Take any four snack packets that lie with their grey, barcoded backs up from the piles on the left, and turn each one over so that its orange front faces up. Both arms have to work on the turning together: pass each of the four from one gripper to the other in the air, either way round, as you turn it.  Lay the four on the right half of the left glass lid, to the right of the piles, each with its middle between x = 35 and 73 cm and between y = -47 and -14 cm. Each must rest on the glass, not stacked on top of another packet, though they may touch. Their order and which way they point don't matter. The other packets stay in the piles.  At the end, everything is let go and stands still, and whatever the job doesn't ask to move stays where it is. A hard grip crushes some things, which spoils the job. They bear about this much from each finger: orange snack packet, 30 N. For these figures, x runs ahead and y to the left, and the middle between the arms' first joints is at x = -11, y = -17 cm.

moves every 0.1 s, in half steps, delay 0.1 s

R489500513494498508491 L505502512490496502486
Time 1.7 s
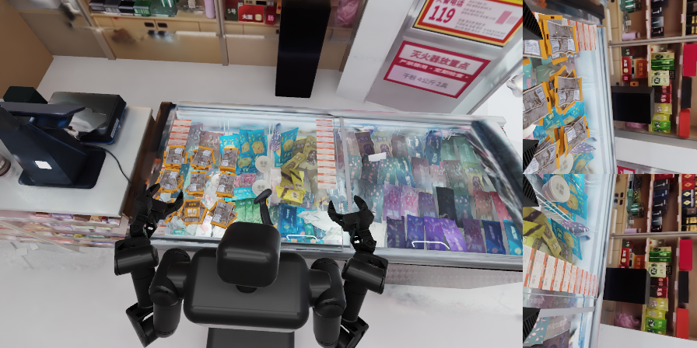C563 R578763354481526594598500520094e563787233 L411766366531528591595501468095e409786243

R477500523491494516491 L511504521480492503487
R464492536491492522493e540518590 L524498533476492505488
R458494540487490529500e536516612 L524500535474492505494e398474631
R479494525493494516500 L521490527486496505500e391450565
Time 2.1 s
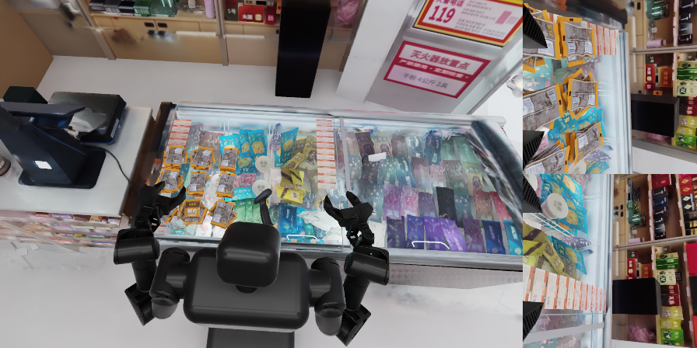C563 R571764359472531591596516524086e567789244 L413769370525542587596498474082e402788258

R479488527493496516500 L509510522474490503500e365418555
R461498530485492525500 L511516523462484506500e335376558
R460494538485490529500 L519526523452482506500e325342567
R456500536482490533500 L521544519442476507500e332320580
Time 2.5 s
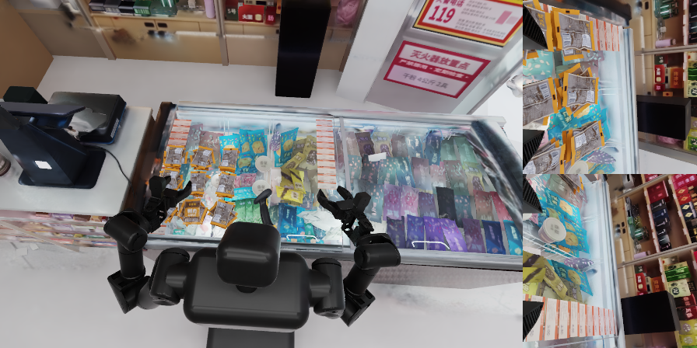C563 R564763364463533587591531527086e573789258 L418768375522549584597499475081e386778268

R448500535482488535500e546480534 L513564513432472507500e356308593
R450500532482490533500e549476510 L506578508430472511500e393312599
R471508517487494519500 L492562502455480512500e443374565
R473510513489494515500 L498538502474490509500
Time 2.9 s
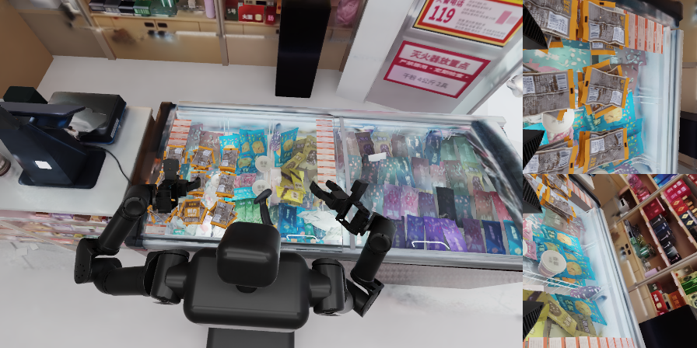C563 R554763370450533580580553528086e582785264 L422776378510574566599496489081e365752282

R469504514491494516500e537478486 L514526503478492503500
R469504514491494516500e539476484 L510518508482492503500
R476510505490494510500 L510512508486496503500e508488538
R482506507492496508500 L510512506488496503500e508492534
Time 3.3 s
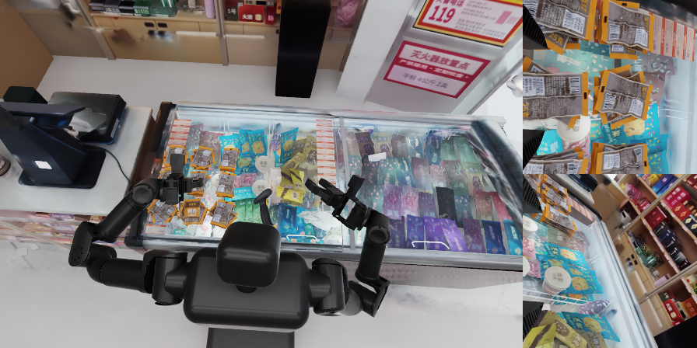C563 R549763373444532576573563528086e588782263 L424782378505584554600498495081e363743291

R488500507496498506500 L506510506488496503500
R488500505498498506500 L510510504490496500500
R490500504496498506500e512492495 L508510504492496500500e507492522
R490498504496498506500e514490497 L508510502490496500500e503484520
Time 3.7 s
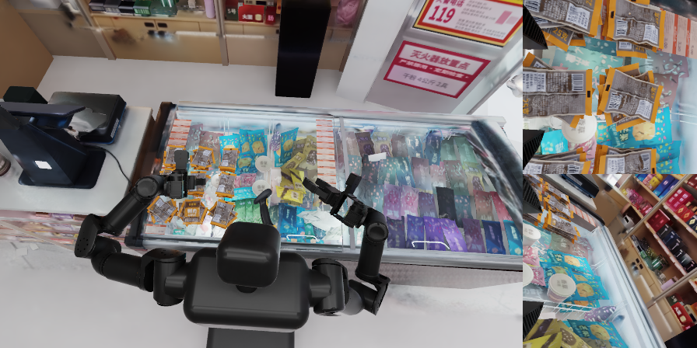C563 R546763374441531574569567527086e589781264 L426784379502588548600499498081e366744297

R490502504496498504500 L504508504490496502500
R490502502496498506500 L506508504492498500500
R496500502 L506506502
Le498488504
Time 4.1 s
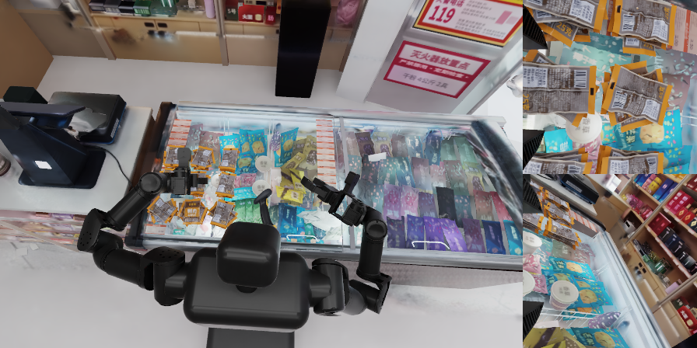C563 R544764374438531572566570527086e590780264 L427786379500591542600500500081e367743301

Le496488502
hold
hold
hold
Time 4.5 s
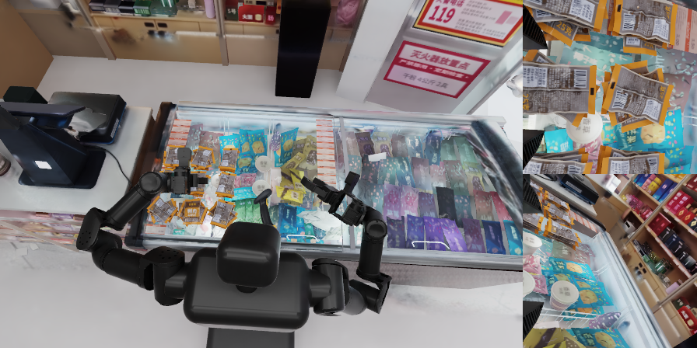C563 R544764374438531572566570526086e590780264 L427786379500591542600500500081e367742301

L500518502
L500534504
L500542500
L500530498e496490498
L500524498e494484498
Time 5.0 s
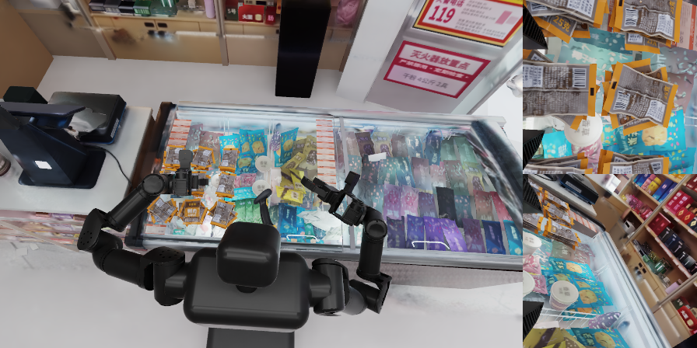C563 R544763374438531572566570526086e590780264 L427792380501591542600499500081e367743300

L496518502
L500520500
L498516500
L498514498
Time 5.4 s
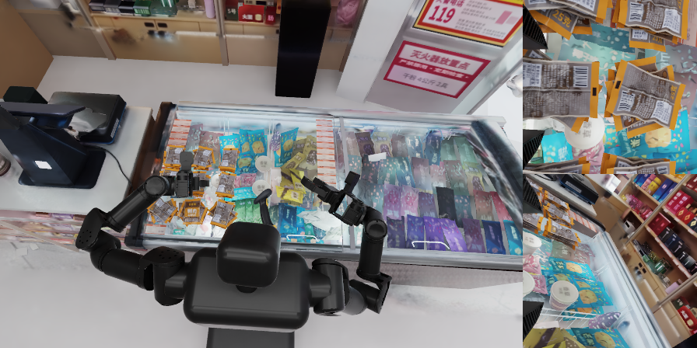C563 R544763374438531572566570526086e590780264 L427795380500590543600500500081e366741300

L498512498
L500514498e498490500
L498514498e496488502
L498508500500498502481
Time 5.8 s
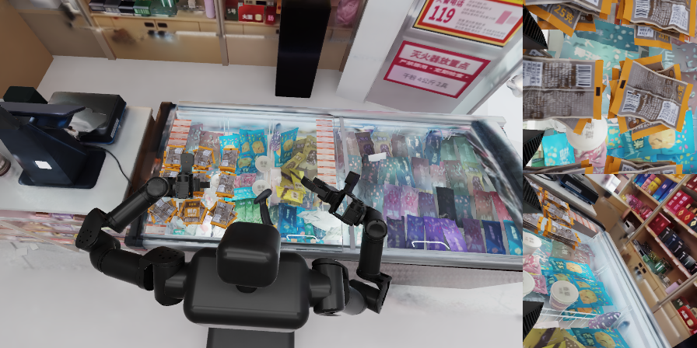C563 R544763374438531572566570526086e590780264 L427798380501591542600499500081e366741300

L498506502500498502481
L500504500500500500484
L500502500500500500493
hold
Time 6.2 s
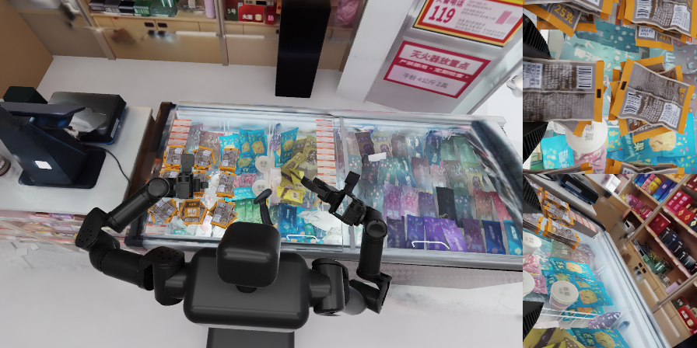C563 R544763374438531572566570526086e590780264 L427798380500591542600500501067e366740300

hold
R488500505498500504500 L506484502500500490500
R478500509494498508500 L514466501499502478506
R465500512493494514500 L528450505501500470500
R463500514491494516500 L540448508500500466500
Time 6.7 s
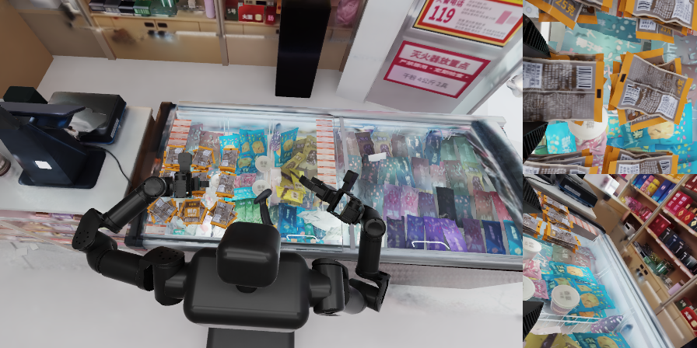C563 R541763376436530571563574525086e590781266 L430795380510591541599489500067e365738298

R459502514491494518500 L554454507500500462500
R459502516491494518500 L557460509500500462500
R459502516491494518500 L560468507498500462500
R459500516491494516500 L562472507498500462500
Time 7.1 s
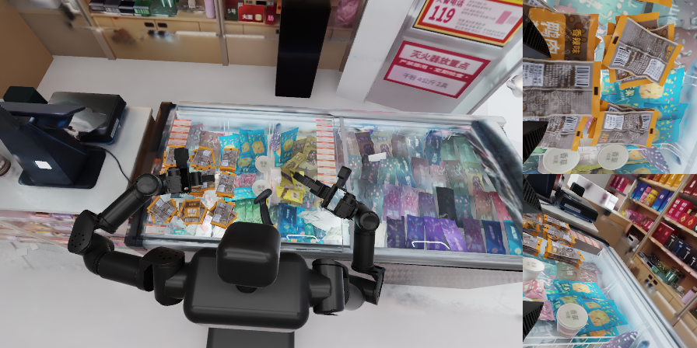C563 R534764378431527567553581523086e588781269 L440786381531586541594466499067e363736297

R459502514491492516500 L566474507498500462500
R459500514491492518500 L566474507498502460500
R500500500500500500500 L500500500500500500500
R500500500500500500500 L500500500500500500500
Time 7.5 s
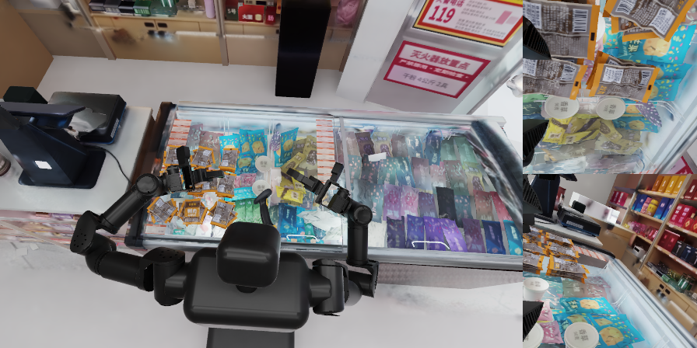C563 R526764381425522562542589519086e586782274 L454780382555574540581441498063e364739297

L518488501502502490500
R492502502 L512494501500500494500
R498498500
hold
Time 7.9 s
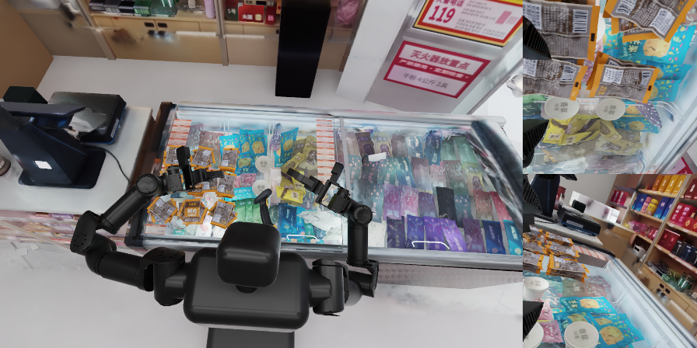C563 R527764382425522562543588519086e586782274 L454781382554574540581442498063e364739297

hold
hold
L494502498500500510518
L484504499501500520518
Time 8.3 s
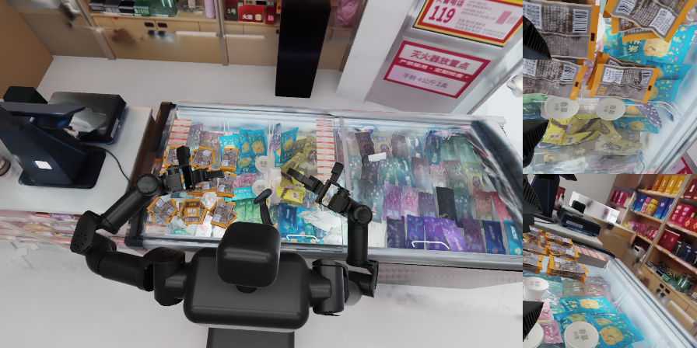C563 R527764382425522562542589519086e586782274 L453781382553575540582443499065e364739297

L482504497501500528515
L478508497502498534506
L480508495502500536500
L480508497502500536500
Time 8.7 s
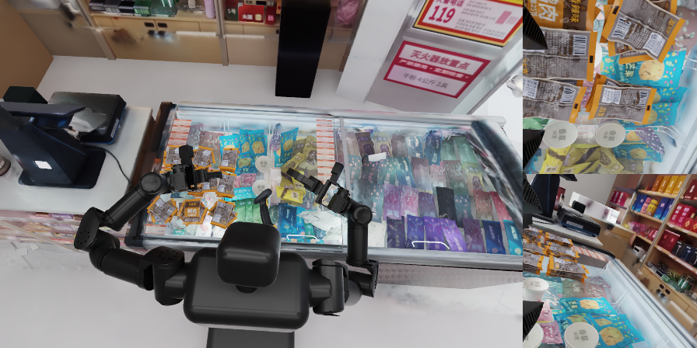C563 R526764382425522562542589519086e586782274 L449782382538583541591459500081e366740300

L492504498501500520500
L494506498501500518500
L484510499501500522500
L492508496501500520500
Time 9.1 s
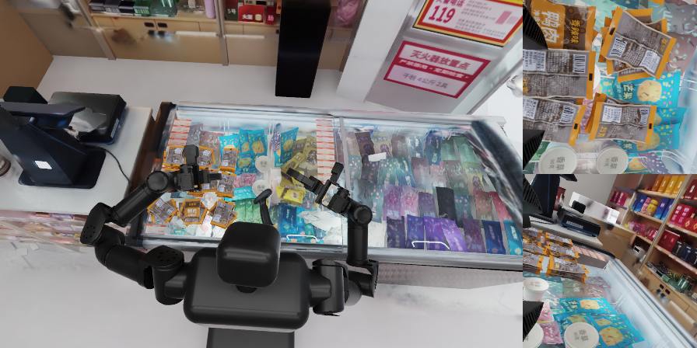C563 R526764382425522562542589519086e586782274 L444784381519589541598479501081e369741305

L494504498501500514500
L498506498501500512500e503484514
L492508500501500516500e503480516
L490510500501500520500
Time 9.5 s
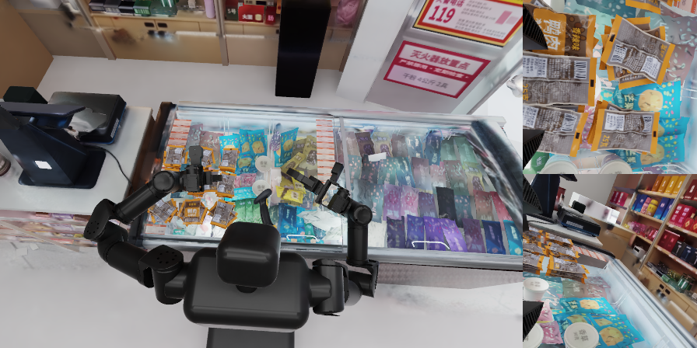C563 R526764382425522562542589519086e586782274 L444785381511590541599488501081e370742308

L494510500501500518500
L498508500500500510500
Le498482506
Le496480502
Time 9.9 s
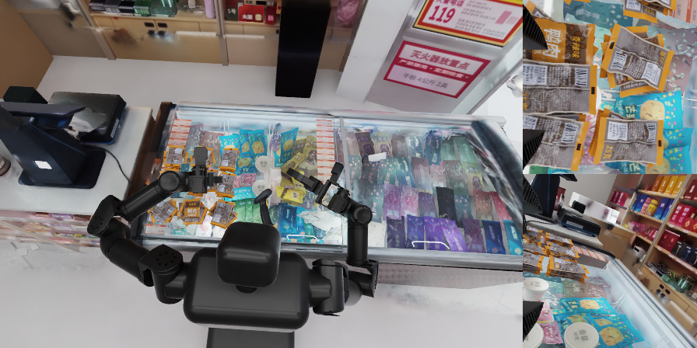C563 R526764382425522562542589519086e586782274 L442787381500591542600499501081e372741311

L496498500
hold
hold
hold
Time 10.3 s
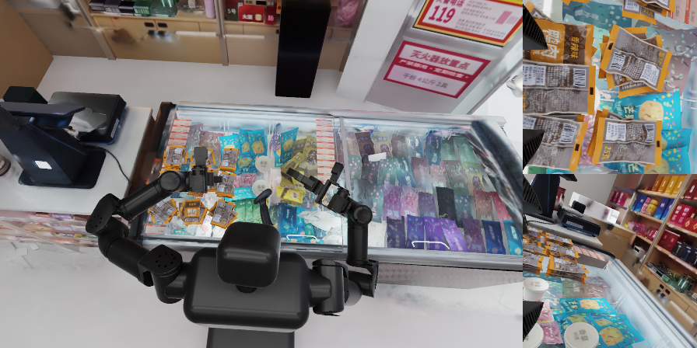C563 R526764382425522562542589519086e586782274 L442787381500591542600499502081e371739311

hold
L496518500499502488500
L496530502499502478500
L486530501499500482500
L494524500500500492500
L496522500
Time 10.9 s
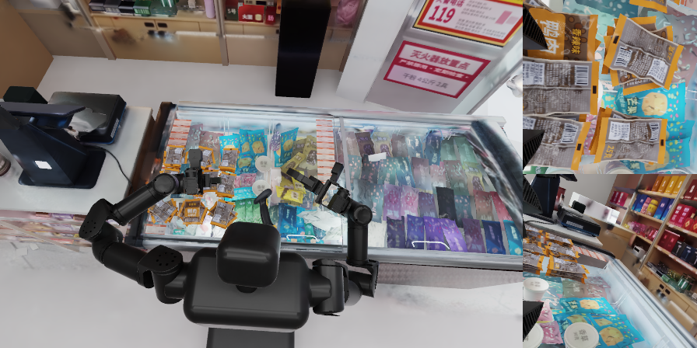C563 R526764382425522562542589519086e586782274 L442791381511590542599488500081e368738306

L502520500
L502518500
L502512502
L502510502
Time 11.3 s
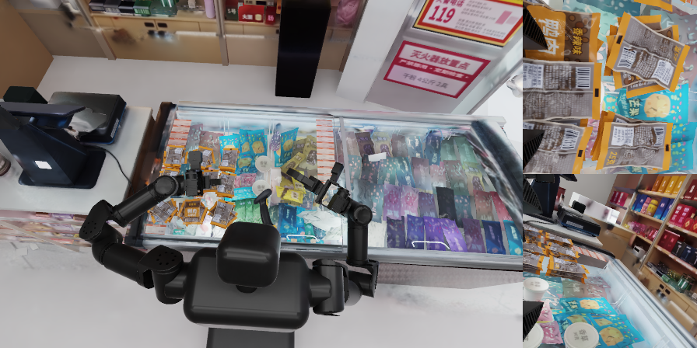C563 R526764382425522562542589519086e586782274 L441795381511590542599488500081e368739305

L502512502
L502514500
L502512500500500500482
L502508500500500500481e498492502
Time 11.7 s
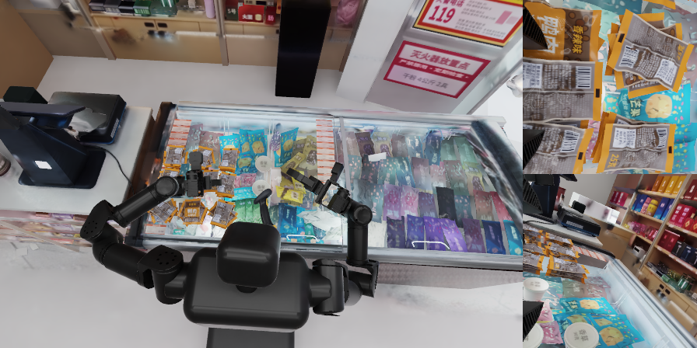C563 R526764382425522562542589519086e586782274 L442797381511590542599488500080e368739305

L502506500500500500484e498492502
L500500502500498500493
hold
hold
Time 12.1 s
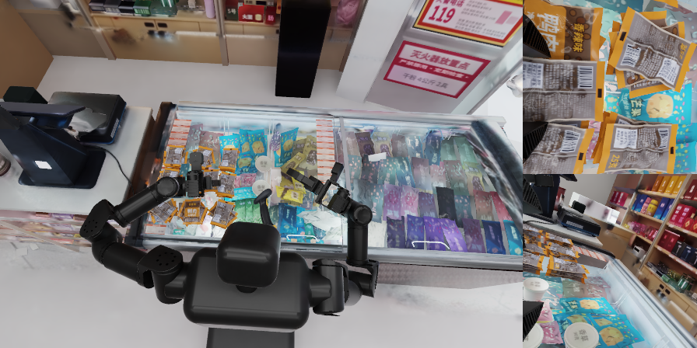C563 R526764382425522562542589519086e586782274 L442797381511590542599487501067e368738306

hold
L500502500500500500506
R494500502498498504500 L504484500500502490500
R486500505496498506500 L510466502501502478500
R478502509494498508500 L520452505500500468500
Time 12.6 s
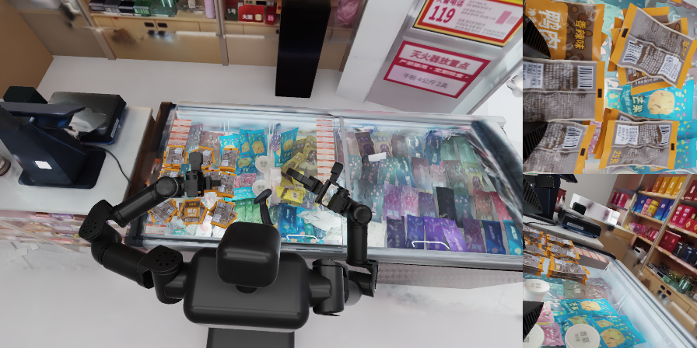C563 R525764382424521562541589519086e585782275 L443796381516590541598482500067e367738305

R475502511494496510500 L534446506500500464500
R473502511493496512500 L544452508500500462500
R475500513493496512500 L549458510500500462500
R473502511495496512500 L551464510500500462500
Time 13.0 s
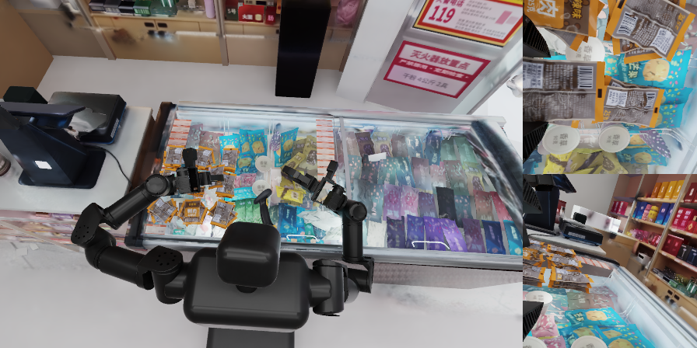C563 R520764384421518559533593516086e583783277 L452786381540582540590457499067e365735301

R475500513495496512500 L553466509500500462500
R473500511493496512500 L554470507498500462500
R475500513492496510500 L556470507498500460500
R473500511492496510500 L558470507498500460500
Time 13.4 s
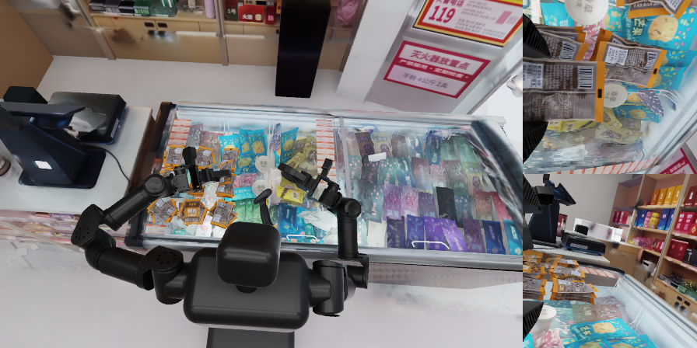C563 R515764386418514556525596513086e580784281 L463780383561568539575434499067e365736301

R475498513495496512500 L558472507498500462500e510534504
R475498511495496512500 L558472507498500462500e514540505
R475496511492496510500 L558472507498500460500
R475492511492496510500 L556470507498500460500
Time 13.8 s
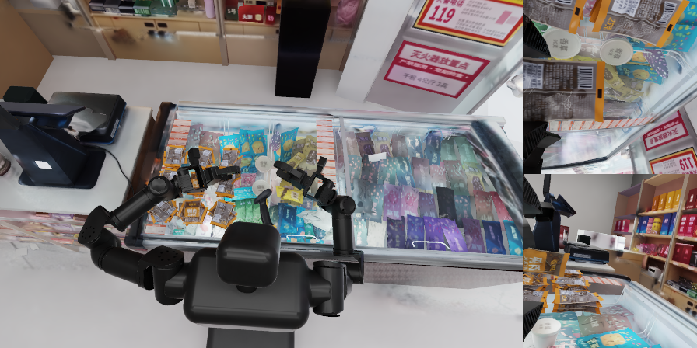C563 R509763388416509553516598509086e576785284 L476774384578549538554416499067e367742302

R475492511495496512500 L556470507498500460500
R477490511495496512500 L554466507498500460500
R478486509492498510500 L548466506498502464500
R488490507496498506500e508494508 L530476505499500478500
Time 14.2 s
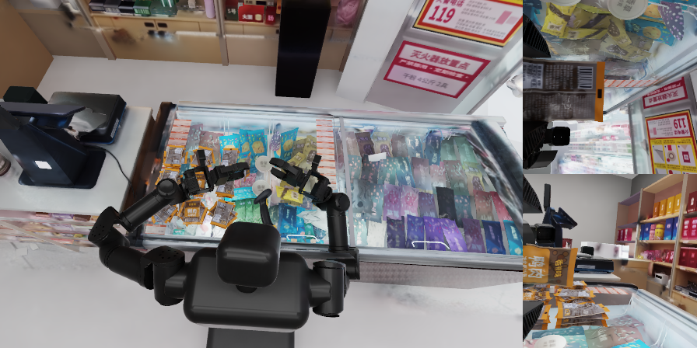C563 R504761390414505550508600505086e574785287 L488767385589526537528404500067e371749303

R490490502498498506500e514492505 L520478505501500482500
R494492502496498504500 L518470505501500480500
R492490500496498504500 L518474505499500482500
R496492502 L514478505499500484500
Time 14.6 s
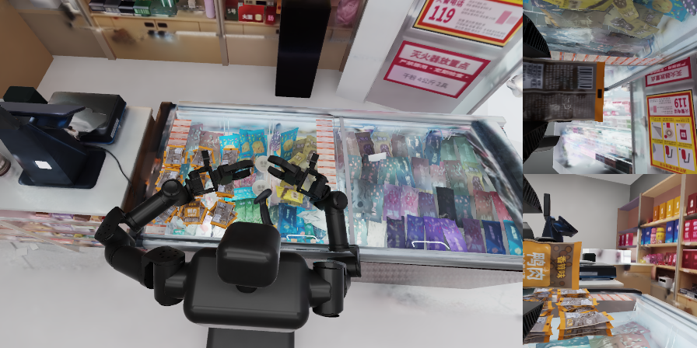C563 R502759390413502549504600502086e575784288 L492763385592514536516401500067e373752305

R496494502498500502500 L510482504499500486500
R496494502498498504500 L504484504500500490500
R498494502 L502484502500500492500
R498496502 L502482502502498492500e506514496
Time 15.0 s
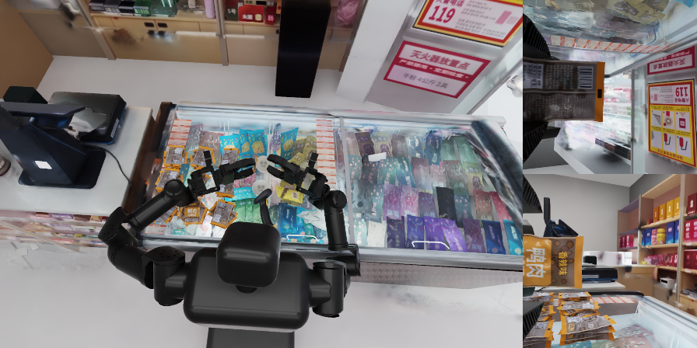C563 R501757391412501548502600501086e574784289 L495760385593506536506400500067e375755305

R498494500498500502500 L502484502502500490500e506514496
R498494500e512494501 L502484502500500490500
R498496500e514494501 L500488504
L500492502
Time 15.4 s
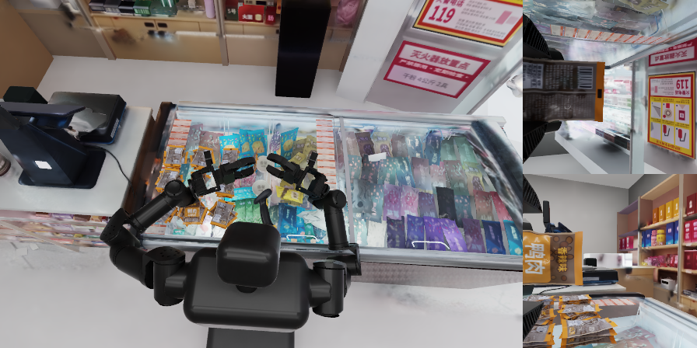C563 R501757391412500548500600500086e575784289 L495758385593501536501400500067e376757305

L500494502
L498494502
L498494502
L498494502
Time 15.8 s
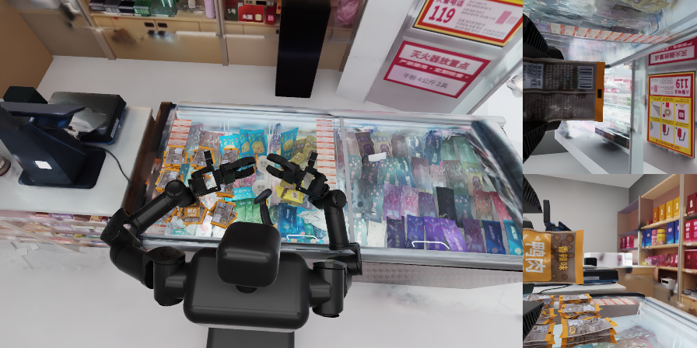C563 R501757391412501548500600500086e576783289 L496757385593501536500400501067e376757305

hold
hold
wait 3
R489498513
R477496521
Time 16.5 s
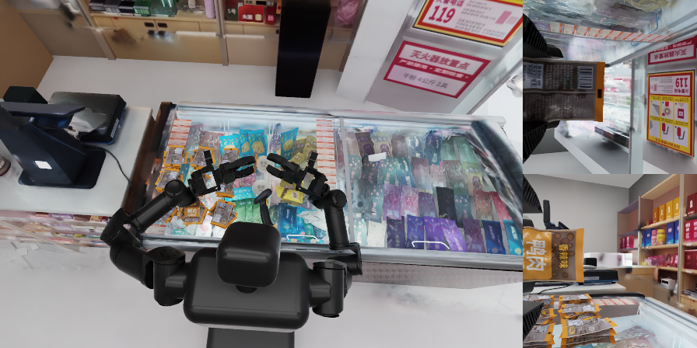C563 R501756391412500548501600500086e575783290 L495757386593500536500400500067e376757305

R473498523
R479500517
R483500513
R484500509e502494510
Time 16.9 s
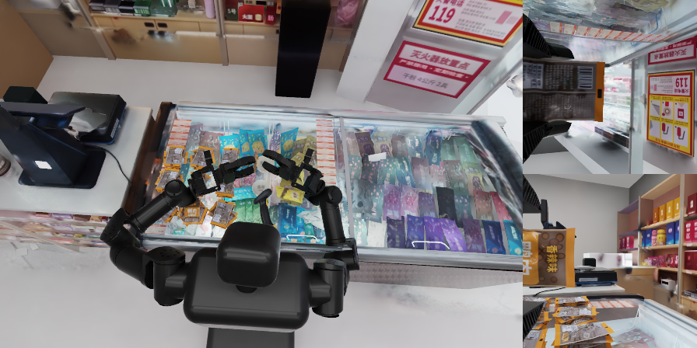C563 R496756395412500548500600500086e573782293 L495756386593500536500400500067e376757305

R486502507e506494508
R488504505
R490502504
R490502504500500502494
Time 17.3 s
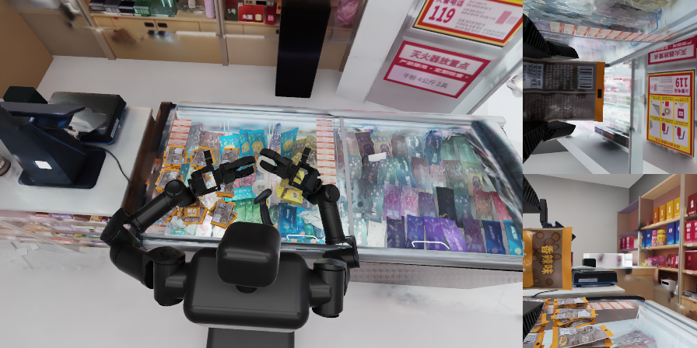C563 R494755396412500548500600500086e573782295 L495756386593500536500400500067e376757305

R490502504500500502494
R490504502500500500477e508494506
R494502502500500500479e512492503
R498504500500498498484
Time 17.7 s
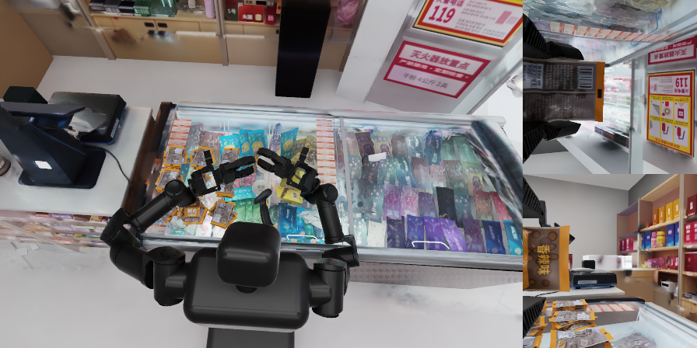C563 R492755397412499548499600500074e573781295 L495756386593500536500400500067e376757305

R498500500500498500493
hold
hold
hold
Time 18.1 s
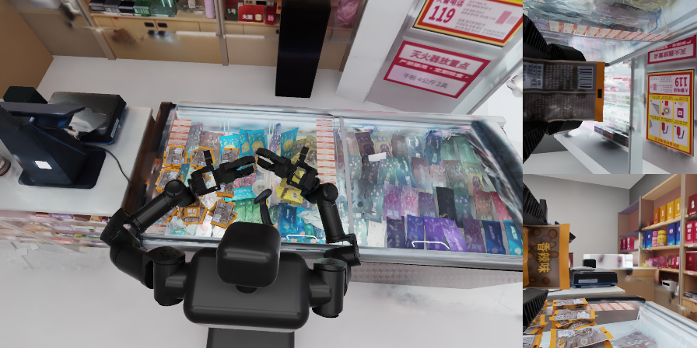C563 R492756397412500548500600500067e574781296 L495756386593500537500400500067e376757305

R498500498500500500506 L498502500500500500515
L494502500500500500515
R528506501497500484500 L476504499503502516513
R558514501496500468500 L462506502506502534506
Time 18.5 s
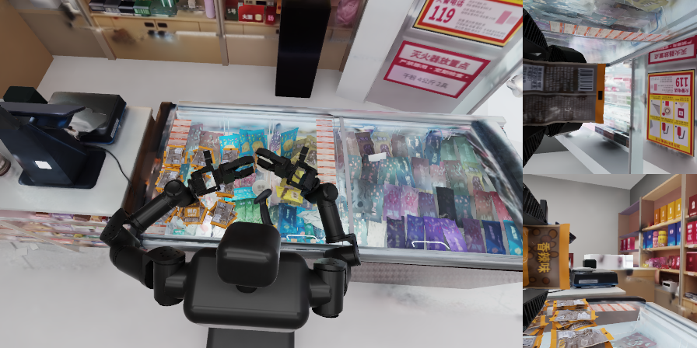C563 R493756396412502547502600500067e575780296 L495757385593502536502400501078e375756305

R576512506500502460500 L454500504508502538500
R572516506500502460500 L458498498508502538500
R571520509500500460500 L458506498506502538500
R569524509498500460500 L460504496508504538500
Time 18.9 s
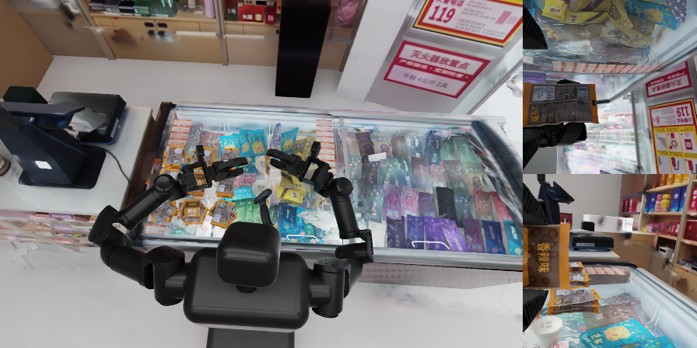C563 R505759397415523548525597498067e584773298 L487760385591523535526403498081e371748304

R569526511498502460500 L460510496508502538500
R569528511498500460500 L460512494508502538500
R569528511498500460500 L464516492506504538500
R569528513498502460500 L464518494506504538500e500490508
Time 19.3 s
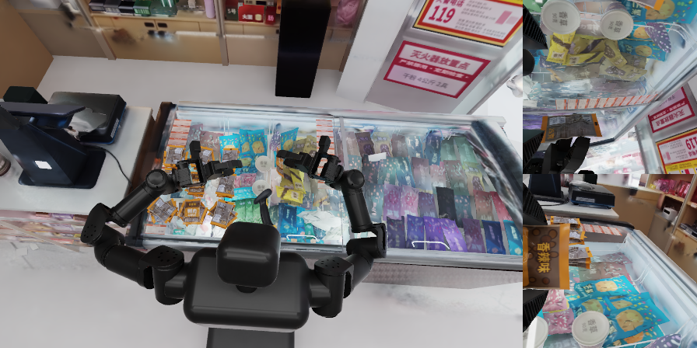C563 R520766399426549546554584497067e593763302 L478764384580549535554416493081e368741304

R567530511498500460500 L466520492506504538500
R567532511498500460500 L468518492508502538500
R569534513498502460500 L470520491508504538500
R567536513496502460500 L471524489506504538500
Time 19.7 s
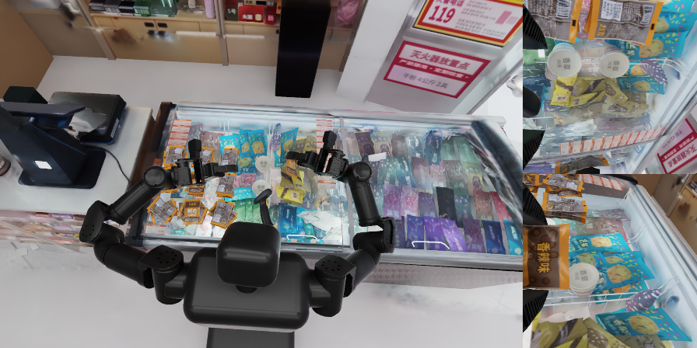C563 R533772401443569546576565496067e597755305 L470769382564568535575435489081e369739306

R565538511496500460500 L474526491506504538500
R565538511498500460500 L478528491506504538500
R565540511498500460500 L480532491506504538500
R563540509498500462500 L482532491506504538500
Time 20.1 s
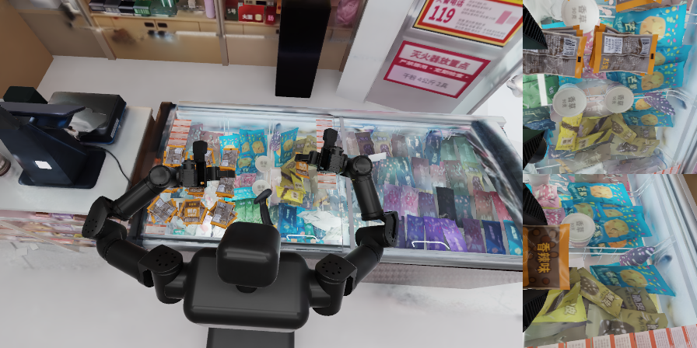C563 R545780403462581544590544495067e597750308 L464774380546581537589456486081e370738309

R536524506499502478500 L492518494505504522500
R528524505499502480500 L496516496503504518500
R532530506499500476500 L490522498503502524500
R530532505497500476500 L494524496503502524500
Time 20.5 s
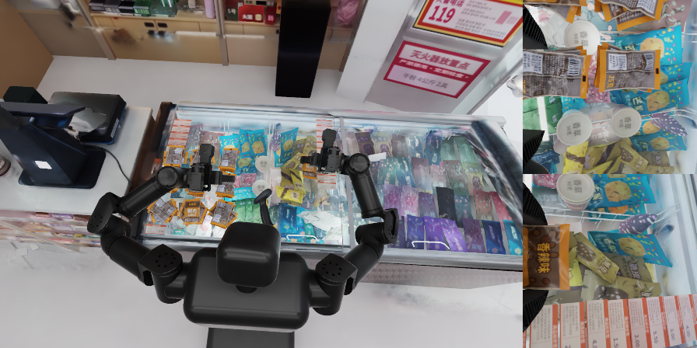C563 R555787404482588544597523494067e597748310 L460780379528588539596477483081e373739313

R518518503497500486500 L498512498503502514500
R510516502499500488500 L500510500502502510500
R512518503499500486500 L498510502503500512500e505484512
R508520502499500488500 L500512498503502512500e505478514
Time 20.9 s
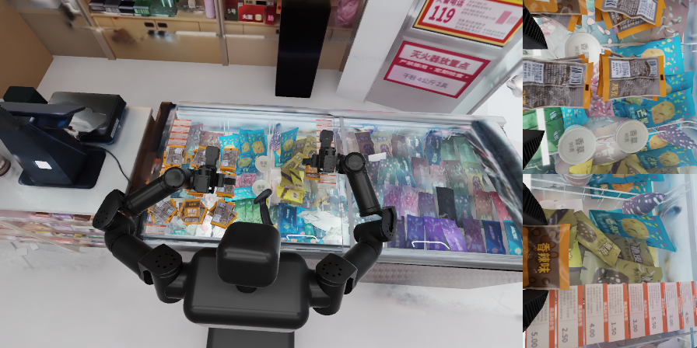C563 R559791405491590543599513494067e596747312 L459783378519590540597487482081e376740316

R506516502500500490500 L498508500502502510500
R506514500500502492500e504492500 L498506502500500508500
R504514500500500492500e506490500 L500506502502500508500
R510510502500500492500 L500506502502500506500e502480510
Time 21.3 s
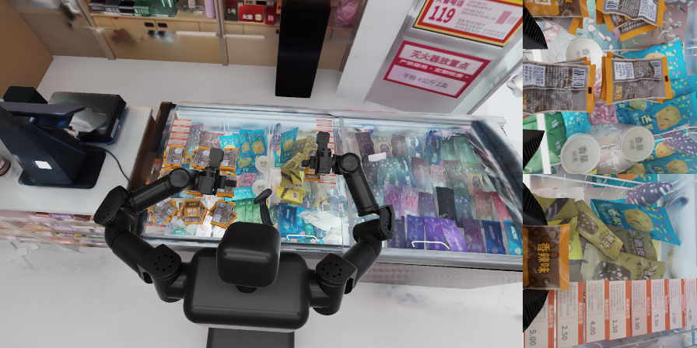C563 R560795405498591542600505494067e595747312 L459786378512591540598495481081e377738318

R508510502500500492500 L500506500500500506500e500474510
R506510502500500494500 L496504502502500508500
R502506500
hold
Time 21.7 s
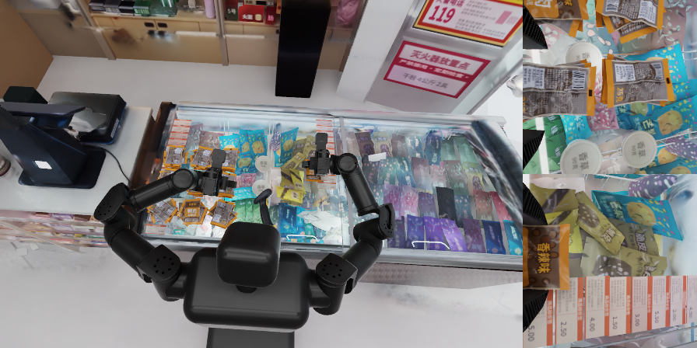C563 R561796405502591542600501494067e595747313 L459787378509591541598499481081e378735320

hold
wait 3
R502502500 L500516500
R502504500 L500532498500502500500
R500506500 L502536494
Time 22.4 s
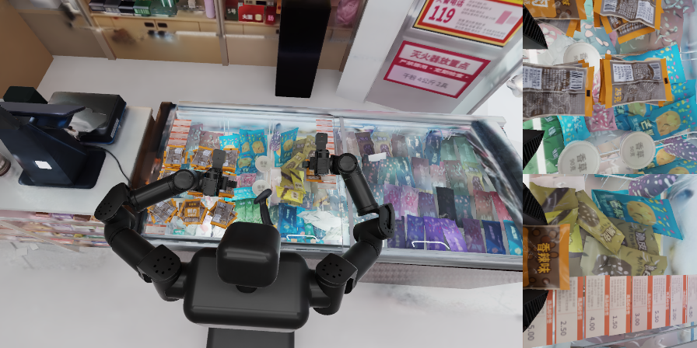C563 R561797405502591542600501494067e595747313 L459788379508590542598500481081e378735320

R500514500 L500532496
R500518500 L498526498e496492500
R498520500 L498522498e496488500
R498516500 L496514500
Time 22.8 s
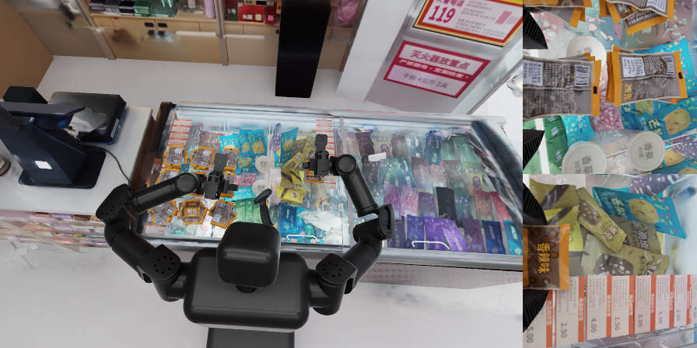C563 R561799405502591542600500494067e595748312 L459794378509591541598500479081e378736320

R498510500 L498510500
R500510500 L498510500
R498512500 L498514498
R498512500 L498516498
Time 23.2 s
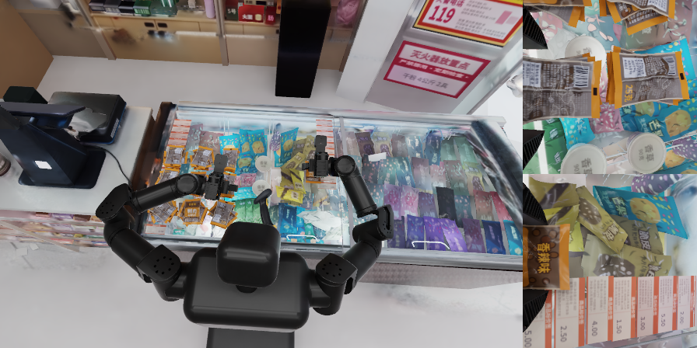C563 R561802405502591542600500494067e595749312 L459796378509590542598500479081e378736320

R498508500500500500514 L498512498498500500481e498488502
R500506500500500500512 L498508500498500500481e498486502
R498506500500500500509 L496502502500498500484
L498502500500498498493
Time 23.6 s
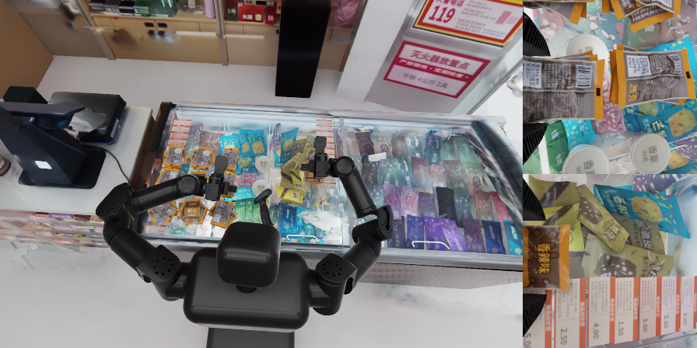C563 R561803405502591542600500494074e595749312 L459798378509591541598500479070e378735320

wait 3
L498502500500500500506
hold
hold
R496482498500500510508 L502488500498500490500
R490464496501500522508 L504474500497498480500
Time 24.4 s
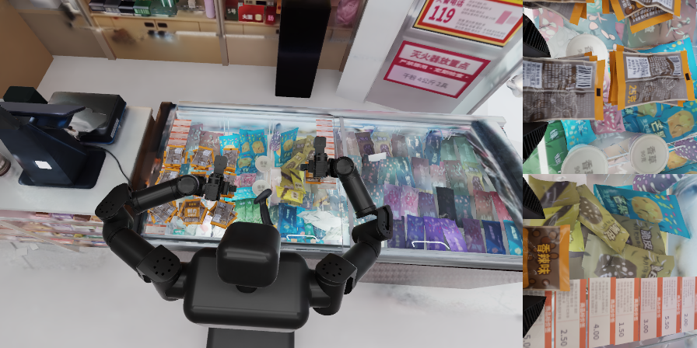C563 R561803405501591542600502494078e595749311 L459798378510591541598498480067e377734319

R480450495503502530507 L510460504497498470500
R466448492504502536500 L520454507496498462500
R453452488502500538500 L525454511496496462500
R453456488502500538500 L527458511494496462500
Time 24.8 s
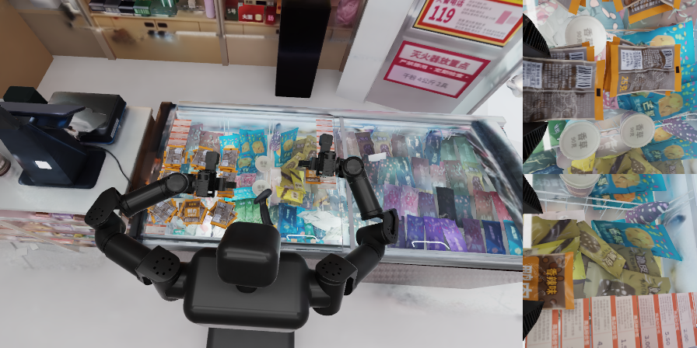C563 R554794404480588543597524494085e598749308 L462791378530587538595476481067e372732314

R447462487504500538500 L533460510494496462500
R447466485504502538500 L533464512496494462500
R443468483502500538500 L537466512496496462500
R443468485502500538500 L537470512494496462500
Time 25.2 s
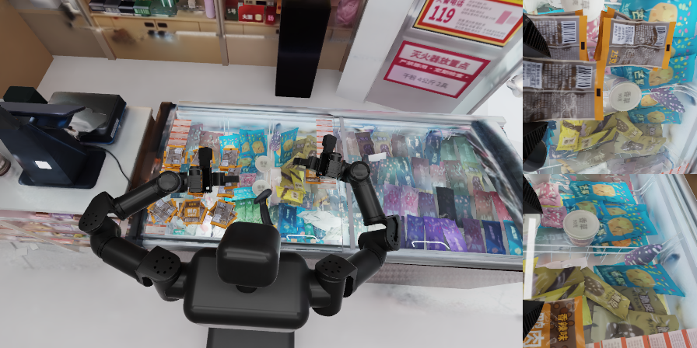C563 R544787401460580545588547495085e600751304 L469784379550579536587453484067e369732310

R443468485502500538500 L537470514494496462500
R441470483502500538500 L537472512494496462500
R441470483504500538500e487544475 L539470512496496462500e502524492
R441470483504500538500e481546475 L539472512496496462500e504528494
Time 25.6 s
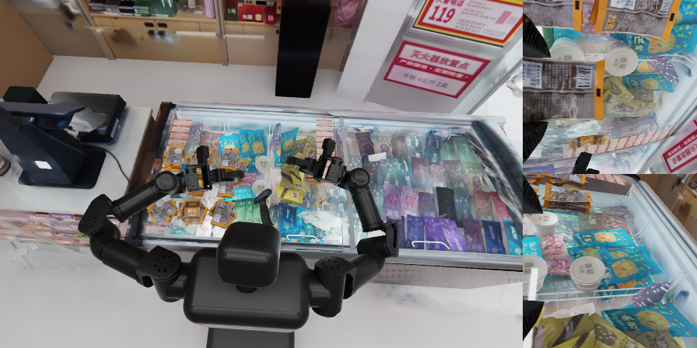C563 R530780398437563546569572496085e599757299 L478777382571562534569428488067e369734308

R439468483502500540500 L541470510494496460500
R441468483502500538500 L539470510494496460500
R441468483502500538500 L539468510494496462500
R443466485502500538500 L539468510494496462500
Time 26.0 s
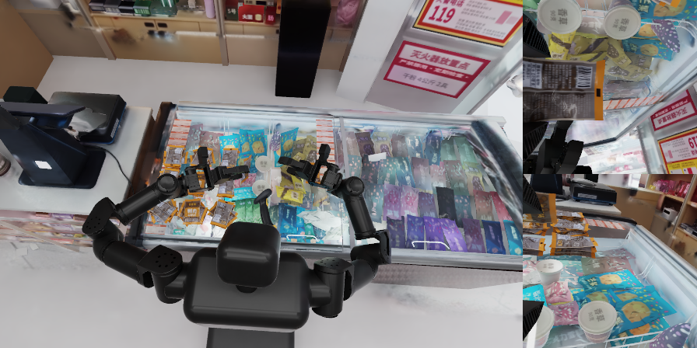C563 R518773395422542547547588497085e595766295 L486771383584541535546411493067e369739308

R445462485502500538500 L537464510494498462500
R445460485502500540500 L532464508494498462500
R451454486502500540500 L526458509494496460500
R457450488502500538500 L522456507494496460500
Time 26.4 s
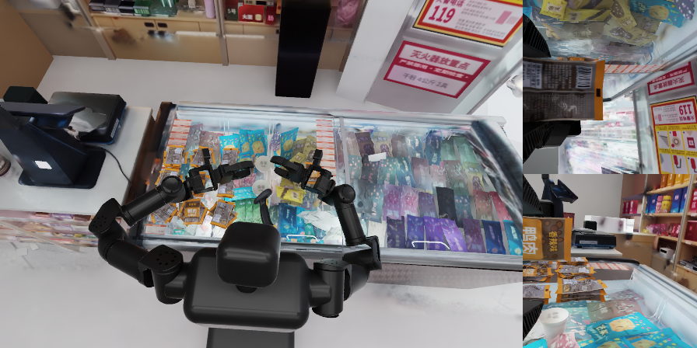C563 R508766392415521547523597499085e590773291 L492765385591521535524403496067e371743308

R474454493501500530500 L514462505497498470500
R484462495501500522500 L508470504497498478500e508524496
R496478500501500512500 L504482504497498488500e506518496
R500492498 L502492500
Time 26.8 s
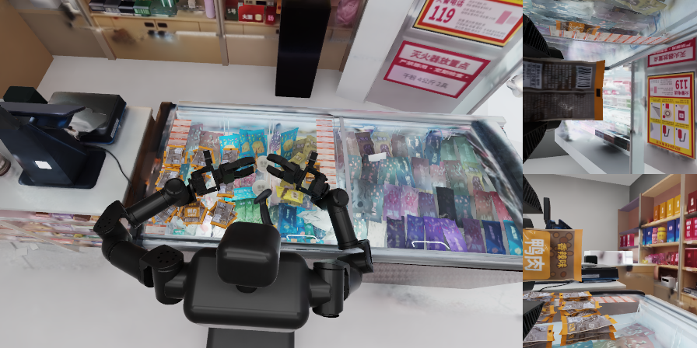C563 R501757391412501548501600500085e584778289 L495757386593501536501400500067e373747308

L500494502
L502494502
L502496502
L500496502
L500496502
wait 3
R487500513
R475498523
R471496523
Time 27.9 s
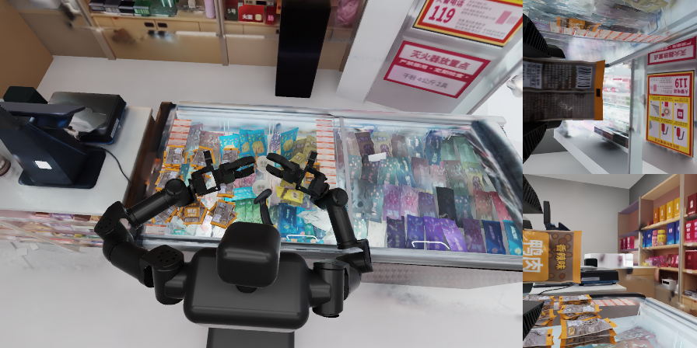C563 R500756392412500547500600500085e583779290 L495757386593500537500400501067e373748308

R479496519
R483498513
R482498509
R484500507
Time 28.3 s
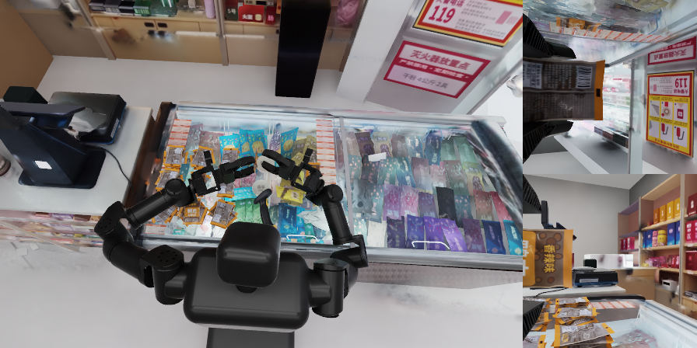C563 R496756395412500547499600500085e580779294 L495757386593500537500400501067e373748308

R486498507
R490498504
R488498505502500500495
R486500505500500500495
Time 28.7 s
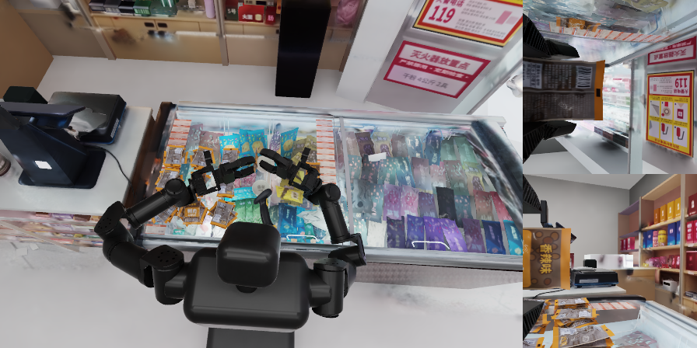C563 R494756396412500547499600500085e578779295 L495757386593500537500400501067e373748308

R488498503500500500477
R494498502500500500479
R496498502500500500484
R496498500500500500494
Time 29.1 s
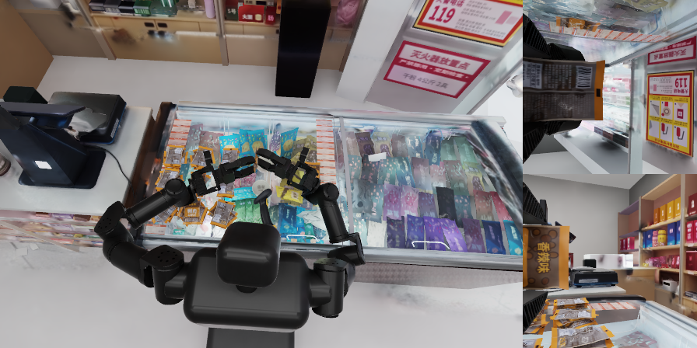C563 R492756397412500547499600500067e578779296 L495757386593500537500400501067e373748308

R496498500
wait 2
R498498500500500500506
L498500498500500500515
L496500498500500500515
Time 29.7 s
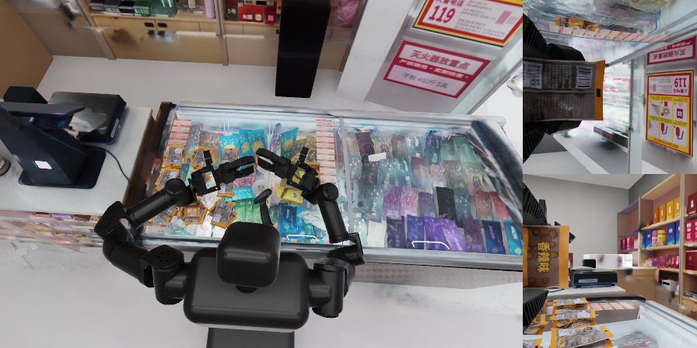C563 R492756397412500548499600500067e578779296 L495757386593500537500400501068e373748308

R522504501499500482500 L476504503501500516512
R546510502498500466500 L456508510504500534506
R560508507500500462500 L449502519506500540500
R556514507500500462500 L455502522506500538500
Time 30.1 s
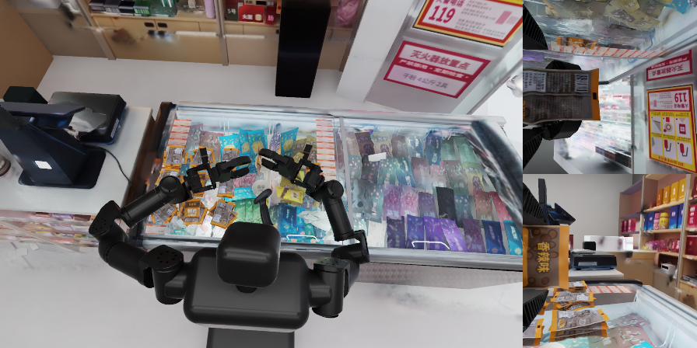C563 R497758397413514547515599498067e582775298 L490759386592514536515401500081e371744307

R555522509500500460500 L457510528504498538500
R553524509498500460500 L455512530504498538500
R553526511498502462500 L457514530504500538500
R551528512498502462500 L460516532504500538500
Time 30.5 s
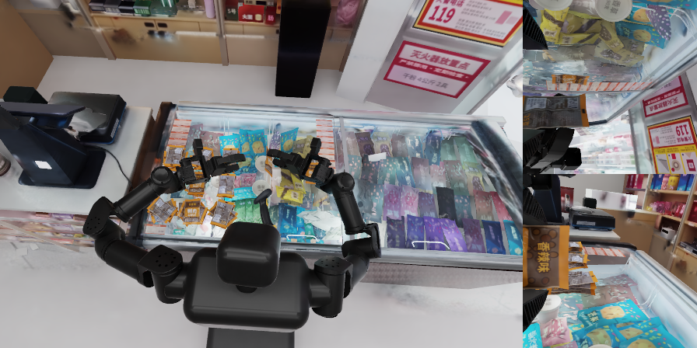C563 R508763398420538547542591497067e590767301 L482762390585539536542409498081e370738309

R551532512498500460500 L466518534504498538500
R549530514498500460500 L468520534504498538500e519498527
R549532516498500460500 L469522532504500538500e524500531
R549534514498500460500 L470522534504500538500
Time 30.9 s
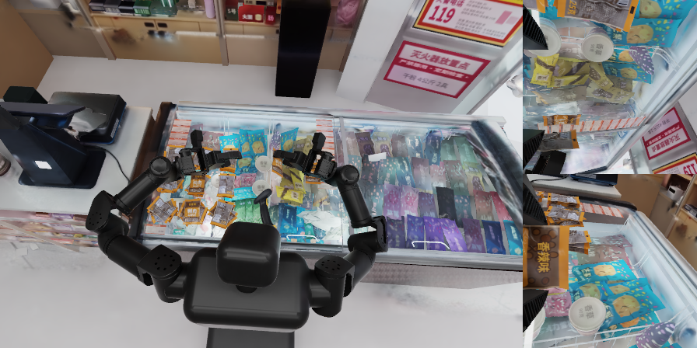C563 R518769401434560546566575496067e593759306 L475767396571561537566425496081e373736314

R549536514498500460500 L470522534504500538500
R547536514498500460500 L472526533504500538500
R543538512496502462500 L473530531504500538500
R541538512496502462500 L475532531504500540500
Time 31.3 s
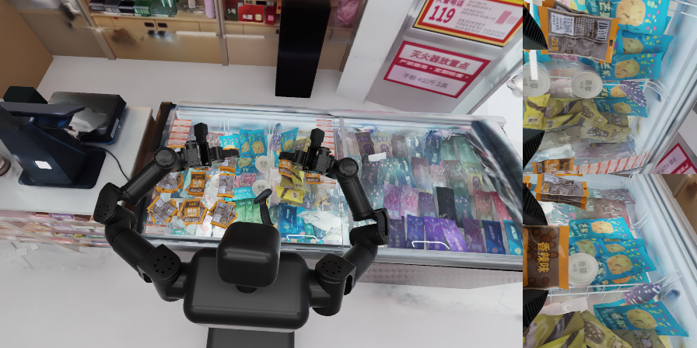C563 R527777403454577545584554495067e593753310 L469773402552577538584446494081e379734321

R537542510498500462500 L477534529504500540500
R537542512498500460500 L479534527504500538500
R522528507497500476500 L487520517501500522500
R514524505497498482500 L491520512501498520500
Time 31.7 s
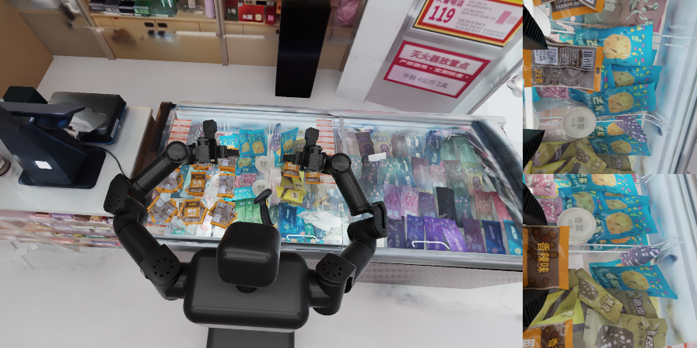C563 R534784405475586544595531494067e591750314 L465779407531586540595469493081e385733328

R522530505499500476500 L485524515501498524500e527506519
R518530503499500476500 L493528512501500524500e529506519
R508518502499500488500e502482508 L492516508501500512500
R508514504500500490500e504480506 L494516504500500510500
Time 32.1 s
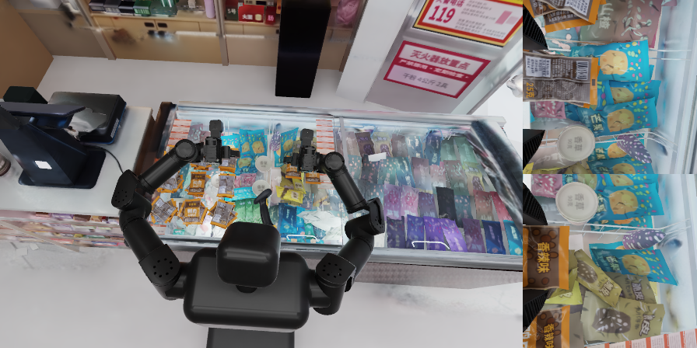C563 R537790406488589543599516494067e589749317 L463783409517590541598484492081e391733332

R512516501499500486500 L492514506501498512500
R506518502497500486500 L496516504501498514500
R504516500498502490500 L496512504501500512500
R506512502500502490500e502486506 L496510504500500508500
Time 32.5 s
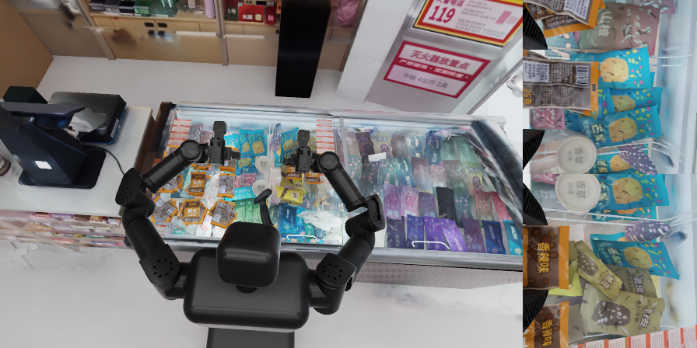C563 R538793406495590542599508494067e588747318 L462786410511591541599492493081e393733333

R506514502500500490500e504482504 L494510504502498508500
R508512502500500490500 L494512504502498510500e506484506
R508510500500500492500 L498512502500500508500e506480508
R504506500 L498504502
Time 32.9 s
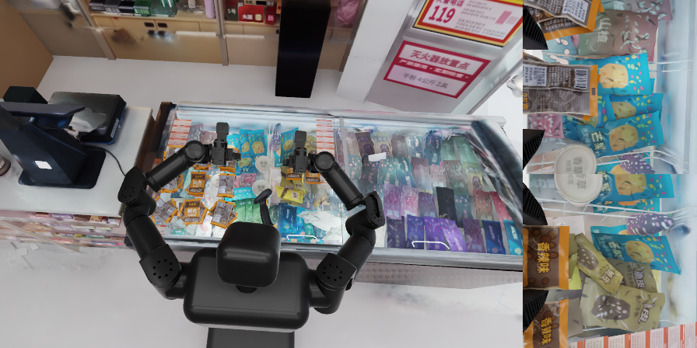C563 R539795407501591542600502494067e588745319 L461788410505591542600498493081e394732334

hold
hold
R504502500
R504502500
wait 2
R502504500 L500516502
R502506500 L500528502
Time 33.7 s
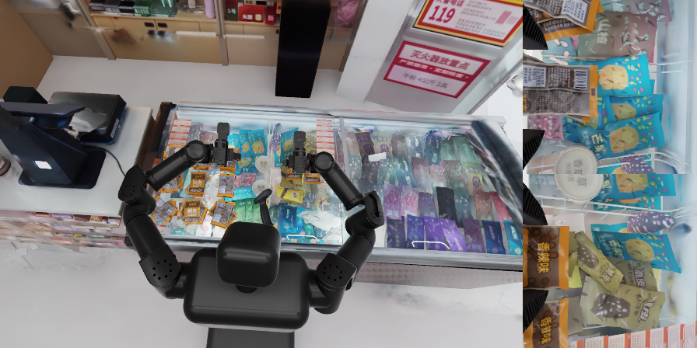C563 R539796407503591542600500494067e588745320 L461789411503591542600500493081e395731335

R500506500 L498526500
R500514500 L498522498
R498520500e508492498 L500520500
R498522498e508492498 L500522498
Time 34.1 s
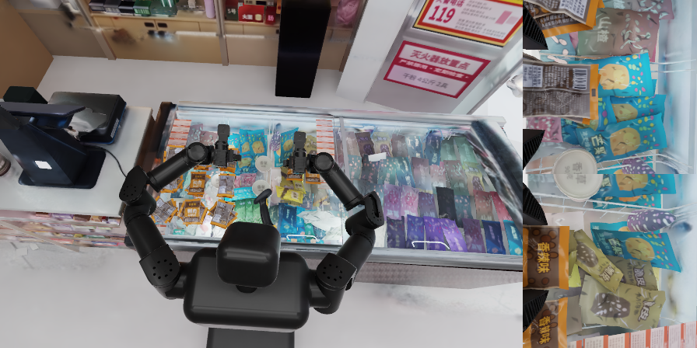C563 R539798407503591542600500494067e588745320 L461793411504591542600499493081e395732334

R502514500 L500520498
R498506500 L500514500
R498508500 L500514500
R498512500 L500514500e500494502
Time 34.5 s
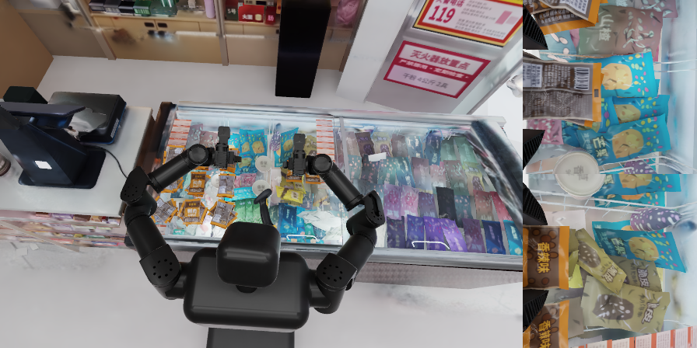C563 R539800407503591542600500494067e588745319 L461796411504591542600499493081e395733334

R498514498 L498514498e500494500
R498510498500500502514 L498508498500500502481
R498508500500500502512 L498504500500500500481
R500504500500500500509e504492502 L500504500500500500484
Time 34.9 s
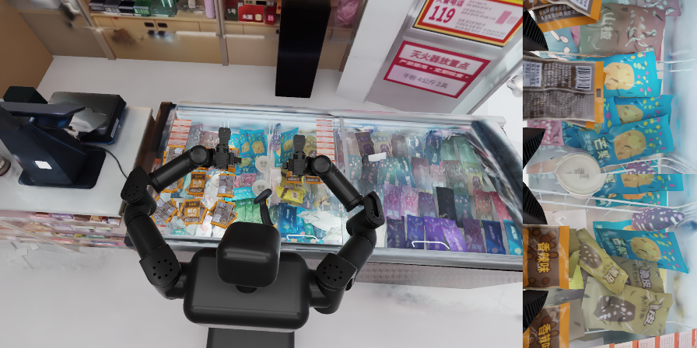C563 R539802407502591542600500494071e588745319 L462798411503591542600499493074e395733334

Re504490502 L498502500500500502493
hold
R498498500
hold
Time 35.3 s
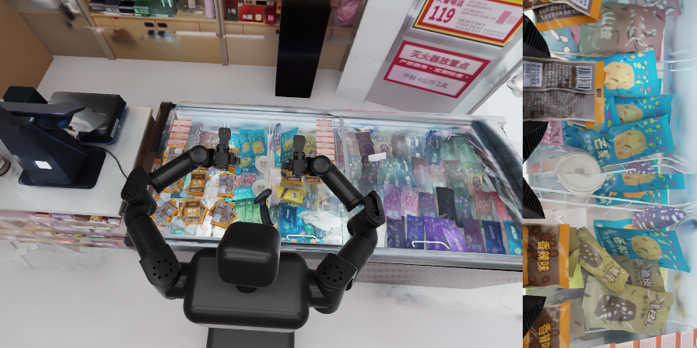C563 R540803407503591542600499494078e589744319 L462798411503591542600499493067e395733335

L498502500500500500506
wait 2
R496484500501500512508 L502488498500500490500
R494470498501500522508 L504474496499500478500
R492458496503502530507 L512458491498500468500
R482456491502500536500 L521452487498500462500
R473456487502500538500 L529454481498500460500
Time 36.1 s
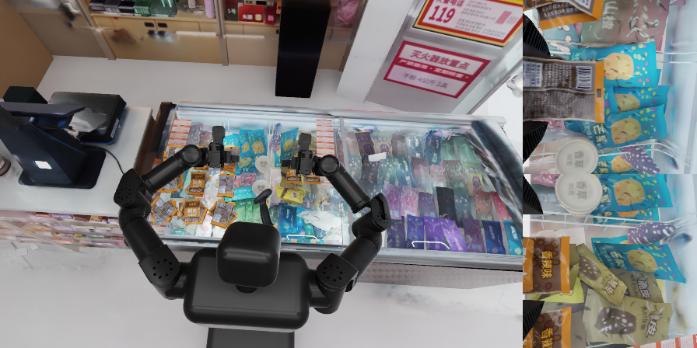C563 R537797406487589543598518494085e593744316 L463793410518590541598484493067e390733331

R471458487504500538500 L531456478498500460500
R465462484502500538500 L535460474498500460500
R465466482502502538500 L535464472498500460500
R463466482502500538500 L537468470496500460500
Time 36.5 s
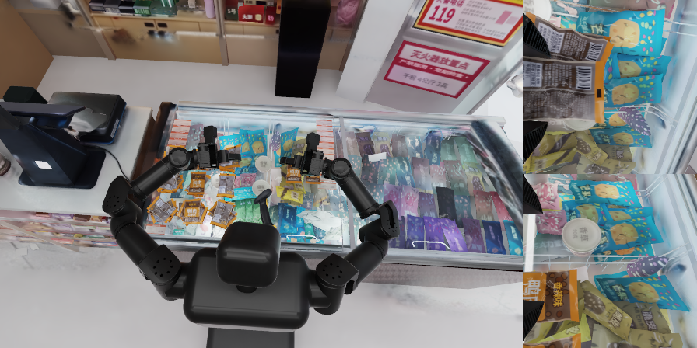C563 R530788403462581544589544495085e599745310 L469785405542582539590457493067e383734325

R463470480502500538500 L537468470496500460500e476528467
R461470482502500538500e509530470 L537468470498500460500e478530467
R461472480502500536500e505534470 L538472468498500460500
R459470480502500538500 L536472468496500460500
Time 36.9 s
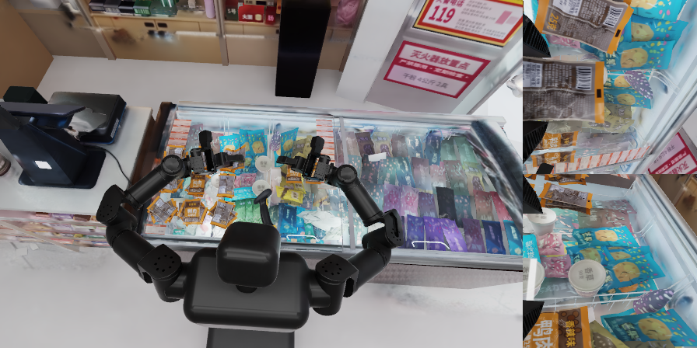C563 R523781400444569546576565495085e602748304 L476780400561569538576436494067e378738319

R459470480502500538500 L536470468496500460500
R461472482502500538500 L535470472496498462500
R461470480502500538500 L537470470496500462500
R463470480502500538500 L537468470498500460500
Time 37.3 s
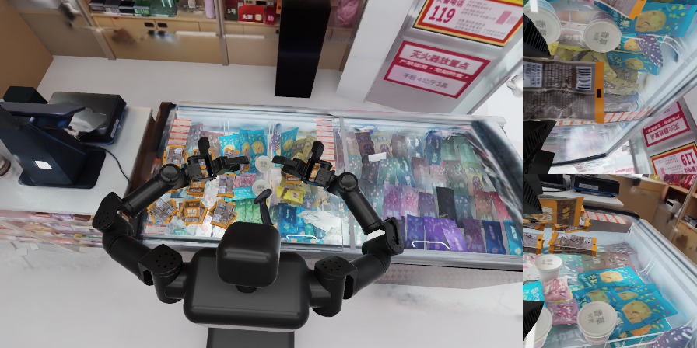C563 R513773396425547547552585497085e602754298 L484773394580548537553415496067e374742313

R463470482502500538500 L533468472498500460500
R465466484500500538500 L533464472496500462500
R465462484500500538500 L531460474496500462500
R471458487502500538500 L527454479496500460500e503532482
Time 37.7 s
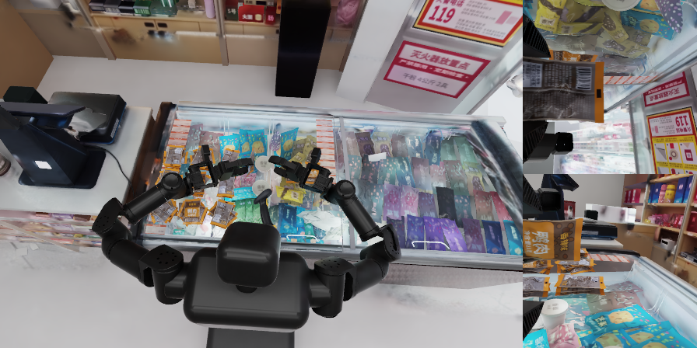C563 R507767393416527547530595498085e602759294 L491767389589528536531405498067e373745310

R473456487502500538500e477540483 L521454483496500460500e507536484
R484464493501500530500e479534487 L515458489496498468500
R490472496501500524500 L508468494499498476500
R498486500501500512500 L504478498499500486500
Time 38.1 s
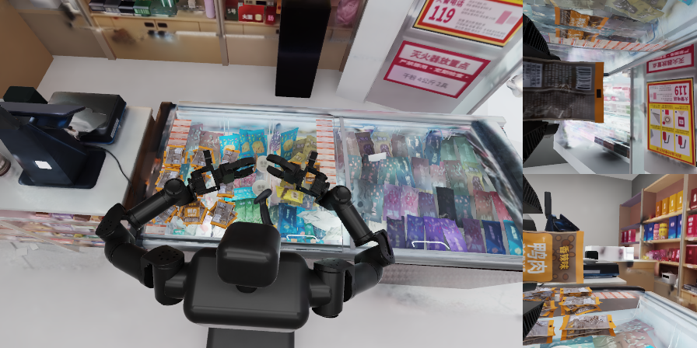C563 R501757391412503547503600500085e598765291 L495759386593504537504400500067e374751307

L502490500
L500492502
L500492500
L500494500
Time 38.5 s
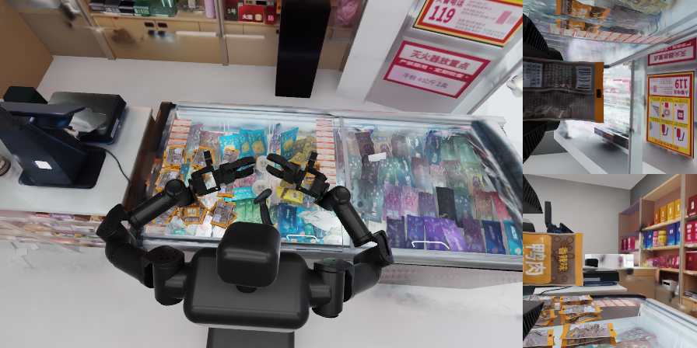C563 R501756391412500547500600500085e598766291 L495757386593501537500400501067e374751307

L500494500
L502494500
L502496500
hold
hold
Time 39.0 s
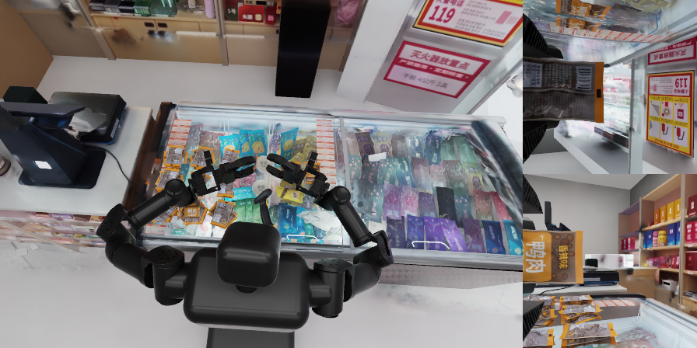C563 R501756391412500547500600500085e597766291 L495757386593500536500400501067e374751307

hold
R487498513
R477498523
R475496523
R483498519
R483500513
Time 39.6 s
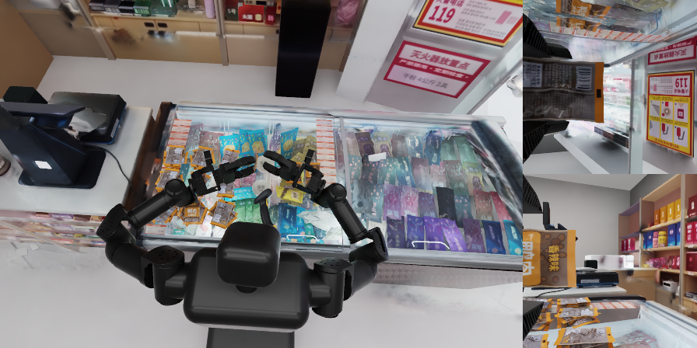C563 R497756394412499547499600500085e594767295 L495757386593500536500400501067e374751307

R485500511
R486500507
R488500507
R490502504
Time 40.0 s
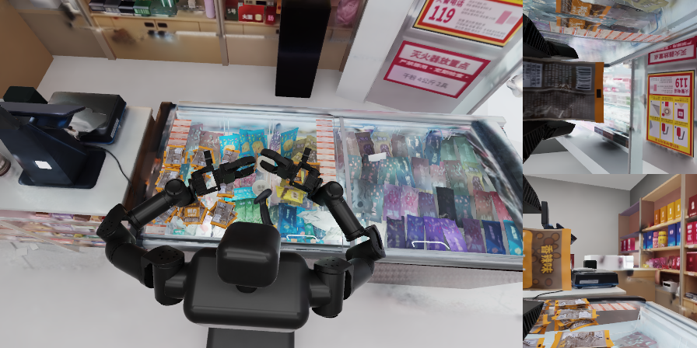C563 R494756396412499547499600500085e592768297 L495757386593500536500400501067e374751307

R490502506500502498494
R490500506500502498494
R490498502500500500477
R494498500500500500480
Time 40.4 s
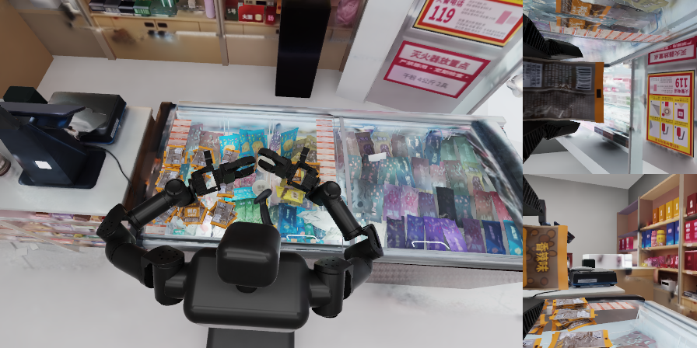C563 R493756397412500548499600500080e591769298 L495757386593500536500400501067e374751307

R498500500500500498485
R498500500500500498494
R498500500502500500495
R498500500502500500495
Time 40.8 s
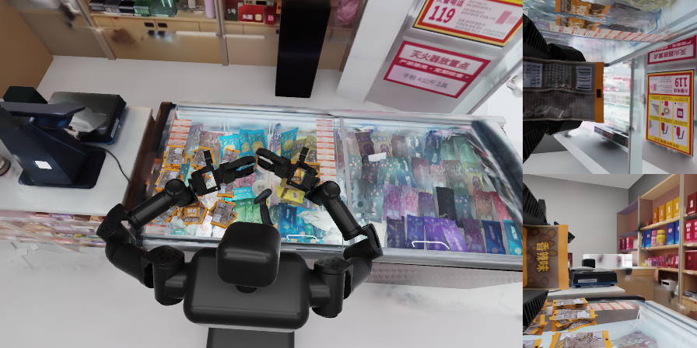C563 R492756397412500548500600500067e590769298 L495756386593500537500400501067e374751307

R500500500500500500495
R500500500500500500505 L496500498500500500515
L494500498500500500515
R516504499499500484500 L466506506503502516513
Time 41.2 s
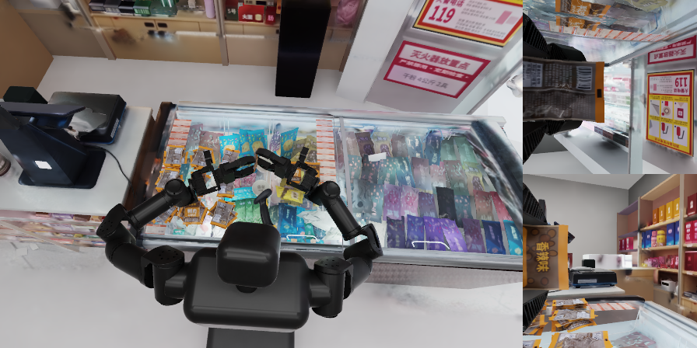C563 R492756397412500548499600500067e591768298 L495756386593500536500400500072e374751307

R534508500498500466500 L441510513506504534506
R544506506500500462500 L423506528508502540500
R540510508500500462500 L427504528508502538500
R537522510498500460500 L429510531508500538500
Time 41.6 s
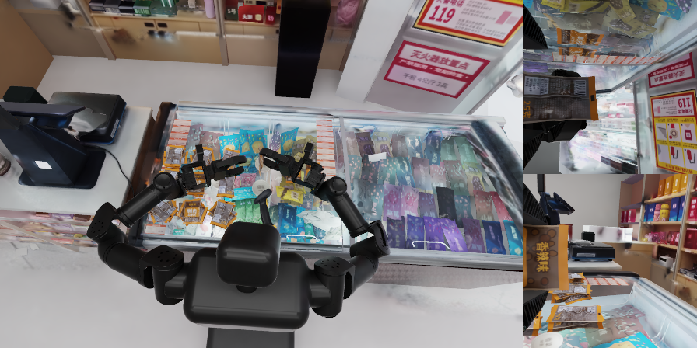C563 R497758397414517548518598499067e595763299 L487759387593517533518402498081e370745306

R535522512498500462500 L430512533510502538500
R533526514498500462500 L430514533510502540500
R531530517498500462500 L430516535508502540500
R527530517498500462500 L432516533508502538500e509490518
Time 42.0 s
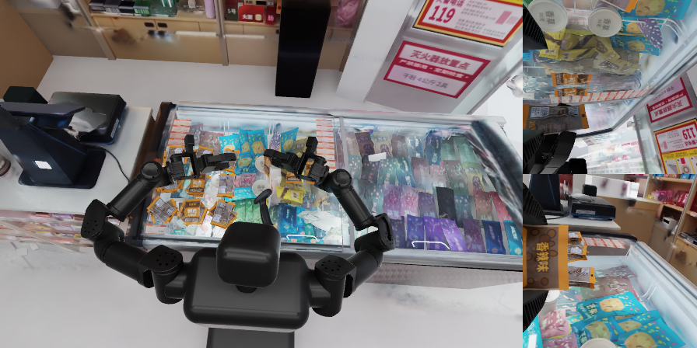C563 R504764399422541547545589497067e597756303 L473763392586540533545411492081e369738307

R525532517498500460500 L434518533508502538500e511492521
R521534515498498462500 L436518533508502538500
R521534515498500462500e477488531 L436518535508502538500
R521536517498500462500e473492531 L438522533506502538500
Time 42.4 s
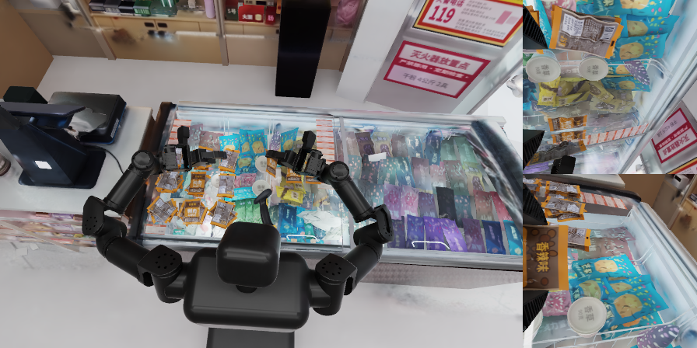C563 R510773402439565546571570495067e595751310 L458768398570563533570430486081e371736312

R513534515498500462500 L438522533506502538500
R517536515498500462500 L438524533508504538500
R513538513498498462500 L438526533508504538500
R515540513498500460500 L439530531506502540500
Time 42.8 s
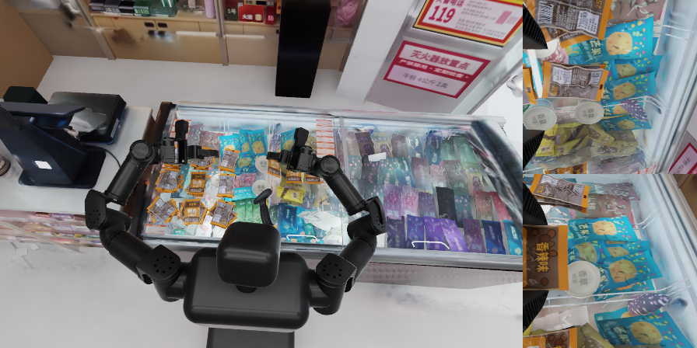C563 R514781405460580544588547494067e590748317 L445774404551578535586452481081e375732317

R511540511498500462500 L443532531506502540500
R502522506499500478500 L467518518503502522500
R504520504499500482500 L473518515503502518500
R508524506499500478500 L465524518503502524500
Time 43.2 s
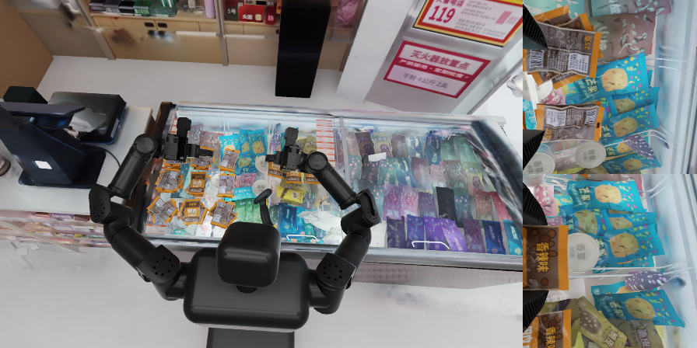C563 R516787407478587544596527494067e584746322 L436779409534587537594473478081e378730322

R504526504497500476500 L469526516503502524500
R502514504499500486500 L480514509503500514500
R502512504500500490500 L486516505502500510500
R504514502499500488500e494480510 L488520507503500512500
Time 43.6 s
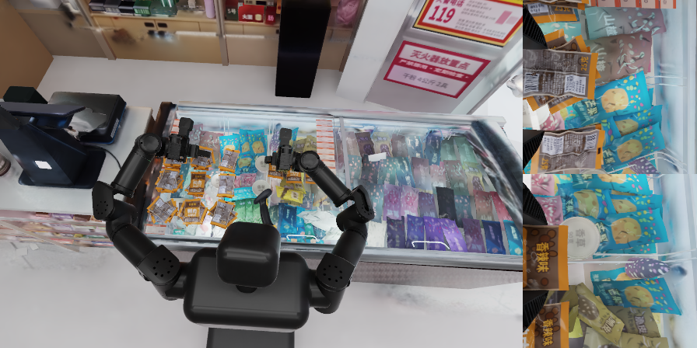C563 R517791408490590543599514494067e580745325 L431783411523589539596486476081e380730324

R500514502499500488500e495476512 L490520504501500512500
R502510502500500490500 L492518502500502510500
R504508502500500492500 L490514502500500510500
R502508502500500492500 L492514502500500508500
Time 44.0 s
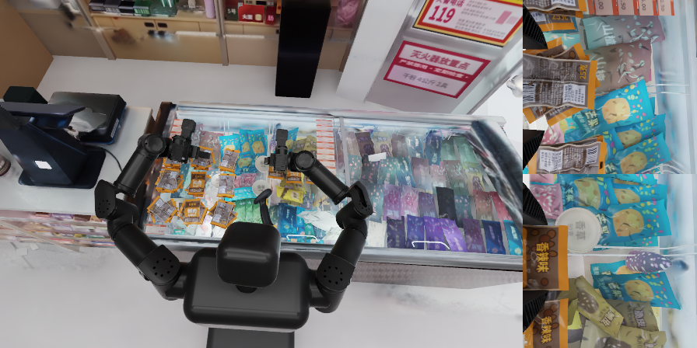C563 R517794408497591542600506494067e579742326 L429786412516590540597494475081e381731324

R502508502500500492500 L496514502500502506500
R500508502500500492500e496480508 L494512502502500506500
R502506502500500494500e500476508 L494512500500500506500
R504500502 L496508500
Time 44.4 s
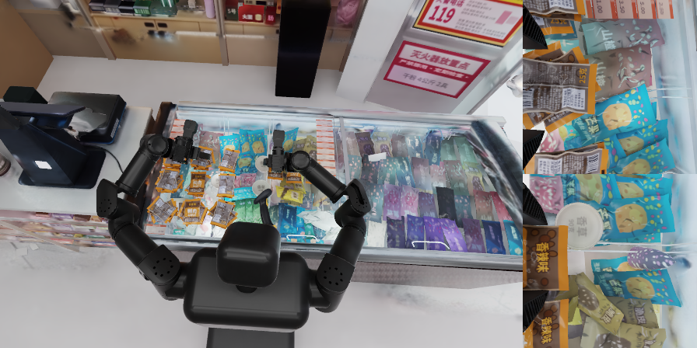C563 R517796408501591542600502494067e577741328 L429788413512590541597498475081e381731325

R504500502 L496504500
L496502500
L496502500
L496502500
L496502502
hold
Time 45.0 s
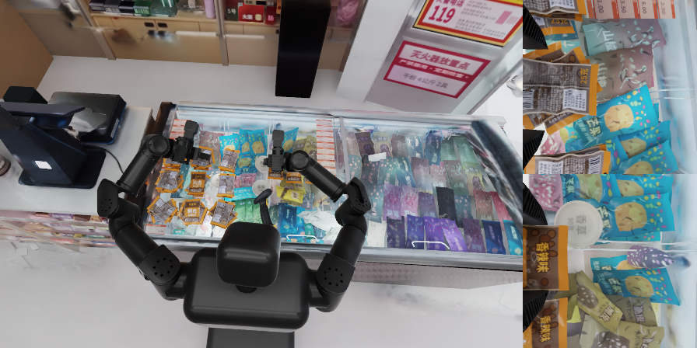C563 R517796408502591542600500494067e577739328 L428789413511591540597499475081e382731325

hold
hold
hold
R502504500 L500512502500502500500
R502508500 L502524502
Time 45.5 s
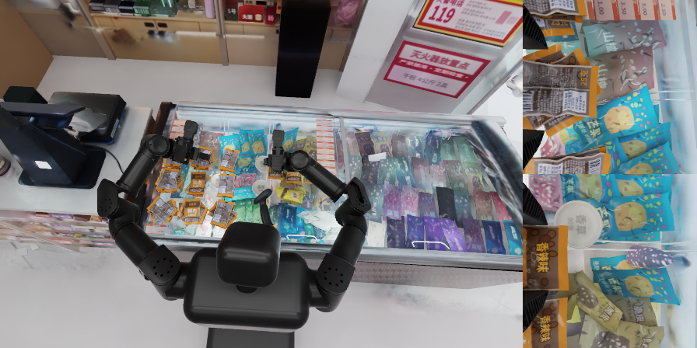C563 R517796408502591542600500494067e577739328 L428789413511591541597500475081e382731325

R500508500 L502522500500502500500
R500516498 L502520500
R500522498e502494500 L502520500
R500524496e502492502 L502520498
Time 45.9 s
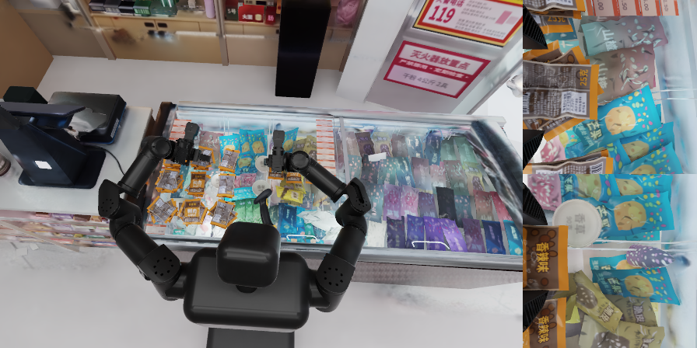C563 R517796408502591542600500494067e577740328 L428793413511591541596500474081e382733325

R502516498 L502516498
R498508500 L500512500
R498510498 L500512500
R498514498 L500512498
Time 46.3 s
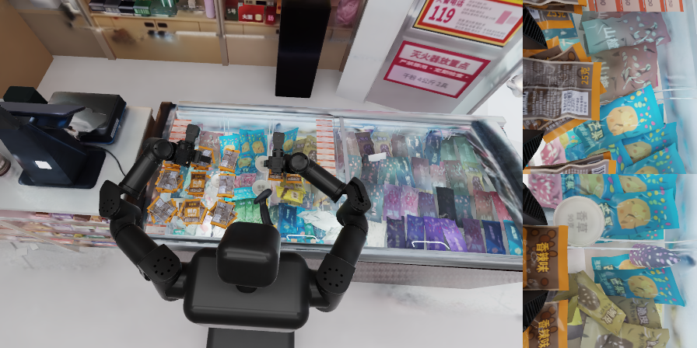C563 R517800408502591542600500494067e578739328 L428796413511591541596500473081e382734325

R498516498 L500514498
R498512498500500500514 L500510498500500500481
R498508498500500500511e500490502 L498508500500500500481
R498506496500500500509e500490502 L500504500500500500484
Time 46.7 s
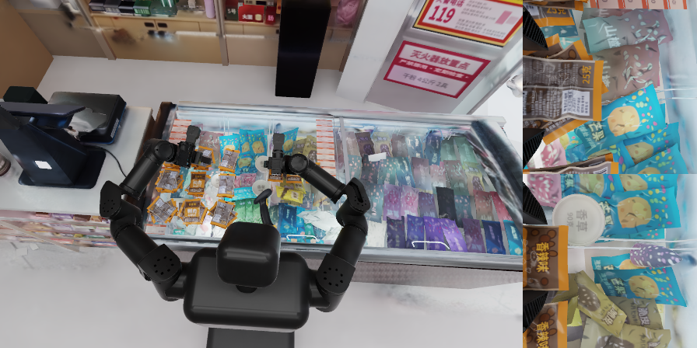C563 R517802408502591542600501493071e578740328 L428798413511591541596500473074e382735324

L498504500500500500493
hold
hold
hold
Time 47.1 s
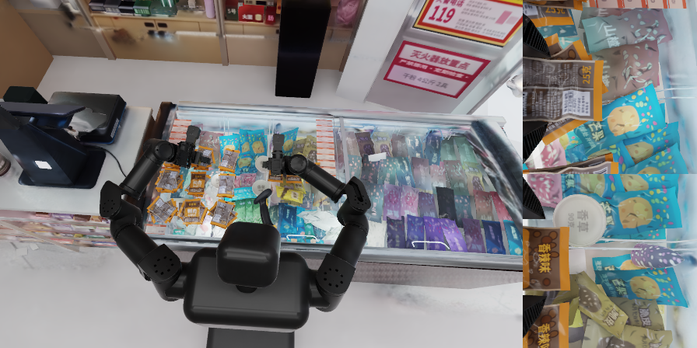C563 R517803408502591542600501493077e578738328 L428798413512591541596500473067e382735324

L500502498500500500506
hold
hold
R500488500500500510509 L506484496498498490500
R498476500501500520509 L514464493495498478500
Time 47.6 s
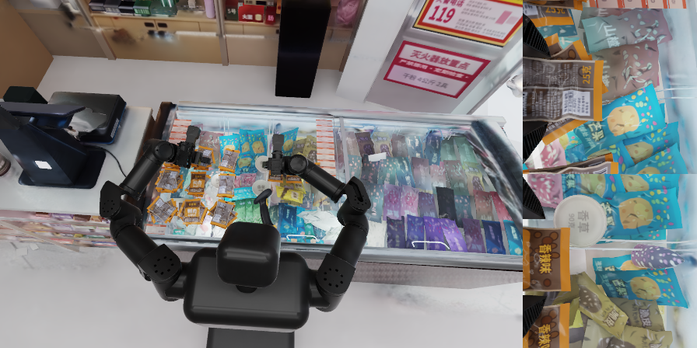C563 R517802408501591542600502494078e579738327 L429798413513591540596499473067e381735324

R496464496502500532507 L531450488494496468500
R490460490502500538500 L543442486496494464500
R491458488502500538500 L555450481496494462500
R489458487502500538500 L559460479496496462500
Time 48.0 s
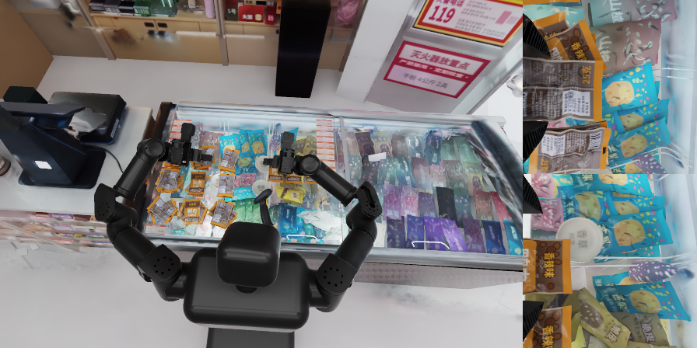C563 R516795407481588543597524494086e587738323 L436790410531587537594476476067e379734322

R494476492501500524500 L537476486497498478500
R492478490501500522500 L537478486497498478500
R481468483502500532500 L555470479496496466500
R493476488501500522500e521518475 L537478484497498476500
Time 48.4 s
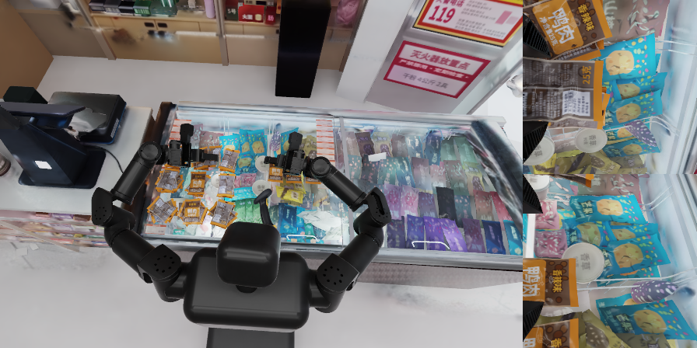C563 R514790405466583544591541495086e592739318 L444785407545582535589460479067e377735319

R491480486501500524500e519520473 L537482482497498478500
R481470481502500534500 L557472479496496468500
R493480486501502522500 L539482482497498478500
R489480487501500522500 L539482482497498476500e497522486
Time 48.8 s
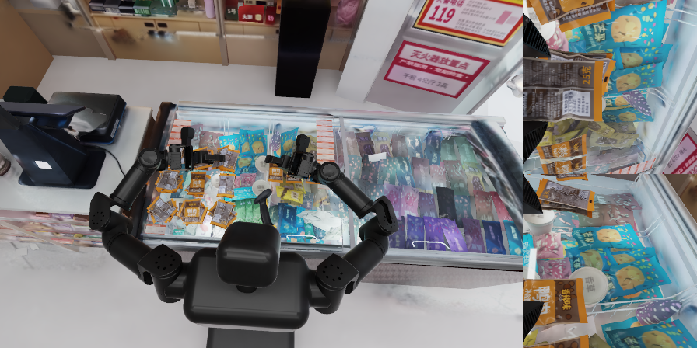C563 R511784402449573545580560495086e598743312 L455781402561571534579441483067e374738315

R481470481502498534500 L555472479494496466500e495528482
R493482486501500522500 L541484482495498476500
R493482486501502522500 L541484482497498478500
R483468481504500534500 L555470479496496468500
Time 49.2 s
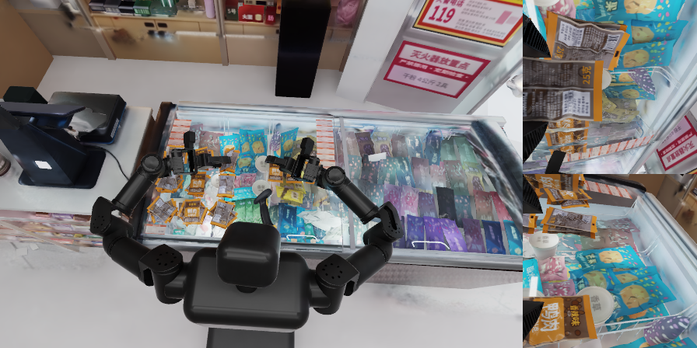C563 R509779399436562546568573496086e602744307 L463778399572561533567427487067e374742312

R493482486501500522500 L541482480497500476500
R491482484499500522500 L539484482497498476500
R483466483502500532500 L551472481496496468500
R491482486501500522500e505520478 L539482480497498478500
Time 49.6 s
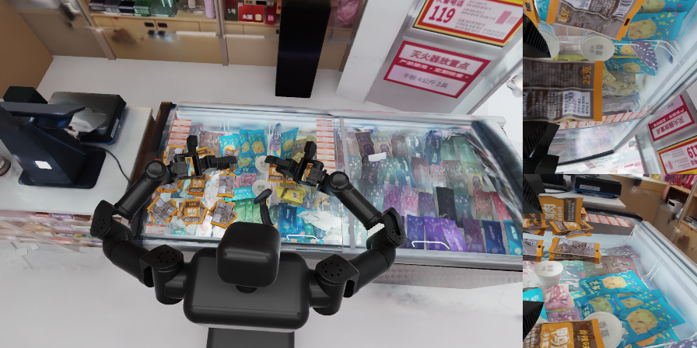C563 R506773396425548547552585497086e604746302 L473774395582546534552415490067e373745309

R491480486501500522500e503522480 L539480482495498478500
R485466485502500534500 L555466479494496466500
R491480488501500522500 L541480480497500476500
R494482490501500522500 L541480480497500476500e511532489
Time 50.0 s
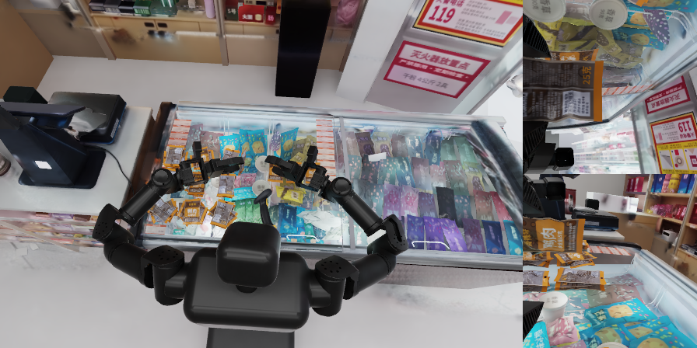C563 R504768393418532547536593498086e605750298 L482770391589532534535407494067e373750307

R490466490501500530500 L545466484497496470500e513538489
R494480492499502522500 L539476480495498476500
R494474494501502524500 L537466482497498474500
R494460492502500534500 L545446486496496466500
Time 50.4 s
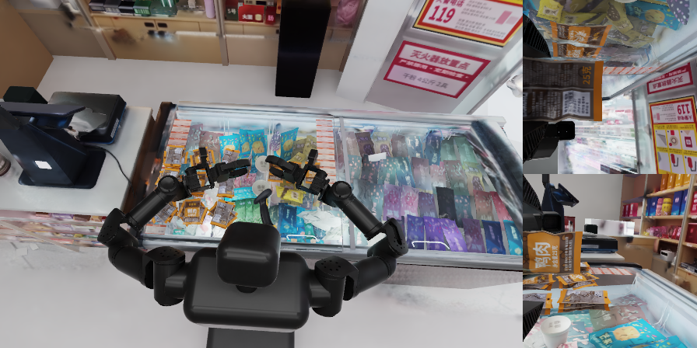C563 R502763392414517548519598499086e606752295 L489766388592517535519402497067e375756305

R496468494501500530500 L539450482495498470500
R496476498501500522500 L522456491497498476500
R498488500501500512500 L508472500499500486500
L504488498
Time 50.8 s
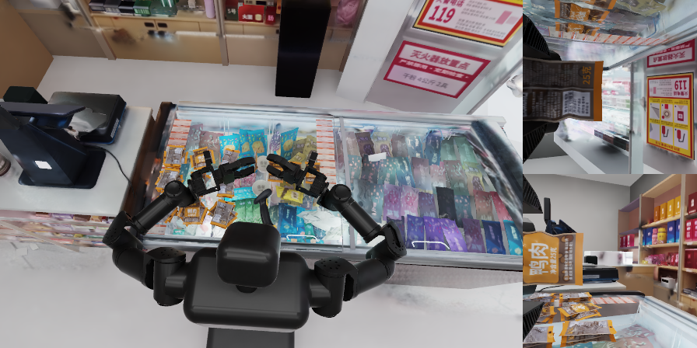C563 R501757390412501548501600500086e605754294 L495758386593501536501400500067e377760304

L500492502
L500492502
L500492502
L500492500
L500494502
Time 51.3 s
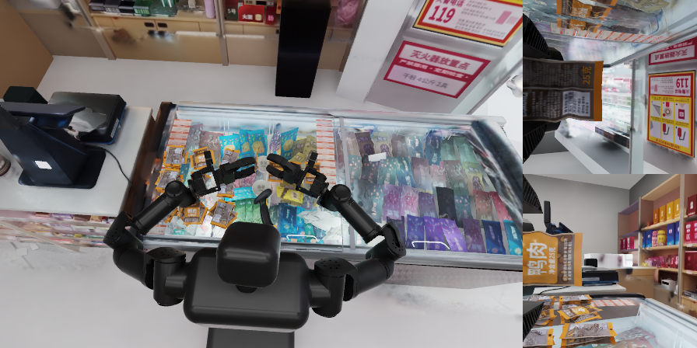C563 R501756391412500548500600500086e605754294 L495758385593500536500400501067e378760304

L500496500
hold
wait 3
R487500513
R477498521
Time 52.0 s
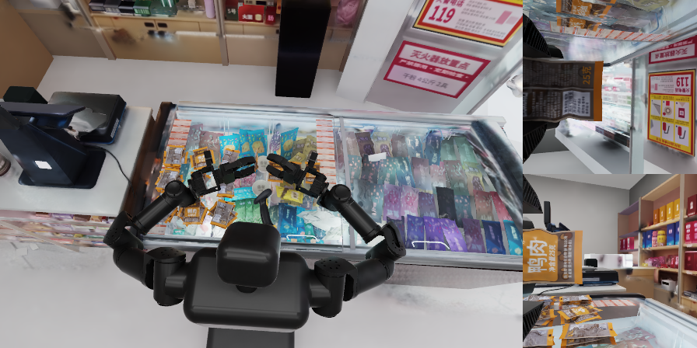C563 R501756391412500548500600500086e604755294 L496757386593500536500400500067e378760304

R475496521
R483498519
R485500513
R486500509
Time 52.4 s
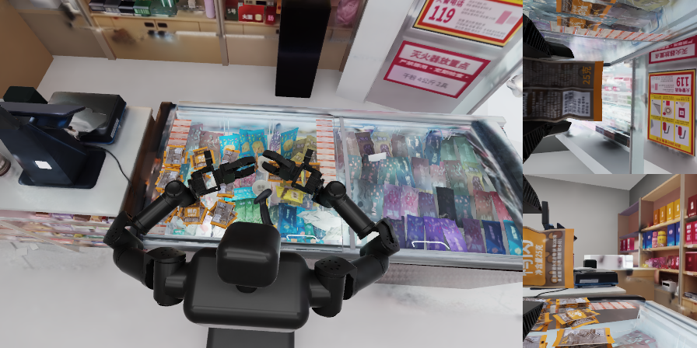C563 R496756394412499548499600500086e601757298 L496757385593500536499400500067e378760304

R486500507
R488500509
R492500506
R492500504500500500494
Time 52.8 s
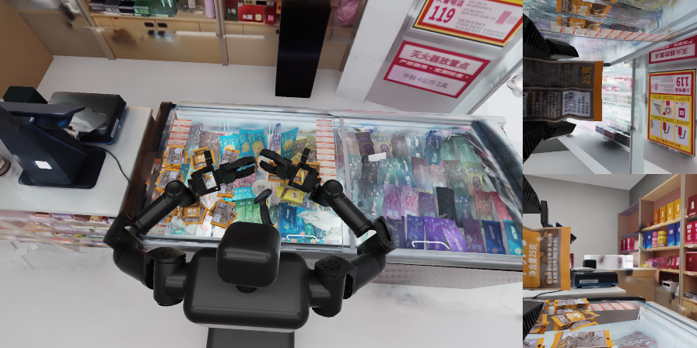C563 R494756396412499547499600500086e599758300 L496757385593500536499400500067e378760304

R490502504500500500494
R490502504500500498477
R496500504500500498480
R498498502500500500484
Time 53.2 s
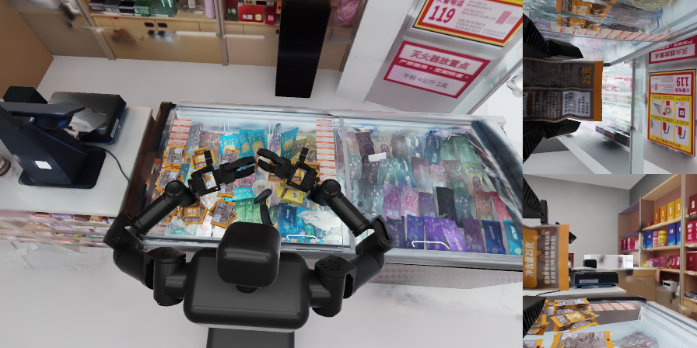C563 R492756396412499547499600500073e598758301 L496757386593499536499400500067e378760304

R500500500500500500494
hold
R500500500500500500495
R500500500500500500495 L498500500500500502515
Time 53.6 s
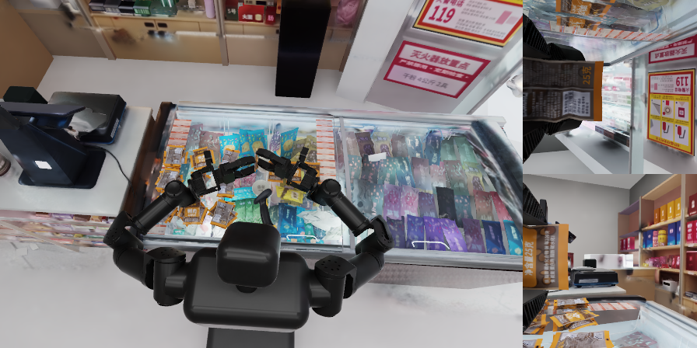C563 R492756396412500547500600500067e598758301 L495757386593499536499400500067e378760304

R500500500500500500506 L494500500500500502515
R516504501499500484500 L468500496500500500513
R530508503498500466500 L445498489500500500506
R530508509500500464500 L429504487
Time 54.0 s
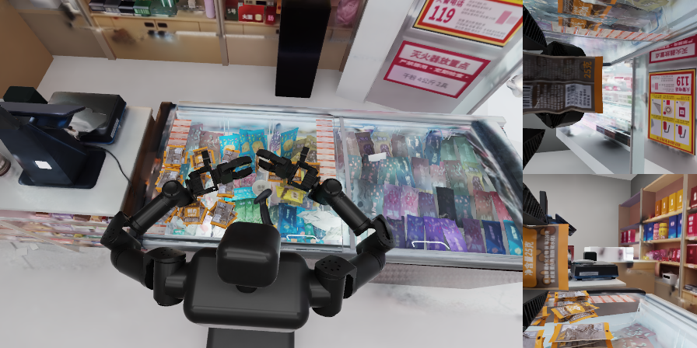C563 R494758397412507547508600499067e599756301 L491756385593500536500400500080e375758302

R518512509501500470500 L429502483
R512520507499500476500 L435504487
R511522511499500474500 L437504485
R507526512499500472500 L431504485
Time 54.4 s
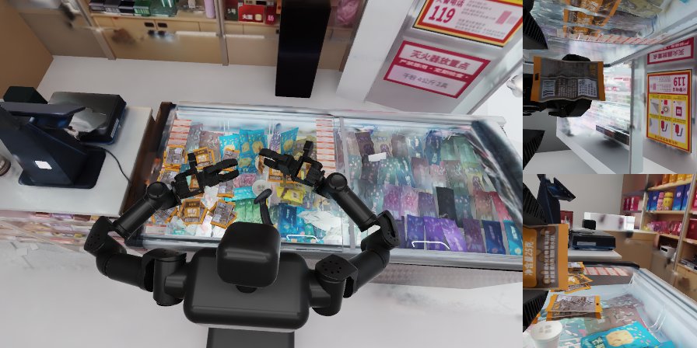C563 R498761398416526547529596498067e601751303 L478756382593499536500400500081e367749296

R503520512499500476500 L433506489
R501524512499500472500 L433506489e476460469
R499530516498500466500 L429504485e478456469
R496518510499500476500e481500523 L450504492
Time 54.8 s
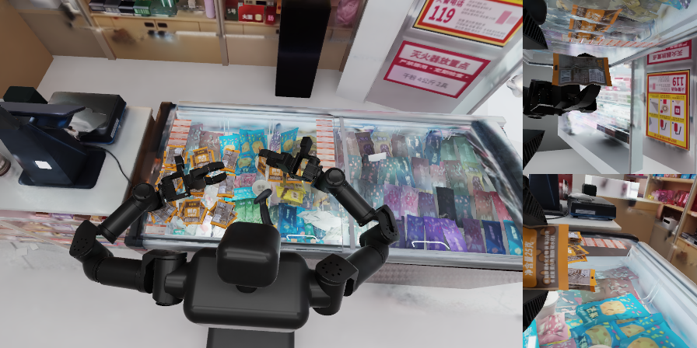C563 R499767401423544547548588496067e599748307 L465756378594499535499400500081e362741290

R496520510499500476500e477500523 L464506494
R497532514498500468500 L466502492
R493534516498498462500 L474504497
R491534516498498460500 L490504500
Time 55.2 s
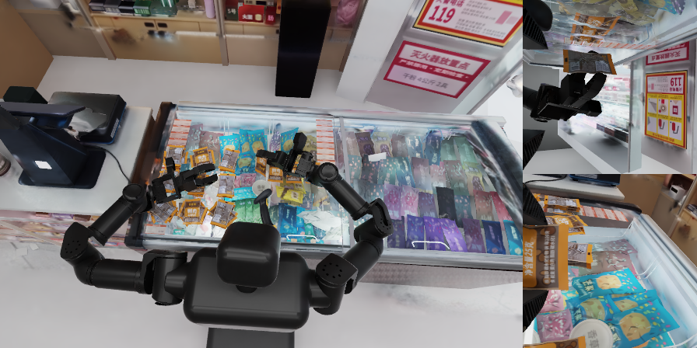C563 R498773403434560546566575495067e594747313 L457756377593500536500400500081e360735287

R493534516498500460500
R491534514498500462500
R493536514498500462500
R493536512498500460500
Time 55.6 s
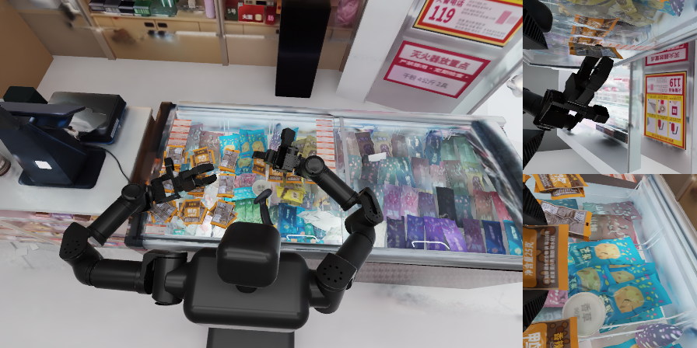C563 R497779406451575545582557494067e587744321 L457756377593500536500400500081e360734287

R492536510498500460500
R492536510498498460500e438494533
R494538510498498460500e435494531
R494538508498500462500
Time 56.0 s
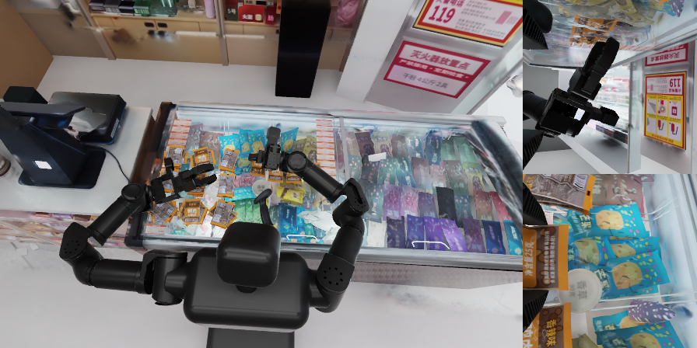C563 R496788408478587543596527494067e574741329 L457757377593500536500400500081e360734287

R498538508498500462500
R500538504498500462500
R502524504499502476500
R500520502500500492500e488482507
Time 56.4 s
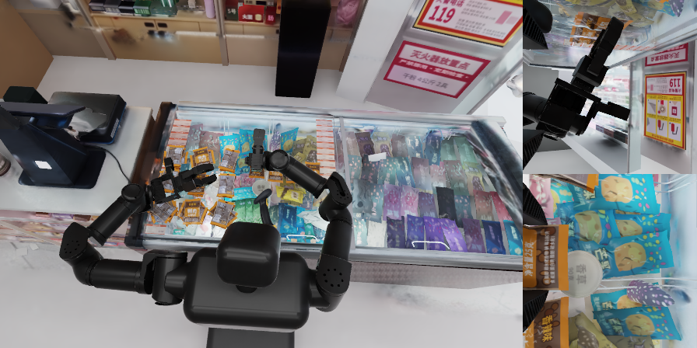C563 R495796409500591542600503494067e562739333 L457757377593500536500400500081e360734287

R506520504e502484504
R508520502
R504516500
R502510500
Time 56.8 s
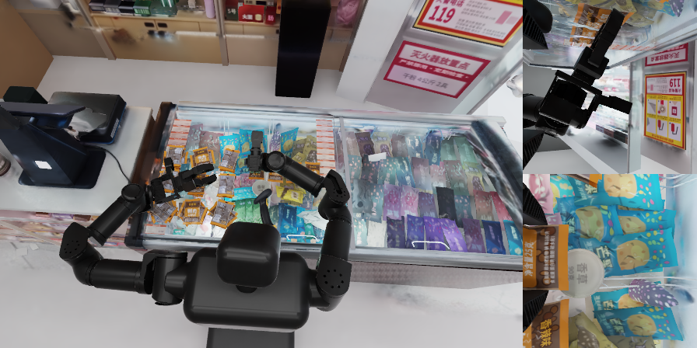C563 R495799409502591542600501494067e561737334 L457757377593500536500400500081e360734287

R502512500
R502514502e500488502
R502516500e500488504
R506508502
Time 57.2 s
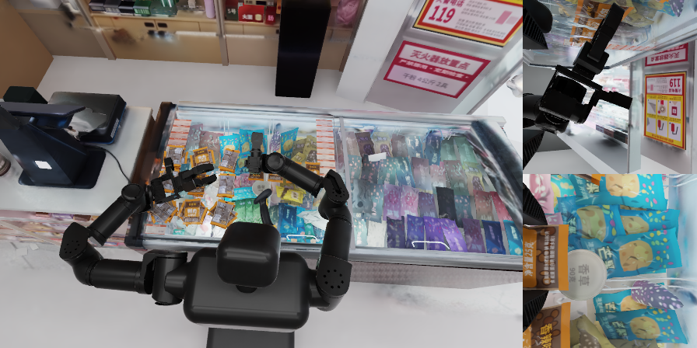C563 R495802409501591542600501494067e561737334 L457757377593500536500400500081e360734287

R504506502500502498514
R502506502500502500511
R500504500500500500509
hold
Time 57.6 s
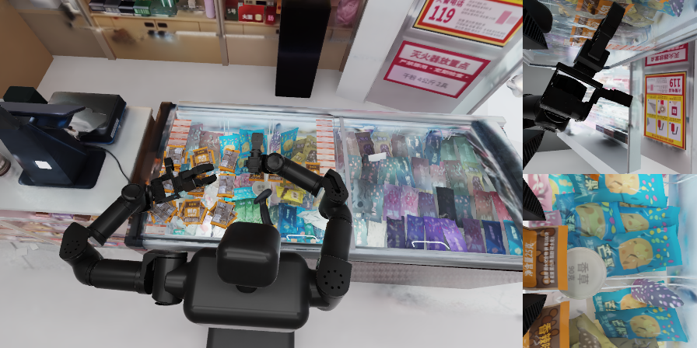C563 R495803409502591542600500494074e561736334 L457757377593500536500400500081e360734287

hold
hold
R502482500
R502460498
R508422498
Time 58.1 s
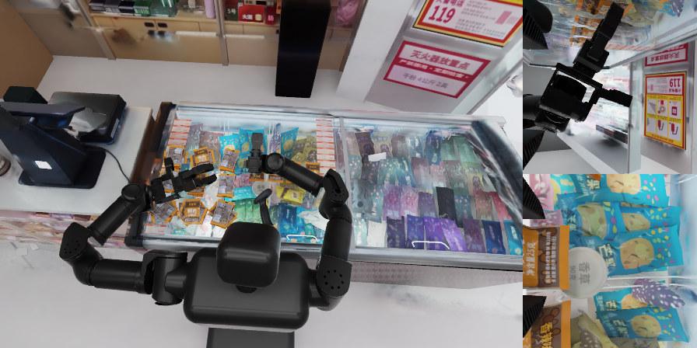C563 R496801409502591542600500494077e562735334 L457757377593500536500400500081e360734287

R512402493
R520394491
R523396485
R527412483e538440494
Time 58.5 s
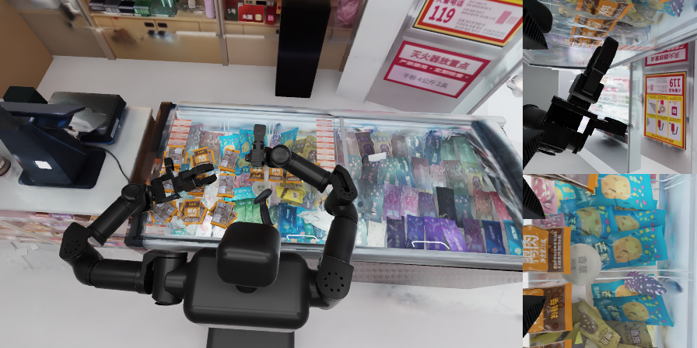C563 R499783407503591541600500494077e566728335 L457757377593500536500400500081e360734287

R525428483e538438492
R518460491
R506486498
hold
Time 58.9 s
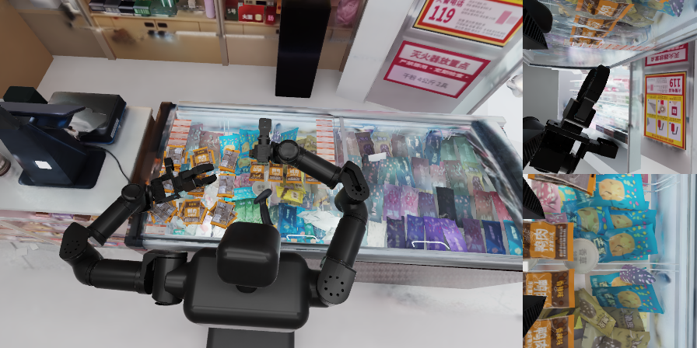C563 R503772404502591542600501494077e572720333 L457757377593500536500400500081e360734287

hold
hold
hold
hold
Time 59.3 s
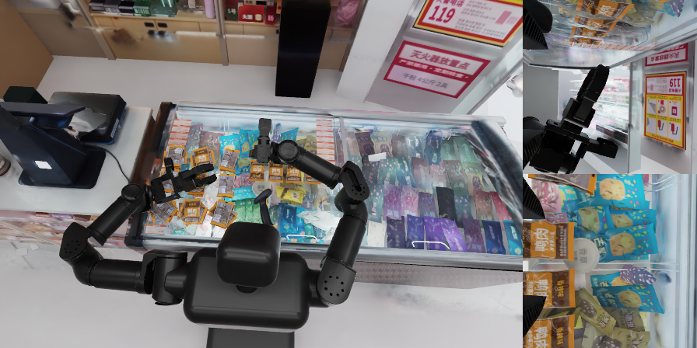C563 R503772404502591542600500494077e572720333 L457757377593500536500400500081e360734287

hold
hold
hold
hold
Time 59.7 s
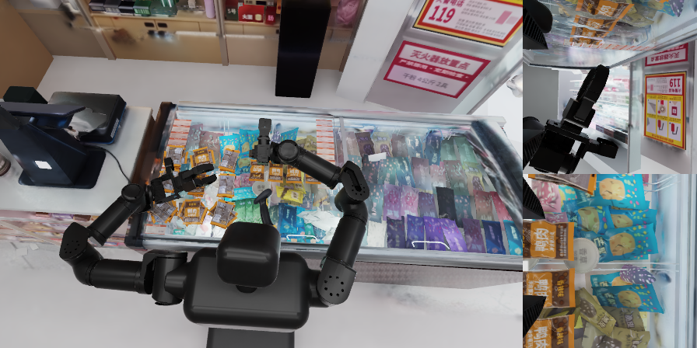C563 R503772404502591542600500494077e572720333 L457757377593500536500400500081e360734287

hold
hold
hold
hold
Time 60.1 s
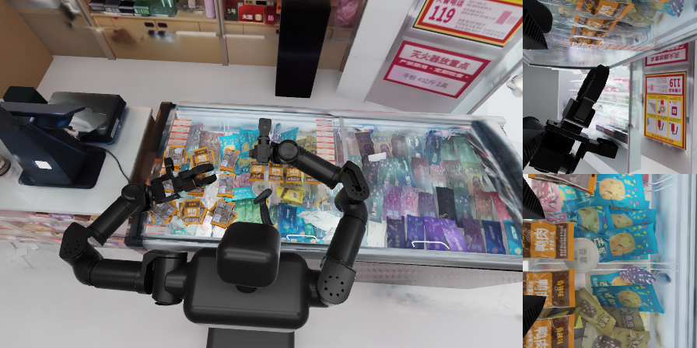C563 R503772404502591542600500494077e572720333 L457757377593500536500400500081e360734287

done
